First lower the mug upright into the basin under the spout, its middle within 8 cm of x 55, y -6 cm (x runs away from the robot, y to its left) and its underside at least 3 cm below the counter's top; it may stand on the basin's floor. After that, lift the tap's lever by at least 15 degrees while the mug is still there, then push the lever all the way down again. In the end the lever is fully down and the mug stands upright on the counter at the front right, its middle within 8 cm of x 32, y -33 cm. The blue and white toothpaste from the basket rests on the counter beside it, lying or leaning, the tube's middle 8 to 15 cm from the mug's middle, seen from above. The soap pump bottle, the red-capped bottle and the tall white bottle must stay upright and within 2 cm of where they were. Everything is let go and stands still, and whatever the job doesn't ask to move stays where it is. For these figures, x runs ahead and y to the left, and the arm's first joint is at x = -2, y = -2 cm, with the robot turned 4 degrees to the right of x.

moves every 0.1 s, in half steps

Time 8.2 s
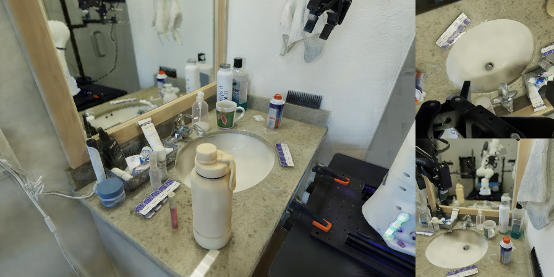C532 R571521411470595497424474440088e655466312

R484518518501498497500
R468536537505494496500
R463540542504494494500
R456550551505490491491
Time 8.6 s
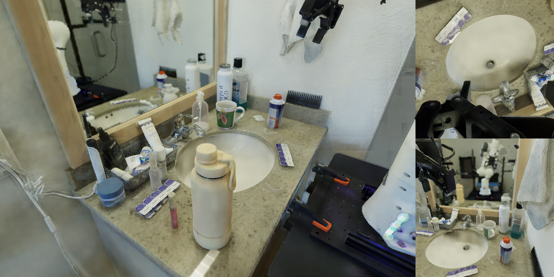C532 R567524414470595498424475439087e653463315

R453554559507490491491
R451556564509488490493
R450558567509488490495
R449558569508488488495
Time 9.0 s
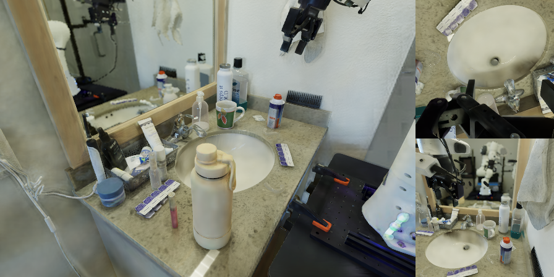C532 R560533422474597500426480436076e647457323

R450554571508488488495
R449552574508486488496
R448550576508486488495
R448550576509486490495
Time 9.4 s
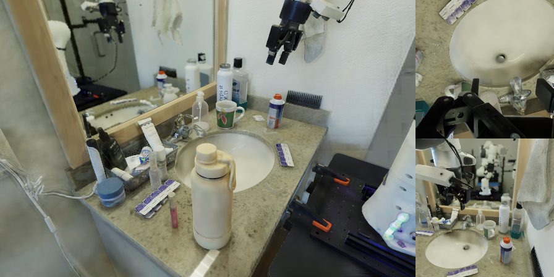C532 R553542430478598503428486432069e637452333

R448550578509488490495
R447552579508488488495
R447552579508488488500
R445552580508486488495
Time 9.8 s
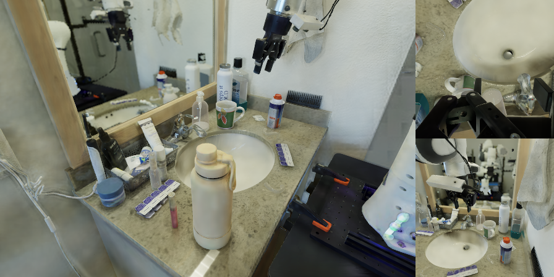C532 R545550439482598506430491429064e626450344

R445554580509486490495
R445552580509488490500
R445554580509488490495
R442554579507488491495
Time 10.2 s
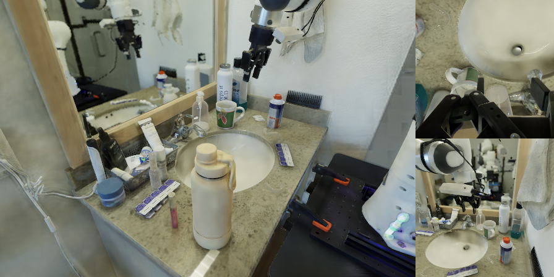C532 R538559448486599509434498425056e613450353

R442554579507488491500
R439554578507488491495
R438556578507488491495
R437556577508488492500
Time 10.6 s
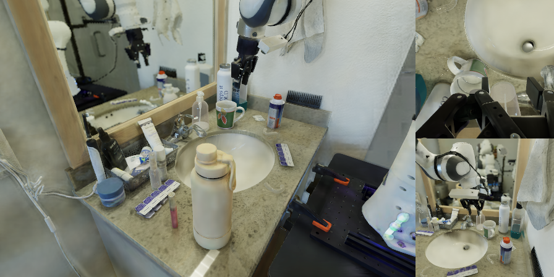C532 R531567457491599512437504422049e601453362

R436558575508488492500
R437562572506490493500
R442560568505490496500
R453544554503492497500
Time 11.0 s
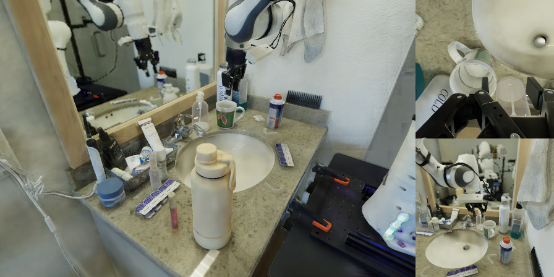C532 R524577465494599515440508420049e590458370

R461540547
R467534540
R469530535
R472526531
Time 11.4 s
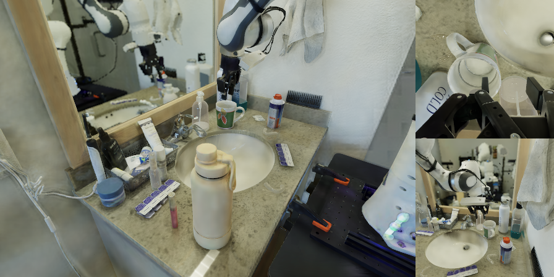C532 R521582469496599515441510420049e584462374

R475522528
R479518526
R480516526
R481514523
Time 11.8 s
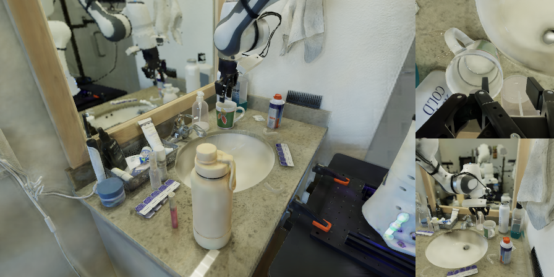C532 R519586471496599515441510420049e581465376

R481514523
R483514520
R484510518
R485504515
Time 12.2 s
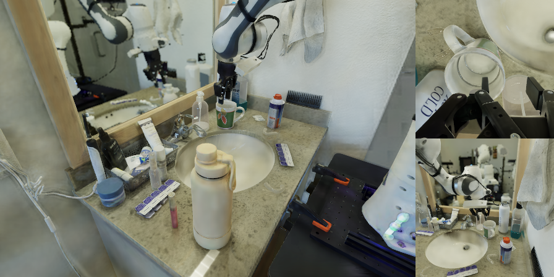C532 R519588473496599515441510420049e580466377

R487500514
R488498512
R489498511
R489498511
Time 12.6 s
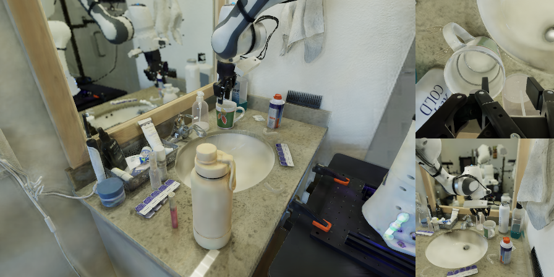C532 R518588473495599515442510419049e580467378

R491498510
R494500507
R497500503
hold
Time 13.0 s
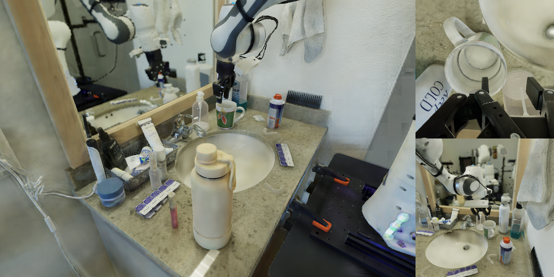C532 R517588474494599515442509419049e579467379

hold
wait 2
R500524500
R497542503
R498550505
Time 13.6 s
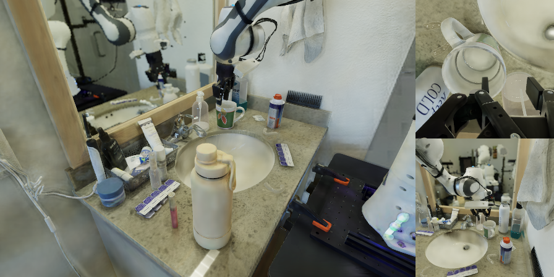C532 R517591474494599515442509419049e578468379

R495552509
R494546511
R494538511
R494530511
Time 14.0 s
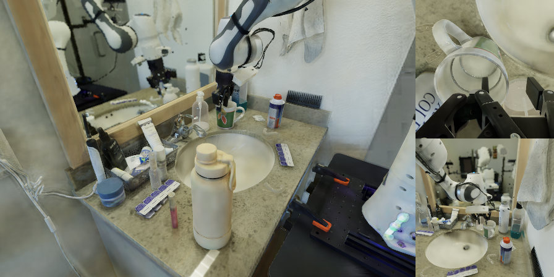C532 R517598475495599514442509419049e576472382

R495524509
R495520509
R494518507
R494518507
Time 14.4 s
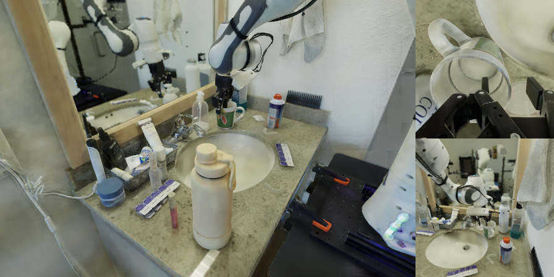C532 R516601475495599514442509419049e575473383

R496516506
R496512506
R498506505
R498502505
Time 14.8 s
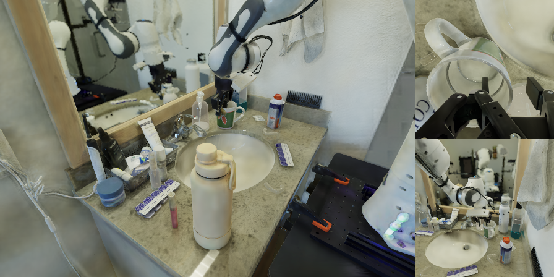C532 R516603476495599514442509419049e574475384

R497500503
R497498503
hold
hold
R501500502501500502460
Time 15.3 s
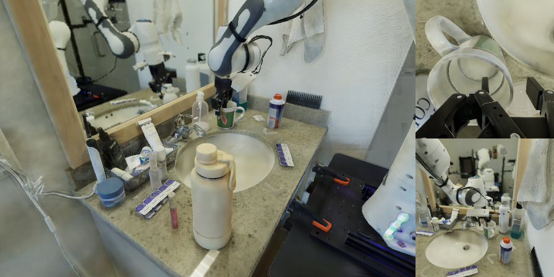C532 R516603476494599515442509419048e574475384

R500500500501500502460
R502502499500500500460
R501502497500500500464
R501500497500500500474
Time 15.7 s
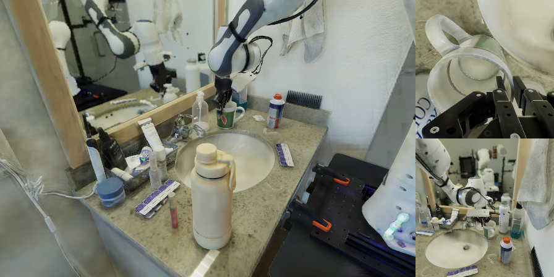C532 R516603476494599515442509419011e574475384

R501500497500500500484
R501500497500500500493
R502500499500500500493
R502500499500500500494
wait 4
R501464487
R499430477
R499424446
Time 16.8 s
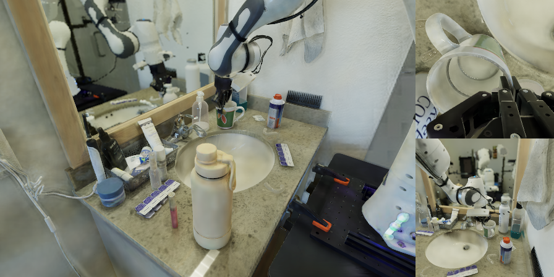C532 R515601476493599515442509419006e574474383

R504424418
R512434399
R519454390
R524468388
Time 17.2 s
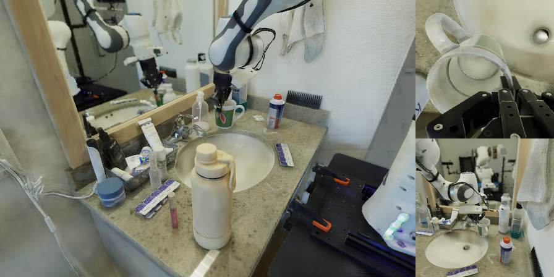C532 R514596464493599514443507418006e578467377

R524478392
R521488396
R516496400
R513500403
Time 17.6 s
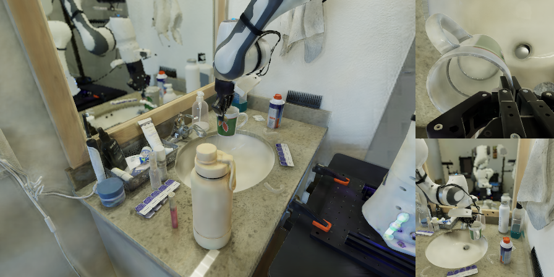C532 R515599449494599513444507418006e580463371

R506510411
R499518416
R493524422
R486534432
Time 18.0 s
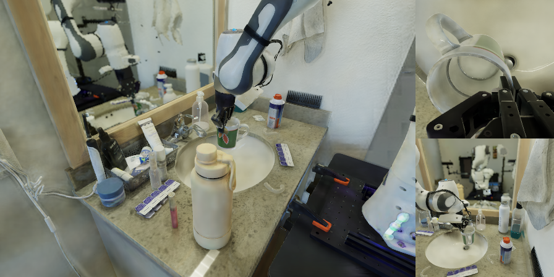C532 R514605436494599513443507418006e579463368

R480544441
R475554450
R469564457
R463572464
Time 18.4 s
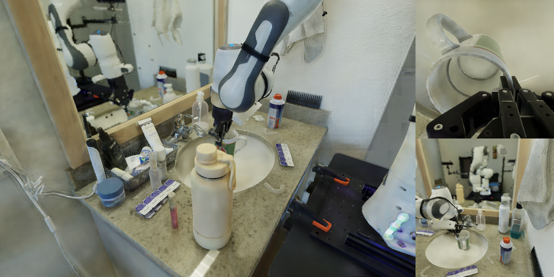C532 R511614427494599514443508418006e573466367

R459572470502504499494
R451574488500504494494
R442574507497504493494
R438570522497504493494
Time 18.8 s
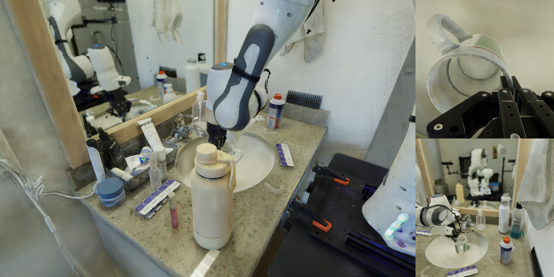C532 R507626423496599513444508417006e565473369

R448550522497506493494
R461544521497506493494
R468538518497506493494
R474532515496506495494
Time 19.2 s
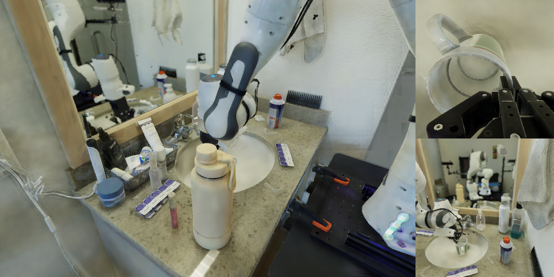C532 R502634425498599512444509417006e558481372

R478528514496506495494
R481518512496506495494
R484512509498506496494
R485510506498504496494
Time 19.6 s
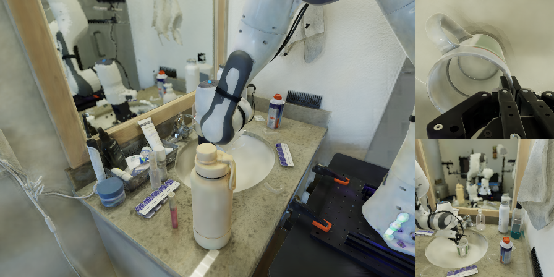C532 R501639426499599511444509417006e556485374

R489504505498504496494
R489504505
R489502505
R489502505
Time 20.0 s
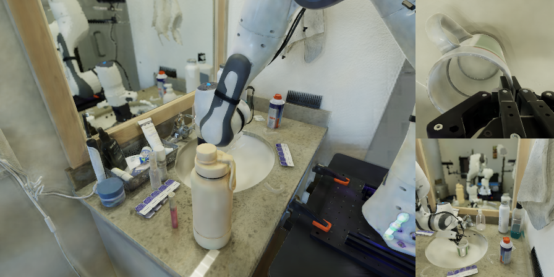C532 R501640426499599511444509417006e555486374

R491504504499506498494
R493506503499506498494
R493508503499506498494
R493508503499506498494
R493508503499506498494
R493508503499506498494
R493508503499506498494
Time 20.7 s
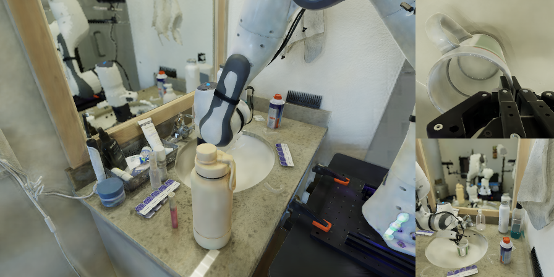C532 R500640426499599511444509418006e555487374

R494508502
R497508499
R499508498
R501508497
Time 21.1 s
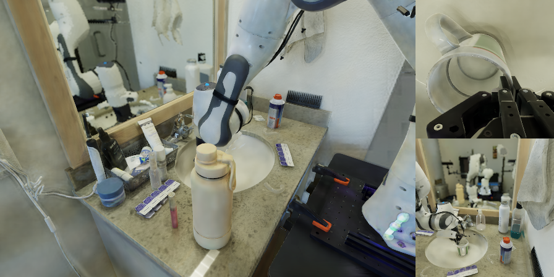C532 R499640427499599512443509419007e555487374

R501506497
R503506497
R501504497499500498540
R502500499500500500540
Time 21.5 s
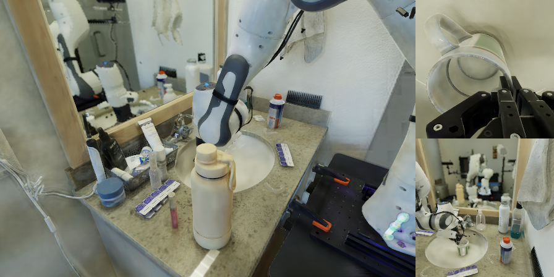C532 R499641427499599511443509419013e555487374

R502500499500500500538
R500496500500500500528
R498490501501500502519
R496488502501500502510
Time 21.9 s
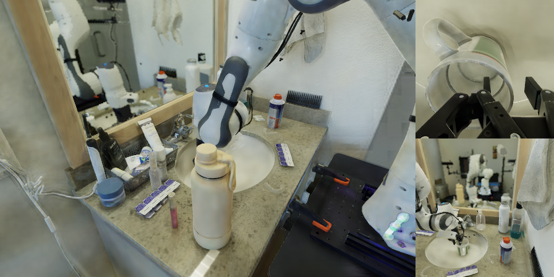C532 R500642426500599511443509419046e555487374

R498454496
R500422494
R501380487
R510348478
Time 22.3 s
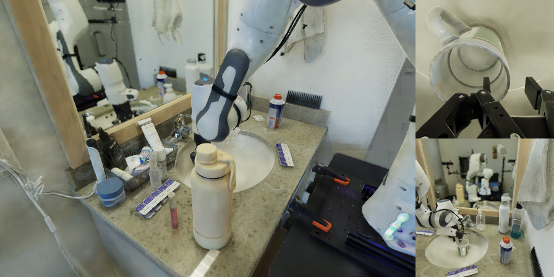C532 R497635428498599512442508419046e557483373

R524330479501498502500
R536326483500498504500
R550334496500498511505
R558344508503496516505
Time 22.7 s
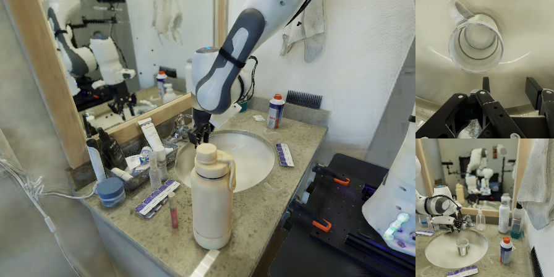C532 R496612429492599513441506420049e568470368

R556356524505494522507
R545364535505492528500
R514400544508492529500
R489436546511492526500
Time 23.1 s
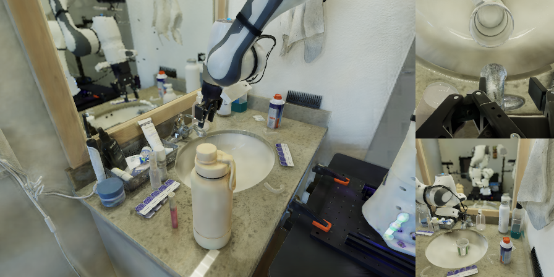C532 R499594437480597515441500420054e580462367

R475468543513494521500
R478488525510494513500
R474502522508494508500
R471510523506494504500
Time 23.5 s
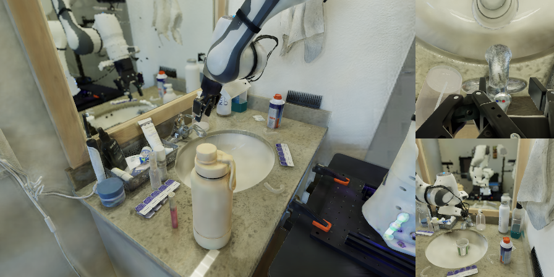C532 R495592441474595519441499419054e580462369

R470514526503494503500
R470514526503496503500
R473512524503496503500
R479510522503496501500
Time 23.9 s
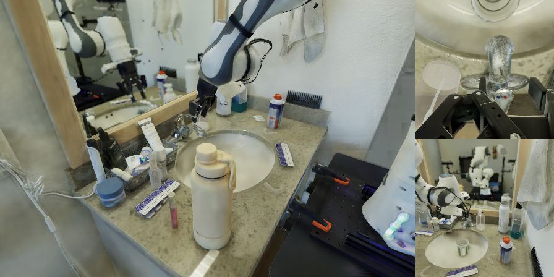C532 R492594444473595519441499419054e577465371

R480508519503494501500
R482506519503494501500
R483506516503494501500
R487504514
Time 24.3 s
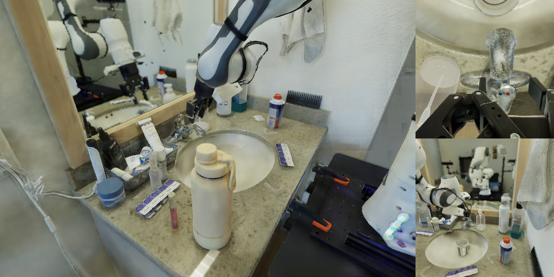C532 R489596446473594519441499419054e575467373

R491502510
R494498507
R498496505
R499494503
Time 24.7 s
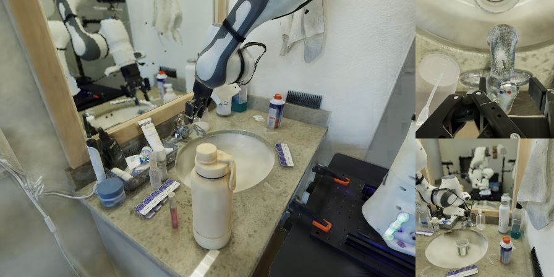C532 R488596447473594519442500419054e574467373

R501496502
hold
hold
hold
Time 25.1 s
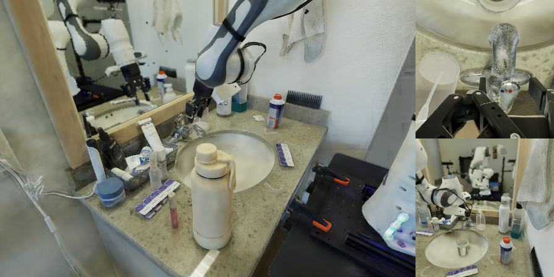C532 R488596447472594519443500418054e575468374

hold
hold
R502498499500502500460
R502498499500502500460
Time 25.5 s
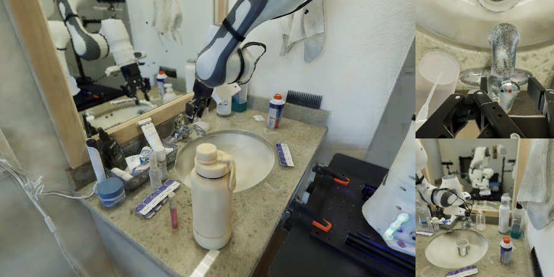C532 R488596447472594519443500418047e575468374

R502498499500502500460
R502498499500502500460
R502498499500502500469
R503498501500502500474
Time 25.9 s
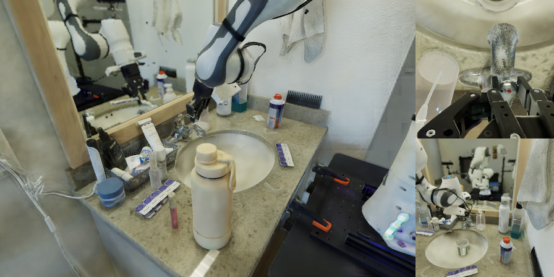C532 R488596447472594519443500418027e574468373

R503498501500502500474
R503498501500502500474
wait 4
R499492503497502493490
R496486506493502488490
R491478510484500477490
R486470513478500468490
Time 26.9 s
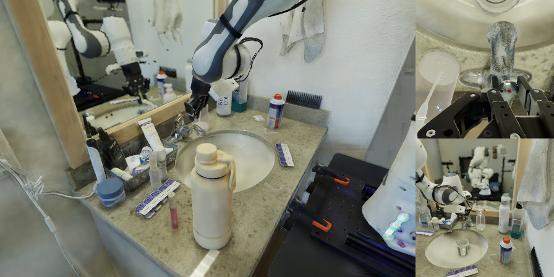C532 R487594447477596515443500418027e573468373

R481468517476500463490
R477468518474500459490
R479472517475500461490
R479476517478500464490
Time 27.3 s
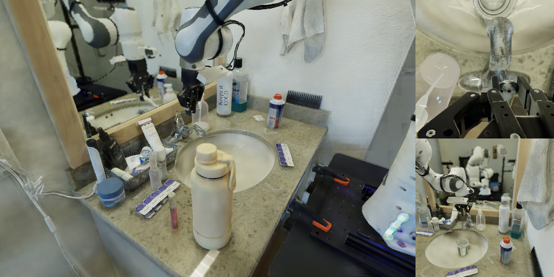C532 R484590449494600503442499418027e569473376

R486484513485500474490
R492490508492500482490
R496496506497498488490
R500498504499498492490
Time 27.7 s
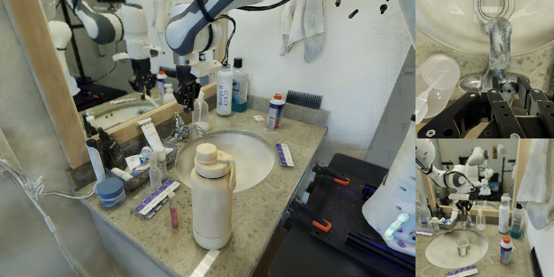C532 R483589450500600498442499418027e566477378

R499498503499498492490
R499498503500498494490
R499498503500498494490
R501500502
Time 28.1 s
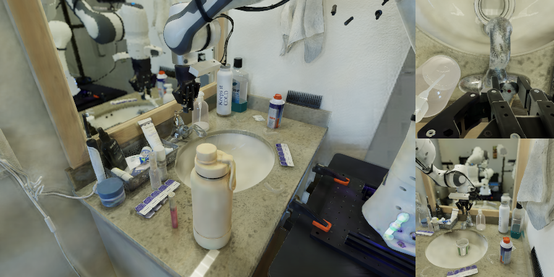C532 R483589451502600498442499418027e565478378

hold
R507506497505500507490
R513512495510500513490
R521522487520500526490
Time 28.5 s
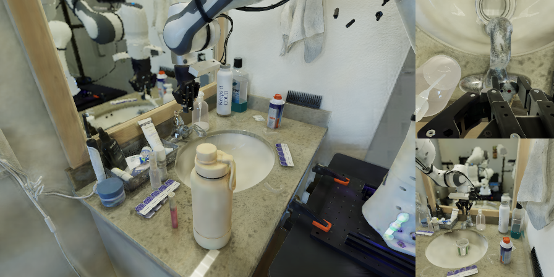C532 R483589451501600499442500418027e566477378

R528528484526500537490
R528528484523500534490
R529532481522498532490
R528532484520498531490
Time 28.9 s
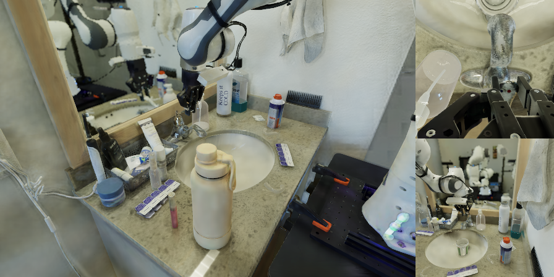C532 R485591449488599510442501419027e571471374

R526532485519498529490
R524530485515498526490
R522530486515498524490
R521530489515498524490
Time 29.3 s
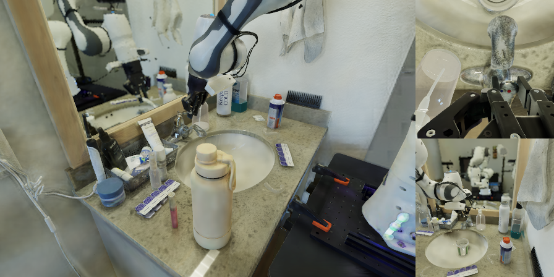C532 R486593448479596517442501419027e573468373

R521530489515498524490
R519528490514498522490
R517524493509498516490
R513518495507498510490
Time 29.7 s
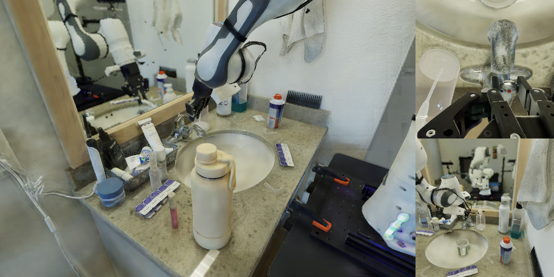C532 R488595447471594521442500418027e575467374

R511514495506500508490
R511512495505500507490
R511512495505500507490
R509512496505500507490
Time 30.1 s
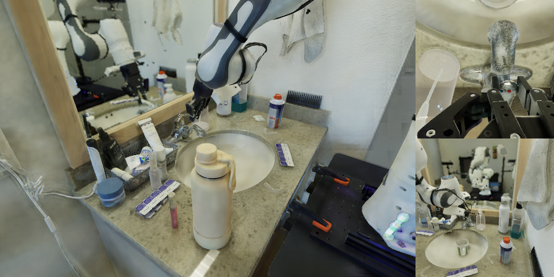C532 R488595447471593521442500418027e575467374

R510512498505500507490
R510512498505500507490
R506506498502500504520
R500500500500500500520
R500500500500500500520
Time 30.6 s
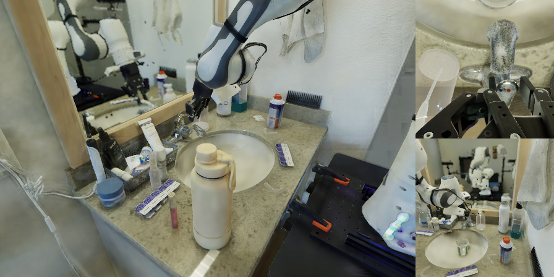C532 R487595447471593521443500418038e575467374

R502500499500500500512
R507504501
R512506502
R537500484
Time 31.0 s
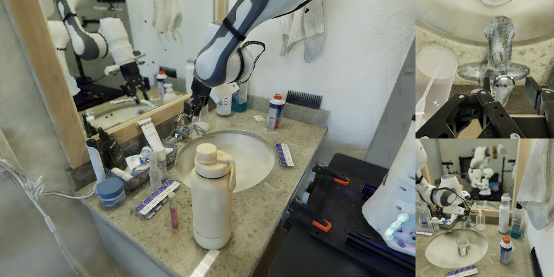C532 R486594447471593520443500418046e575467373

R560492468
R562490463
R572488444500502494500
R574490430497502488500
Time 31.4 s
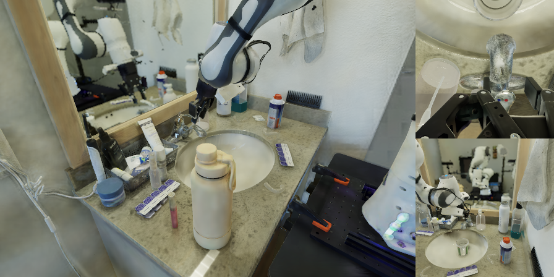C532 R492595443474595519443501418046e577465371

R563492434497502488500
R558506421493502479500
R556518416489502470500
R548538419487504464500
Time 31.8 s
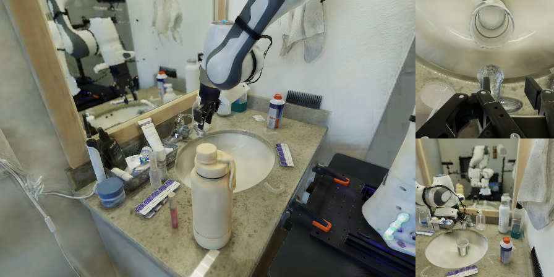C532 R499597433487598515443505418046e578462366

R537552424486504462500
R520570450492504475500
R505584476496504486500
R500590494500502494500
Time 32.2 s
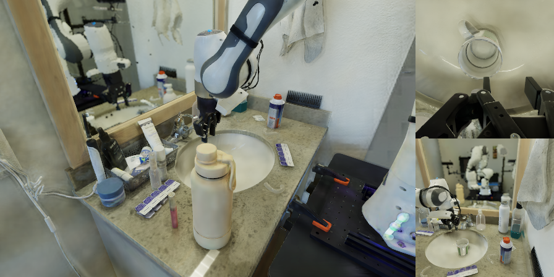C532 R502605424500599510443508418046e573464364

R496572502
R489562505
R483552505502502506500
R482546503502502506500
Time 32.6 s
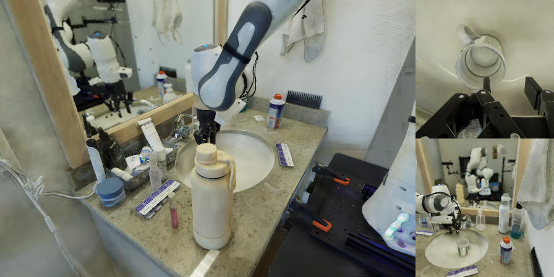C532 R502614424503599510444510418046e568469366

R484544503501502508500
R486538502501502508500
R486534502501504508500
R487532501499504507500
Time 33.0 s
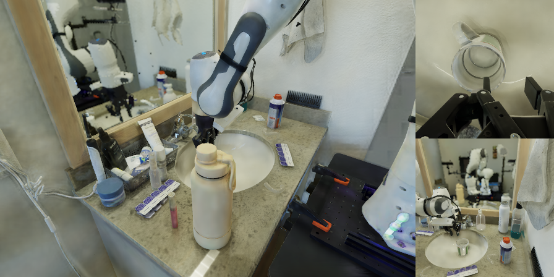C532 R501618425503599511444511418046e565472367

R487530501499504507500
R487530501499504507500
R490526502499504509500
R490522502499502509500
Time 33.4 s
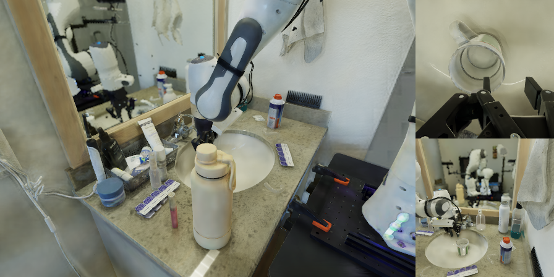C532 R500621425504599511444511418046e563474368

R492516501499502509500
R493512499499502509500
R493510499499502509500
R495508498499502507500
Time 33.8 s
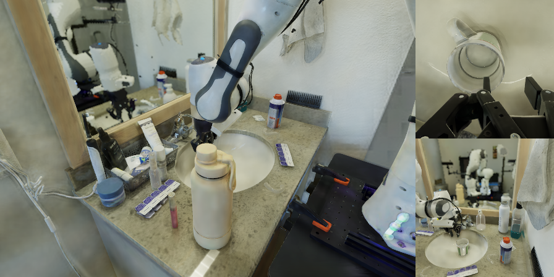C532 R499622425502599511443510418046e563475368

R499508498
R502506499
R504502498
R503500497
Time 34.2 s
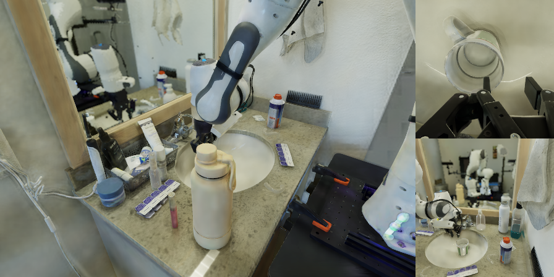C532 R499623425500599510442509419046e562475369

R505498496
R503498497
R503498497
R503496497
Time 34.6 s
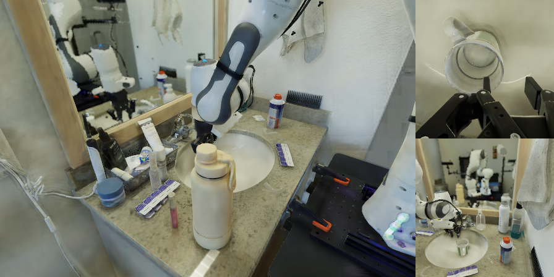C532 R499623425500599510443509418046e562475369

R502496499
R502496499
R502496499
R502496499
R502496499
R502496499
R502496499
R502496499
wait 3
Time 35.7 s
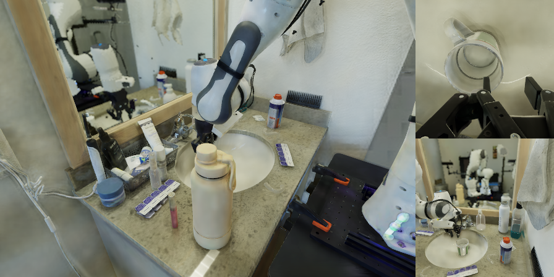C532 R500623425500599510443508418046e563475369

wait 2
R500530504
R500552506
R499564509
R496572510
R492572512
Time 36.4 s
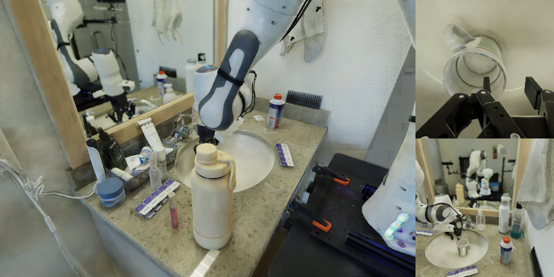C532 R502629424501599510443509418046e561478371

R487564514
R483556516
R481548517
R480542515
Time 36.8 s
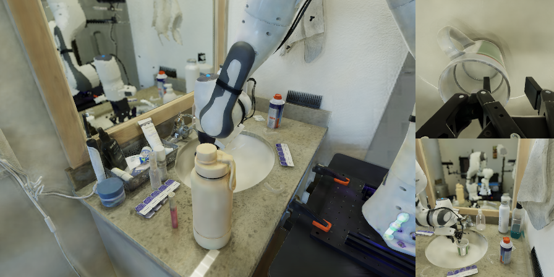C532 R502634425501599510443509418046e558481372

R482540514
R481540512
R481540512
R483536511
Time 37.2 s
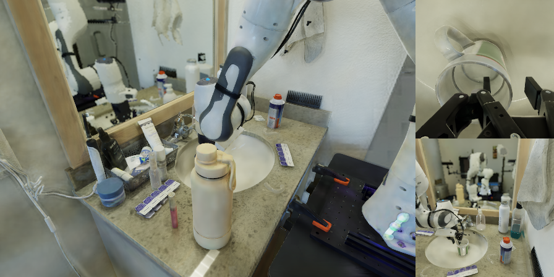C532 R502637425501599510443509418046e557484373

R483530511
R483526511
R482522510
R482520510
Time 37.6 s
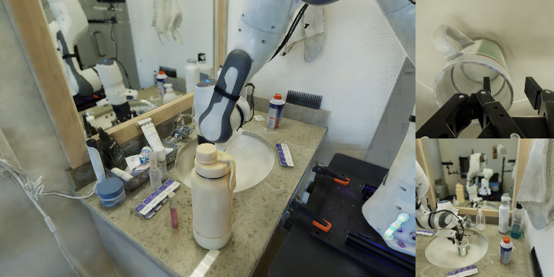C532 R501639426501599510443509418046e556485374

R486518508
R492514506
R495508504
hold
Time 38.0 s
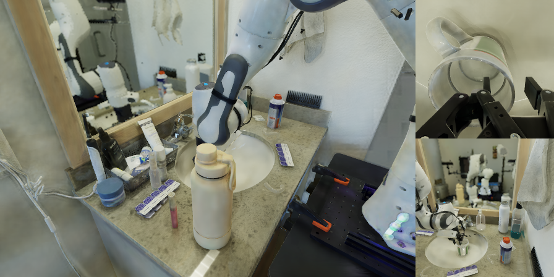C532 R500641427501599510443509418046e555487375

hold
R501496497
R503496497
R503496497
R503496497
R503496497
R503496497
R503496497
R504496498
R504496498
R504496498
R504496498
R504496498
R504496498
R504496498
R504498498
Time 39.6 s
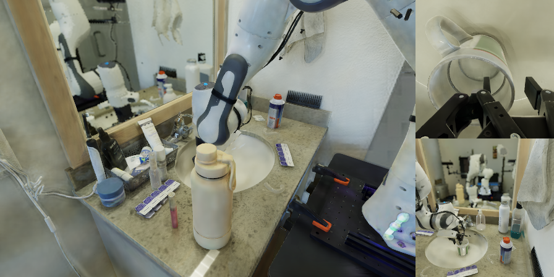C532 R500641427500599510443508418046e555487375

hold
hold
hold
R500500500502500499460
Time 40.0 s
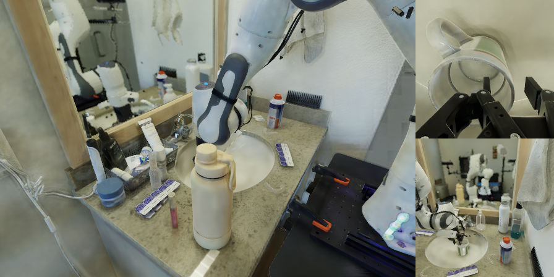C532 R500641427500600510443508418045e555487375

R498500501502500499460
R498500501503500501460
R498500501503500501467
R500500500502500499477
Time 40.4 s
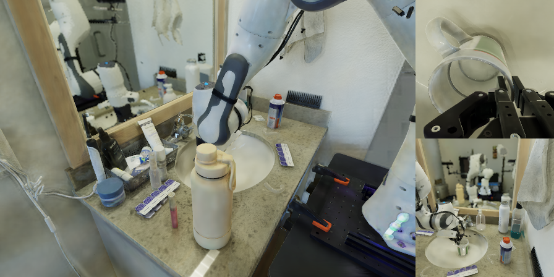C532 R500641427500599510443508418010e555487375

R500500500500500500487
R501500502500502500493
R501500502500502500493
R501500502500502500493
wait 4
R507468497
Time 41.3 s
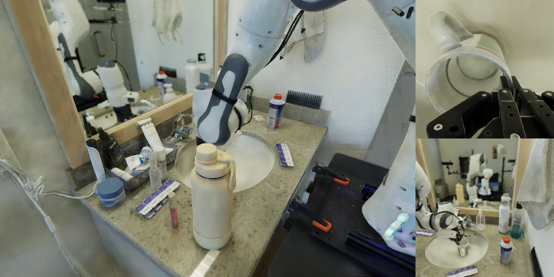C532 R500641427500599510443509419007e555486374

R514436492
R535398485504500505493
R552368478506500508493
R572352474507500510493
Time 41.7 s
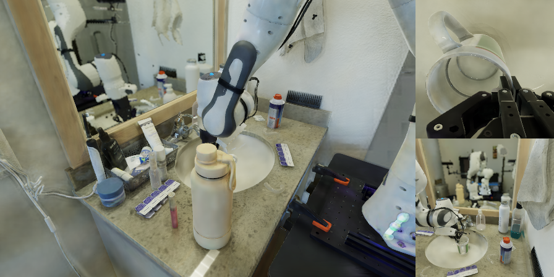C532 R504630427498599513441509420007e561478371

R585348471507498512493
R596352475506496508493
R601356481502496506493
R603362487
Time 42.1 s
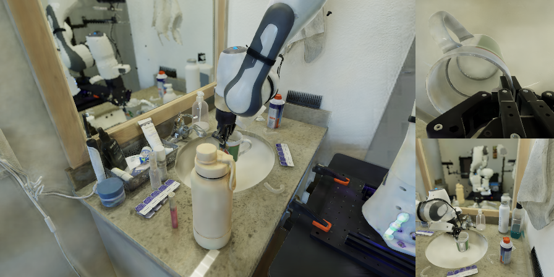C532 R517611426495599516440509420007e577463365

R605366492
R601386498
R596404501
R589420506
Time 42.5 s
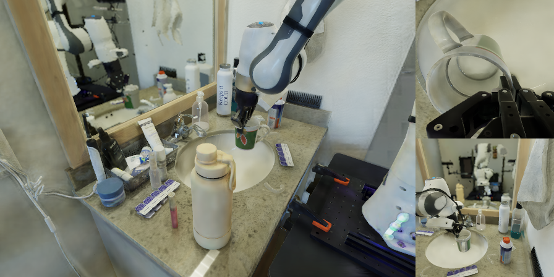C532 R532597426494599515439508421007e595454360

R562444504500494500493
R565454514502492499493
R570460522502492499493
R584462530502492499493
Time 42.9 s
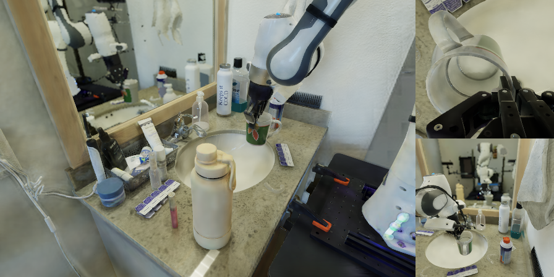C532 R542593427494599514439508421007e606451358

R564464527502492499493
R569466530502492499493
R572468532504492498493
R583472537504492498493
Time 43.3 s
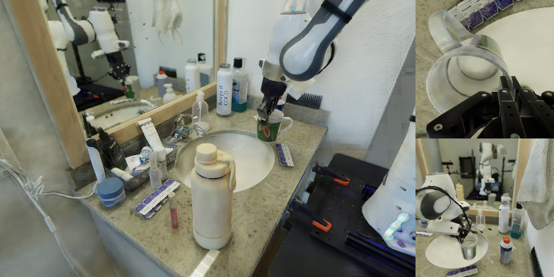C532 R553592430494599514440507421007e612450357

R565472531504494498493
R569472534504494498493
R571472535504492498493
R584472540504492498493
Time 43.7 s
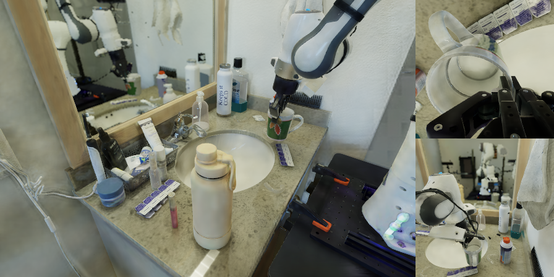C532 R563592433494599514440507421007e618450355

R567472535504494498493
R567472541504494500493
R569474549504492500493
R578476556504492498493
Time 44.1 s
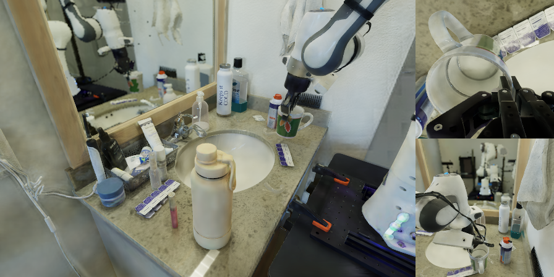C532 R574591437494599514440507421007e622450355

R580480571504494498493
R575480581504494498493
R563480588504494498493
R556490598506494498493
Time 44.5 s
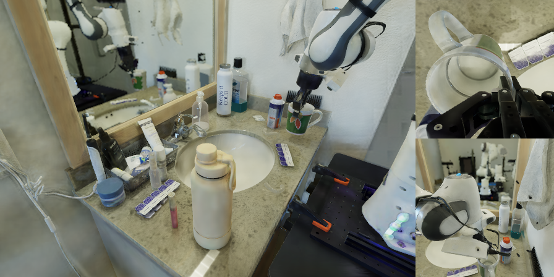C532 R585591444492599513439506421007e623450356

R550502603505494496493
R541508598504494494493
R527522584507492491493
R515530572509492490493
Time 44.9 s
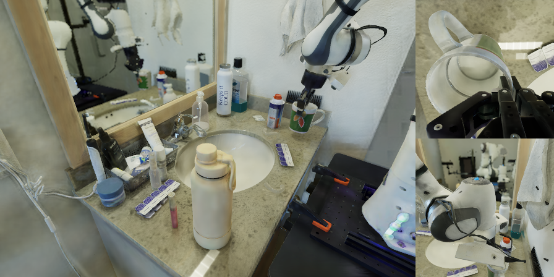C532 R591594451490599512439503421007e617451361

R508534560509492490493
R505532554509494490493
R504520550507494491493
R501514549508494492493
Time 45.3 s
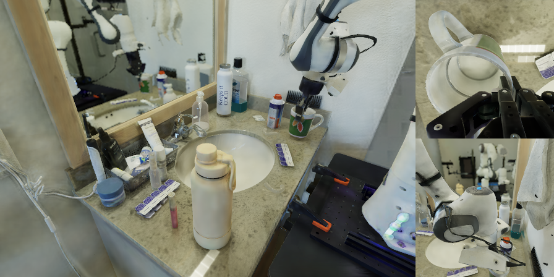C532 R591600452492599512439504421007e606453366

R503510549508494494493
R505502548509494496493
R506502545509494496493
R505500543509494496493
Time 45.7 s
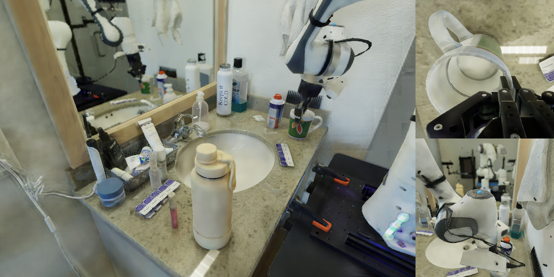C532 R591602453493599512440505420007e602454368

R503500542507494497493
R504502540507494495493
R505504537505494496493
R504508535505494496493
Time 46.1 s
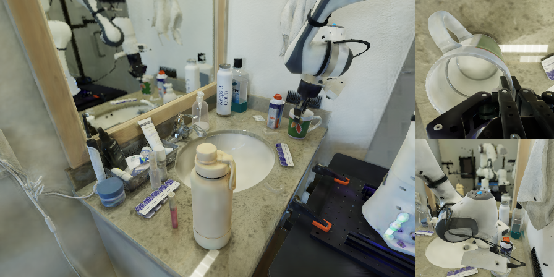C532 R591603454492599513440506420007e601455368

R506506534505494496493
R507506532504496494493
R507506532504496494493
R506506530504496494493
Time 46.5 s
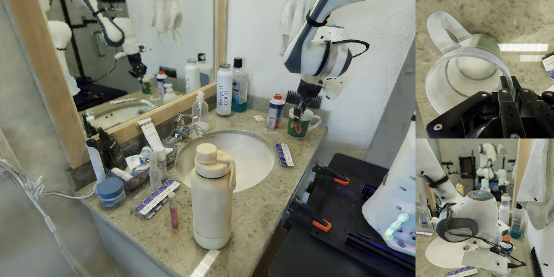C532 R590603454492599513440506420007e601455369

R506506530504496494493
R507504527504496494493
R507504521503496497493
R505504513
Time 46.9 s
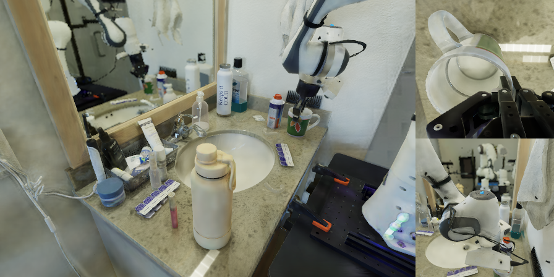C532 R591603457493599515441508419007e599456370

R506504508
R506504504
R504504500
R504504498
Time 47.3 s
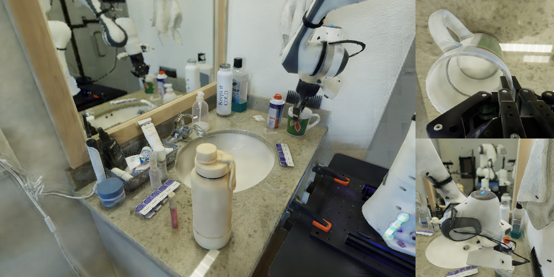C532 R591603458493599515442508419007e599456371

R504504498
R504504498
R502502499499500498539
R500500500500500500539
R500500500500500500538
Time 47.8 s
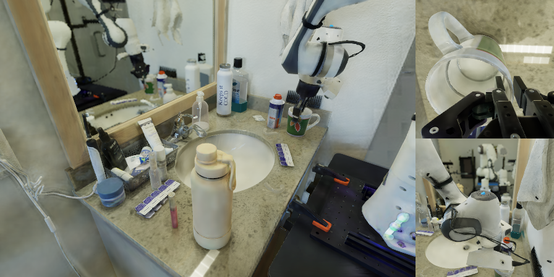C532 R591604458494599515442508419022e598456371

R498494501501500502528
R496490502501500502519
R494488502502500504509
R496450495
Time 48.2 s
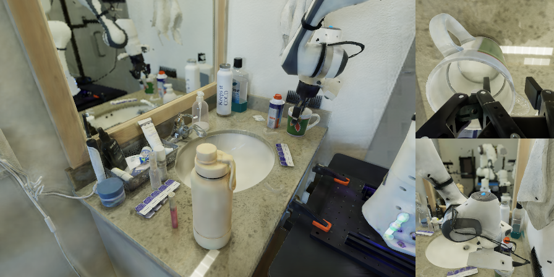C532 R592604458495599515443509419046e599456371

R498420490
R496418484
R467400464496500510500
R463424453492500512500
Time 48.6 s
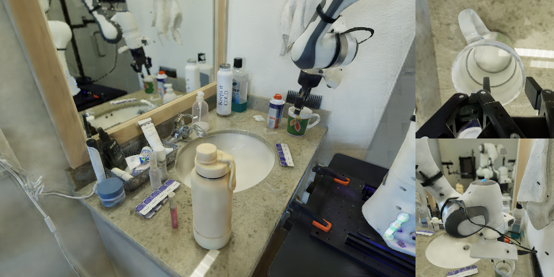C532 R593594461498598517445514418046e608453366

R448404448489498511500
R429416450488494507500
R414424456487490505500
R407434465487488501500
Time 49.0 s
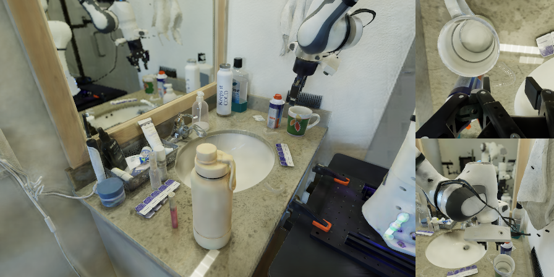C532 R583583457494599514449509415046e619451359

R430454473488492498500
R429470476490488496492
R423480476491486495492
R412484476491482495494
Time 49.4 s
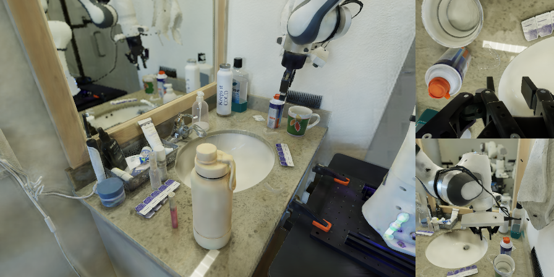C532 R572578456494599511456507411038e618451358

R426490479491486495500
R425496482491484495493
R424500484491482495493
R415500484491478495494
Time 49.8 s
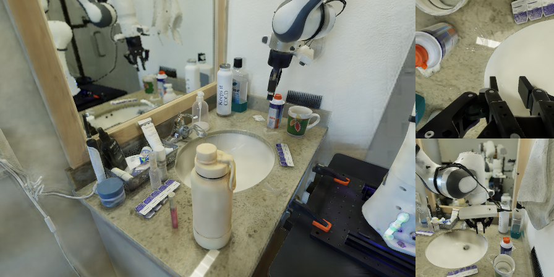C532 R559577454494599509464506407031e612451360

R431500486493482494500
R427500487492482492492
R425500486492482492492
R414498486492478492494
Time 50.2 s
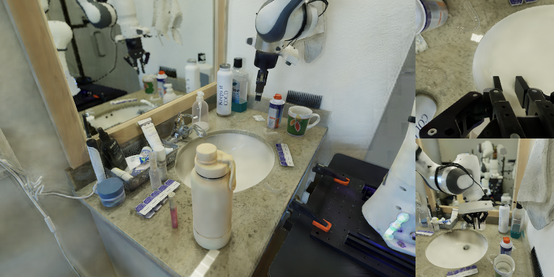C532 R547578453495600507473505404023e604452361

R430498488493482494500
R427498487493482494492
R424498489493482494492
R415496488492480492492
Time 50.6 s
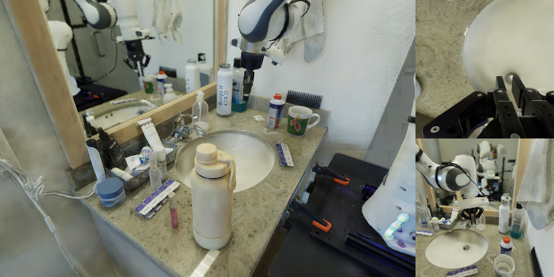C532 R535578451495600505483505402015e596454362

R430496488493482494500
R426496490495482493493
R424498491493480494493
R415496488492478492493
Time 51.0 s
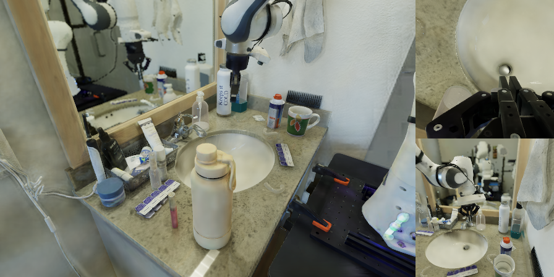C532 R523579450496600504493503400007e588457363

R429494491493484494500
R425496492495484493492
R423498493495482493492
R414500491495478493492
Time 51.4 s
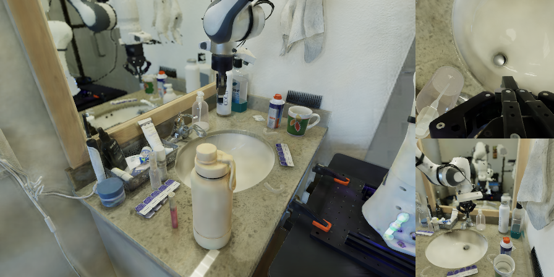C532 R511580449498600502503502400000e581460365

R432498494495484493500
R430506495495490493500
R429514495496496495500
R422516494
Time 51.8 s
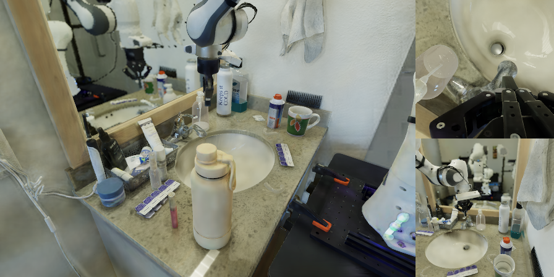C532 R500582447498600501509501400000e573465366

R444510495
R455518497
R465522500498504494500
R469522498498504496500
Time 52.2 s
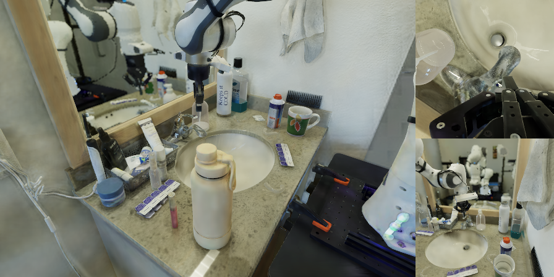C532 R492587446499600501511501401000e567470367

R471518499498506496500
R481514501498506496500
R488510503499506498500
R495504504499506498500
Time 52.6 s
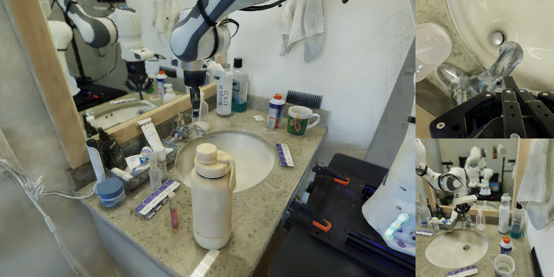C532 R490592446500600500512500401000e564473368

R497500503500506500500
R497504503500506500500
R497508503500506500500
R496512502
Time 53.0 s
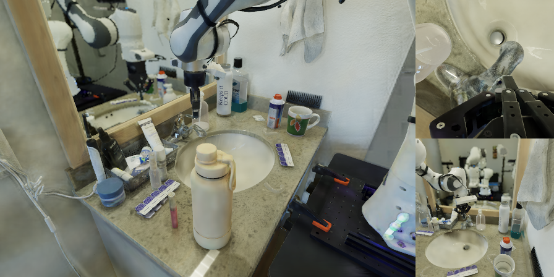C532 R490592446500600500511500401000e564473369

R496516502
R498518501
R498518501
R498518501
R498518501
R498518501
R498518501
R498518501
R498518501
R498518501
R498488501
R496458502
R479444481501496497514
R461434460501486497507
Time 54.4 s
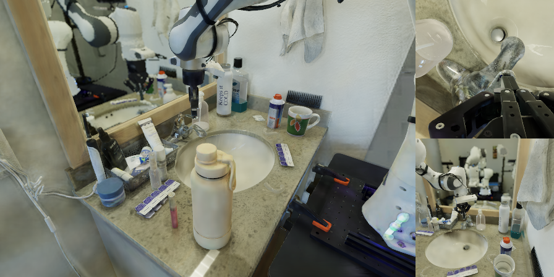C532 R487590446499600500512500401007e564473368

R471440456500486496500
R466448445500480496504
R465458437500474496509
R468464440500474496507
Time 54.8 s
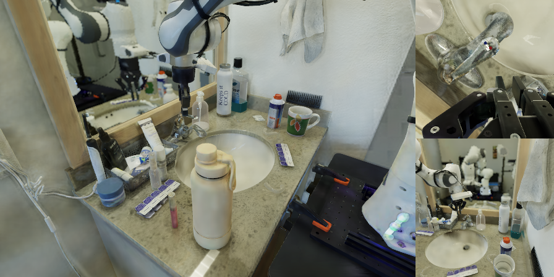C532 R479587438497600500523500403016e564473366

R464464435501472493509
R459464433501470493509
R464464439501472493507
R459466439502470495509
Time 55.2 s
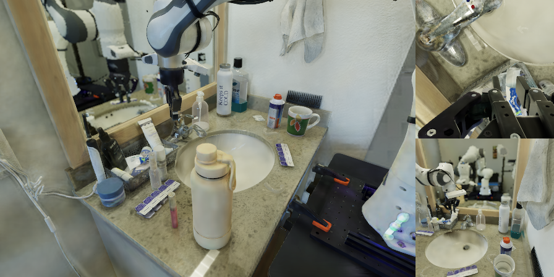C532 R471585428497600499537500407025e562473364

R455470441502466495509
R461474449504470494508
R456490453503476492500
R455504460503480492500
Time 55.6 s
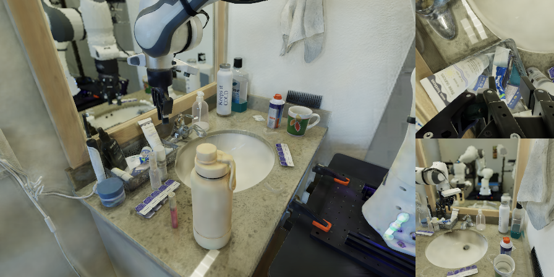C532 R463584418497600498550500413034e561474362

R456512469505484491500
R464518481506490493500
R470518491506494493500
R478514499506496493500
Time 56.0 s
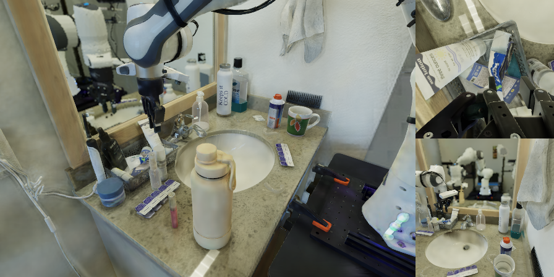C532 R457589414498600498554499416034e557478362

R482508503506498493500
R484504503505500496500
R486500502505500496500
R486498502505500496500
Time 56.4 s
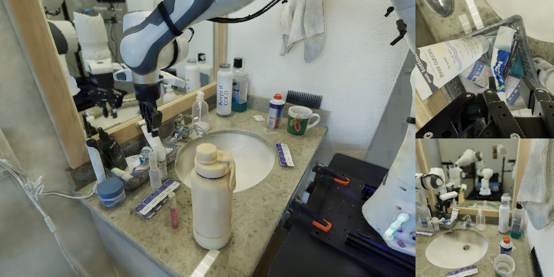C532 R455593413499600498555499417034e554481363

R486496502505502496500
R486496502505502496500
R489494500505502496500
R494490500505502496500
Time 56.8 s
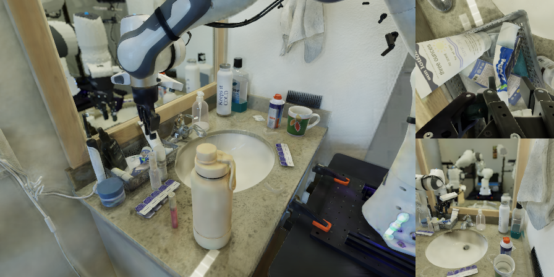C532 R453595413499600498556499417034e553483363

R496484502505502496500
R499482503503504497500
R499480503503504497500
R499480503503504497500
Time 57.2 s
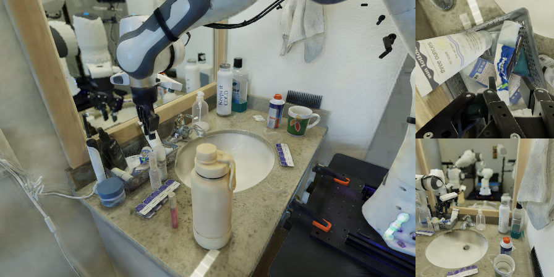C532 R453595413499600498556499417034e552484363

R503484501503504497500
R505488502503502497500
R507492501
R506496500
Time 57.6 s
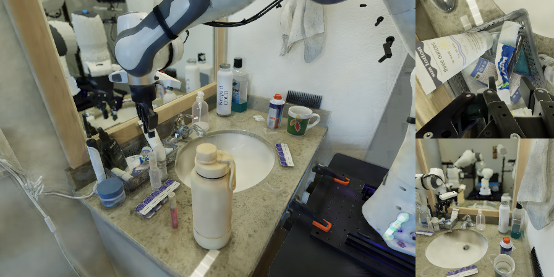C532 R452593414500600499555500416034e552484363

R504496498
R504496498
R504496498
R504496500
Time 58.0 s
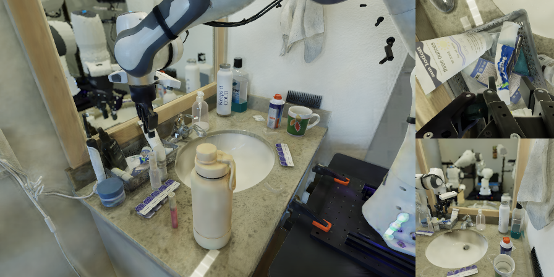C532 R453593414500600500555500416034e552484363

R504498498
R504498498
hold
hold
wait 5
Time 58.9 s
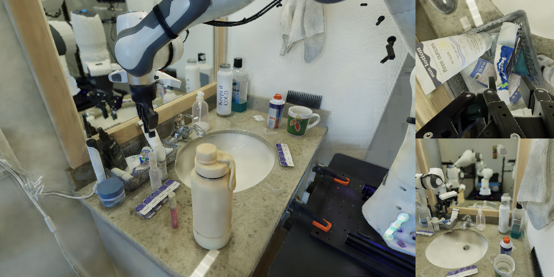C532 R453593413500600500555500416034e552483362

hold
hold
hold
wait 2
R498528501500500500507
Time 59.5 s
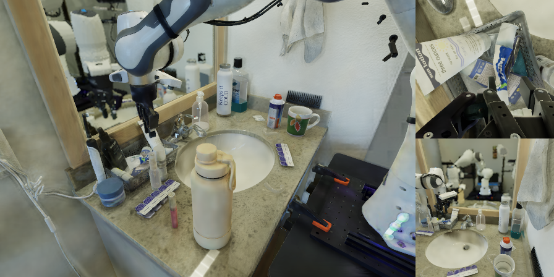C532 R453593413501600499555499416035e553483362

R500556500500500500507
R498554501501500502506
R490566502
R486568504
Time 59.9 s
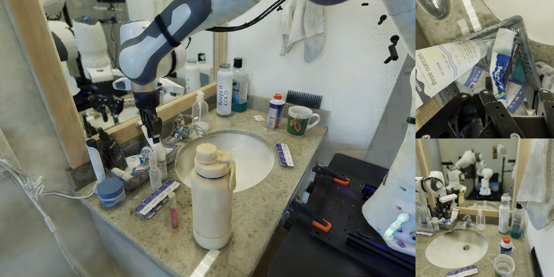C532 R456599413502600500554499416041e552484362

R482566503
R482560503
R480552504
R481544506
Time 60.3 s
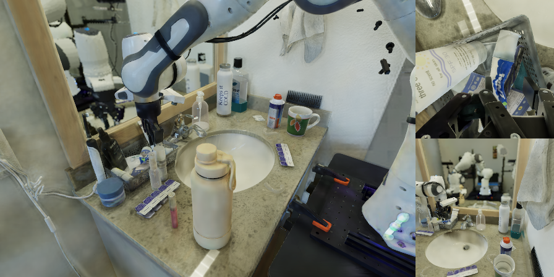C532 R456606413502600500555499416041e550487363

R481538506
R481536506
R478536505
R478536505
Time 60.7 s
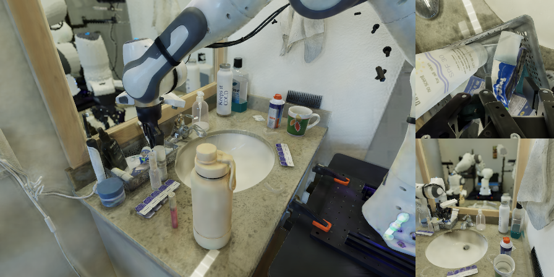C532 R456609413503600501555499416041e549488363

R478534505
R479528507
R479522507
R479518507
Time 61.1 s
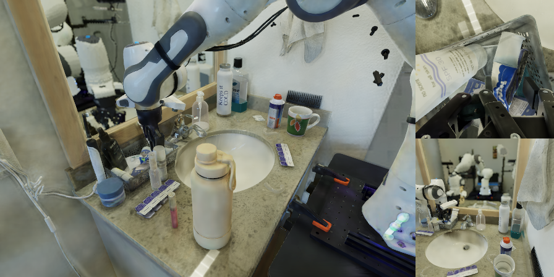C532 R456611412503600501555499416041e548489363

R478516505
R478516505
R478516505
R481516506
R483512505
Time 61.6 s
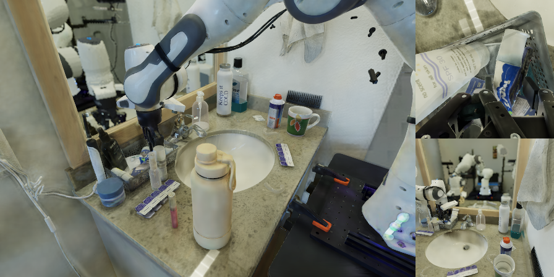C532 R455612413501600500554500416041e548490364

R486506504
R490502502
R496498500
hold
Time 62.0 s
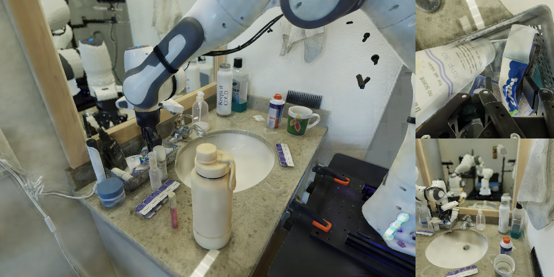C532 R453613413499600500554500416041e547492365

hold
R504498498
R504498498
R504498498
R504498498
R504498498
R504498498
R504498498
R504498498
R504498498
R504498498
R504498498
R504498498
R504498498501500497460
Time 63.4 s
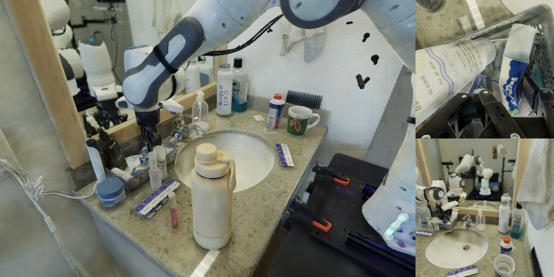C532 R453613413500600500555500416040e547492365

R504498498501500497460
R502498499501500497461
R500498500502500499471
R501498502502500499475
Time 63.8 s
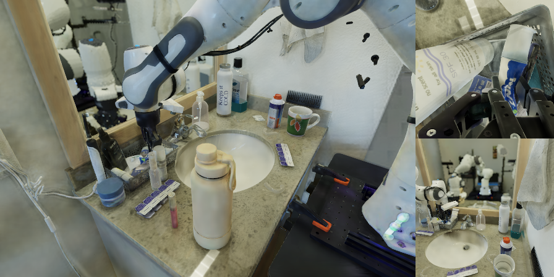C532 R453613413500600499555500416025e547492365

R501498502502500499475
R501498502502500499475
hold
hold
hold
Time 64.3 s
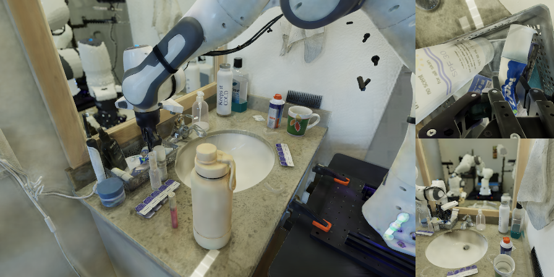C532 R453613413500600500555500416025e548492364

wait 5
R501472502
R500444500
R503408501
R504384500
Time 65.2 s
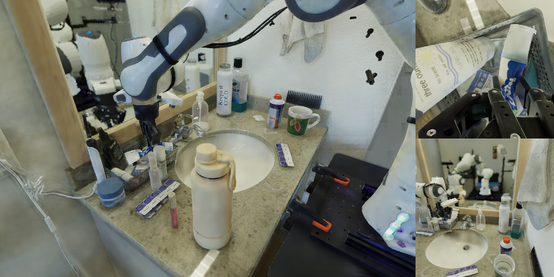C532 R453605414501600500555500417025e549488364

R514364498
R525358498
R550388501498498501490
R574422501498496501490
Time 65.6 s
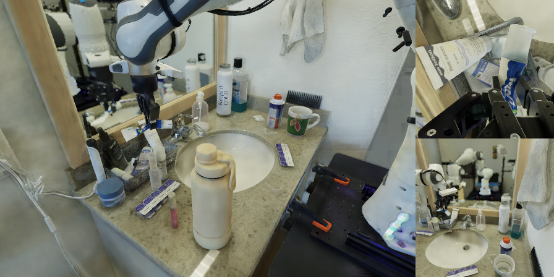C532 R455585415500600501555501416025e556479362

R587456500498494501490
R600486499497490499490
R604502500498486501490
R598512502499486503490
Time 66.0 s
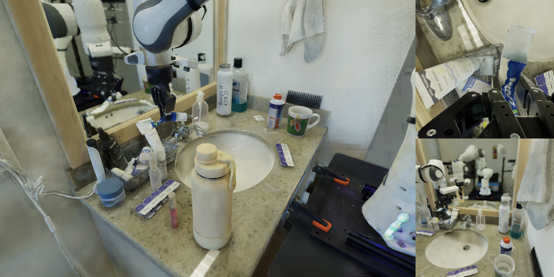C532 R469581417503600500557498418025e564471361

R597514504500484506490
R598516506500484506490
R594514506499486509490
R596512505499486509490
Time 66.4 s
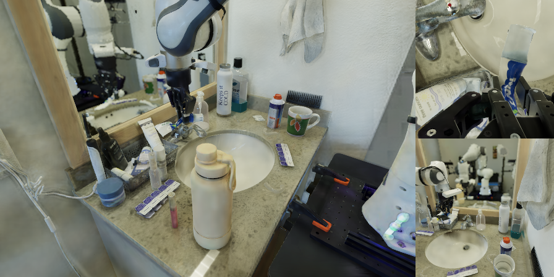C532 R483583419504600499561497421025e571465361

R596510505501484508490
R593508504501484508490
R593508504501484508490
R594508506501486508490
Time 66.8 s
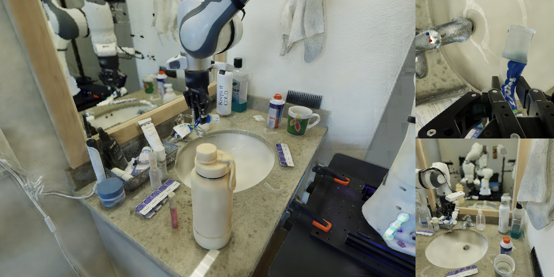C532 R497585420504600499565496424025e579460361

R589508506501486508490
R592508507502486510490
R592508507502484510490
R590508508504486509490
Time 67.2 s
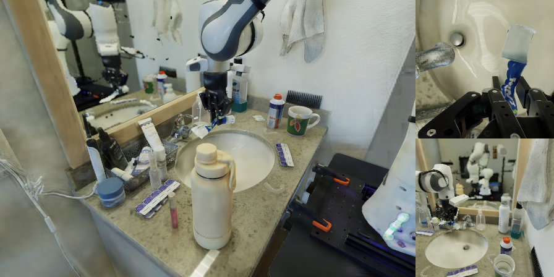C532 R510587422504600498569496428025e586457361

R590508508504486509490
R592506507503484507490
R587506507503484507490
R588506508504486509490
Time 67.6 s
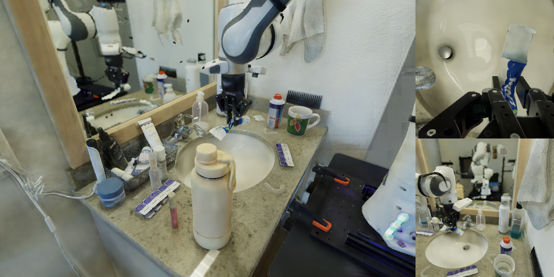C532 R524589424504600498573496431025e593454360

R589506510504486509490
R586504509504486509490
R586504509504486509490
R587504511504484509490
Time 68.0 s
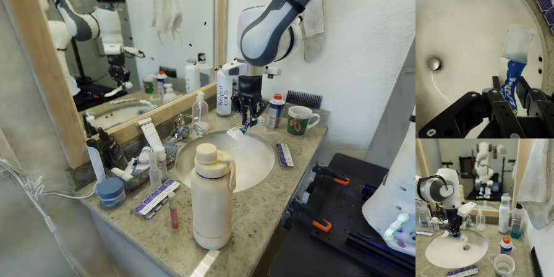C532 R538591426504600498576496435025e599453360

R585504510504486509490
R585504510504486509490
R587506511504486509490
R583504511504486509490
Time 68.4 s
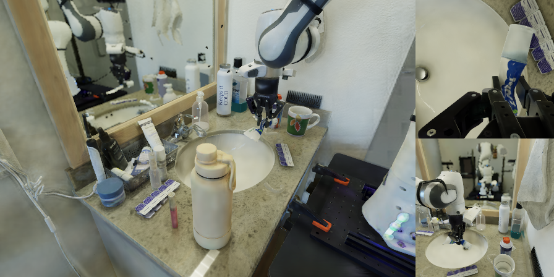C532 R552593428504600498579495439025e605451359

R583504511504484509490
R585504512506484508490
R581504511507486510490
R583506513507486510490
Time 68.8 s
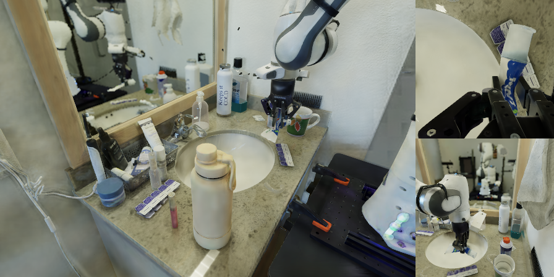C532 R566595430504600497582495443025e611451358

R583506513507486510490
R579506512506486508490
R578512515506486508490
R577518518506486508490
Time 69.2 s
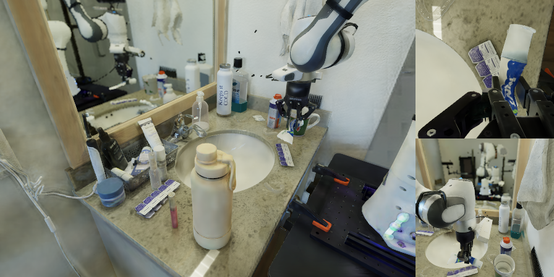C532 R579597431503600497585496447025e615450358

R573522519506488508490
R569536525508490508490
R565550531507492506490
R559560532506496504490
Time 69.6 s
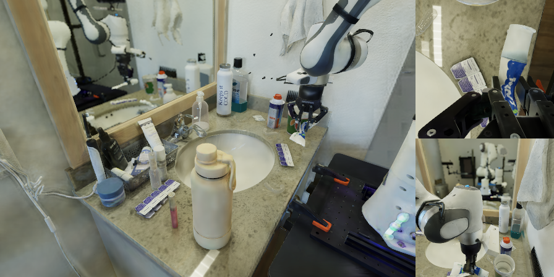C532 R590602433500600497587498450025e614451360

R550566531505496502490
R541564530506496500490
R533558532506496498490
R527548532507496497490
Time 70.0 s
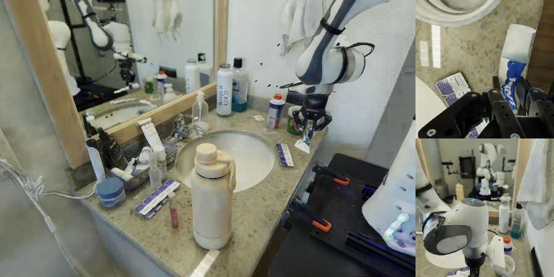C532 R595610434499600497587499451025e606453367

R520538533507498497490
R516532528508498499490
R513528525506498500490
R509520522506498500490
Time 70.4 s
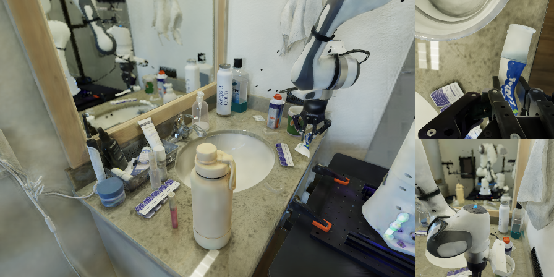C532 R596614435500600497587499451025e602456372

R509518522506498500490e501512528
R507516523506498500490e505510528
R509516522506498500490
R511514521506500500490
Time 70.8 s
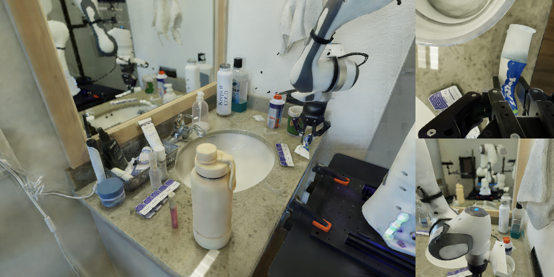C532 R597616436500600497587499451025e602457374

R508514518508500499490
R506514519508500499490
R505512517506500500490
R507510517e505506517
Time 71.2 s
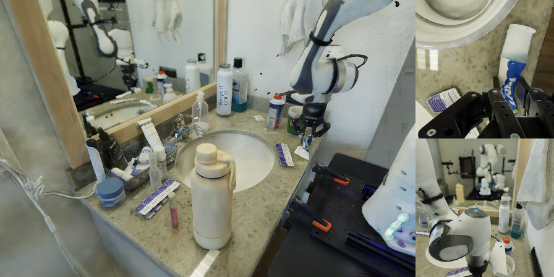C532 R597617436500600497588499452025e602457375

R505506517506500500490e506506515
R508506518506500500490
R508504518506500500490
R506504519506500500490
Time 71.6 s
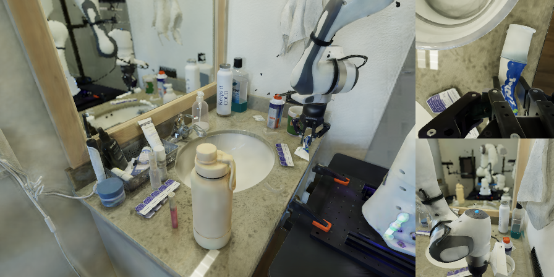C532 R597618436500600497588499452025e602457376

R506504519506500500490
R506504519506500500490
R504502509504500498532
R500500500500500500532
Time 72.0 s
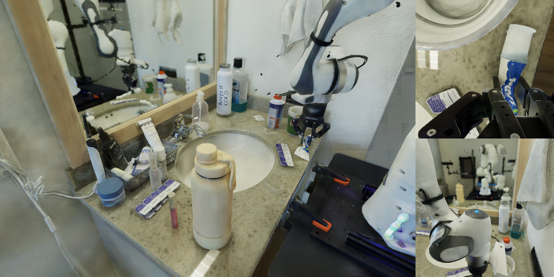C532 R597618436500600497588499452029e602457376

R500498500500500500532
R500498500500502500523
R501498502500502500514
R501496502
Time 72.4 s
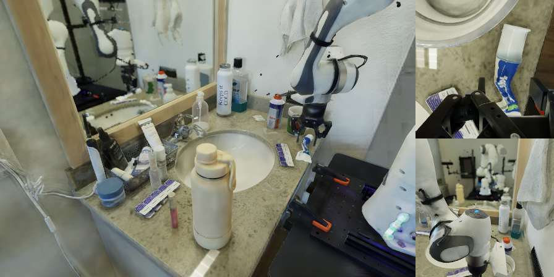C532 R597618435500600496588498452056e603457376

R501468502e531482472
R501438502e550470444
R500400504
R500370504504502505500
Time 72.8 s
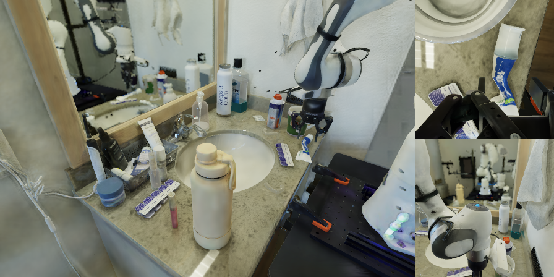C532 R597612436502600495588496453056e607455370

R498352501504502505500
R500346496504502505500
R501348493504502505500
R501352493504502505500
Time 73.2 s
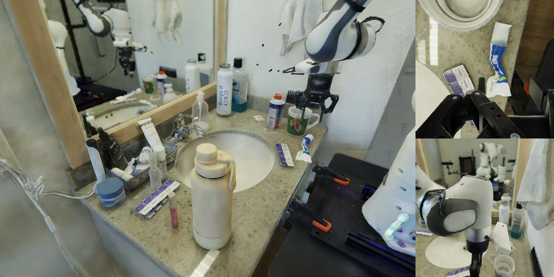C532 R597591436501600495588497453056e618450353

R500394496
R498436496
R498474496
R499494498
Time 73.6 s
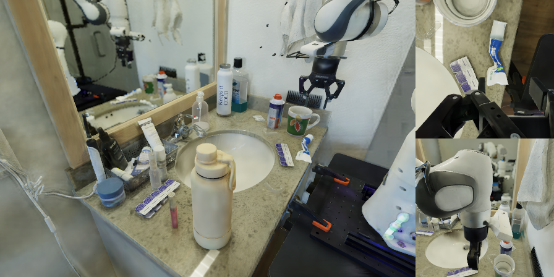C532 R597580436499600497588499452056e624449342

hold
hold
hold
hold
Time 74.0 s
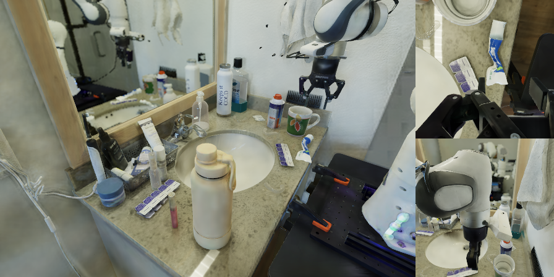C532 R597580436500600497588499452056e624449342

hold
hold
hold
hold
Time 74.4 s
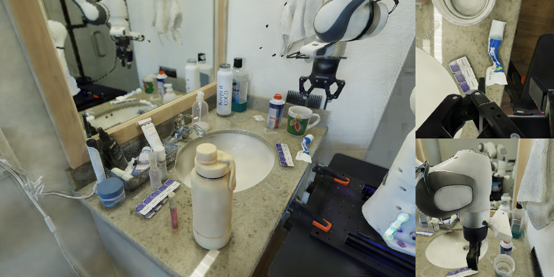C532 R597580436500600497588499452056e624449342

hold
hold
hold
hold
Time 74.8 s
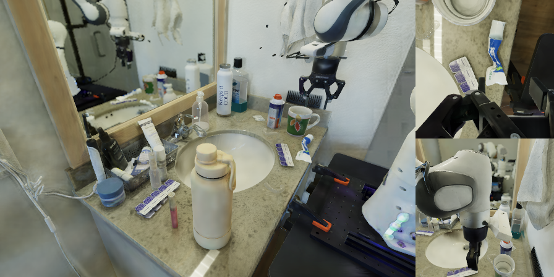C532 R597580436500600497588499452056e624449342

hold
hold
hold
hold
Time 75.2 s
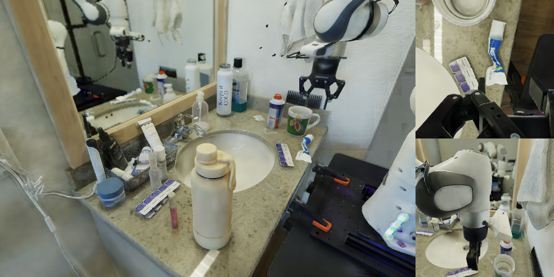C532 R597580436500600497588499452056e624449342

done
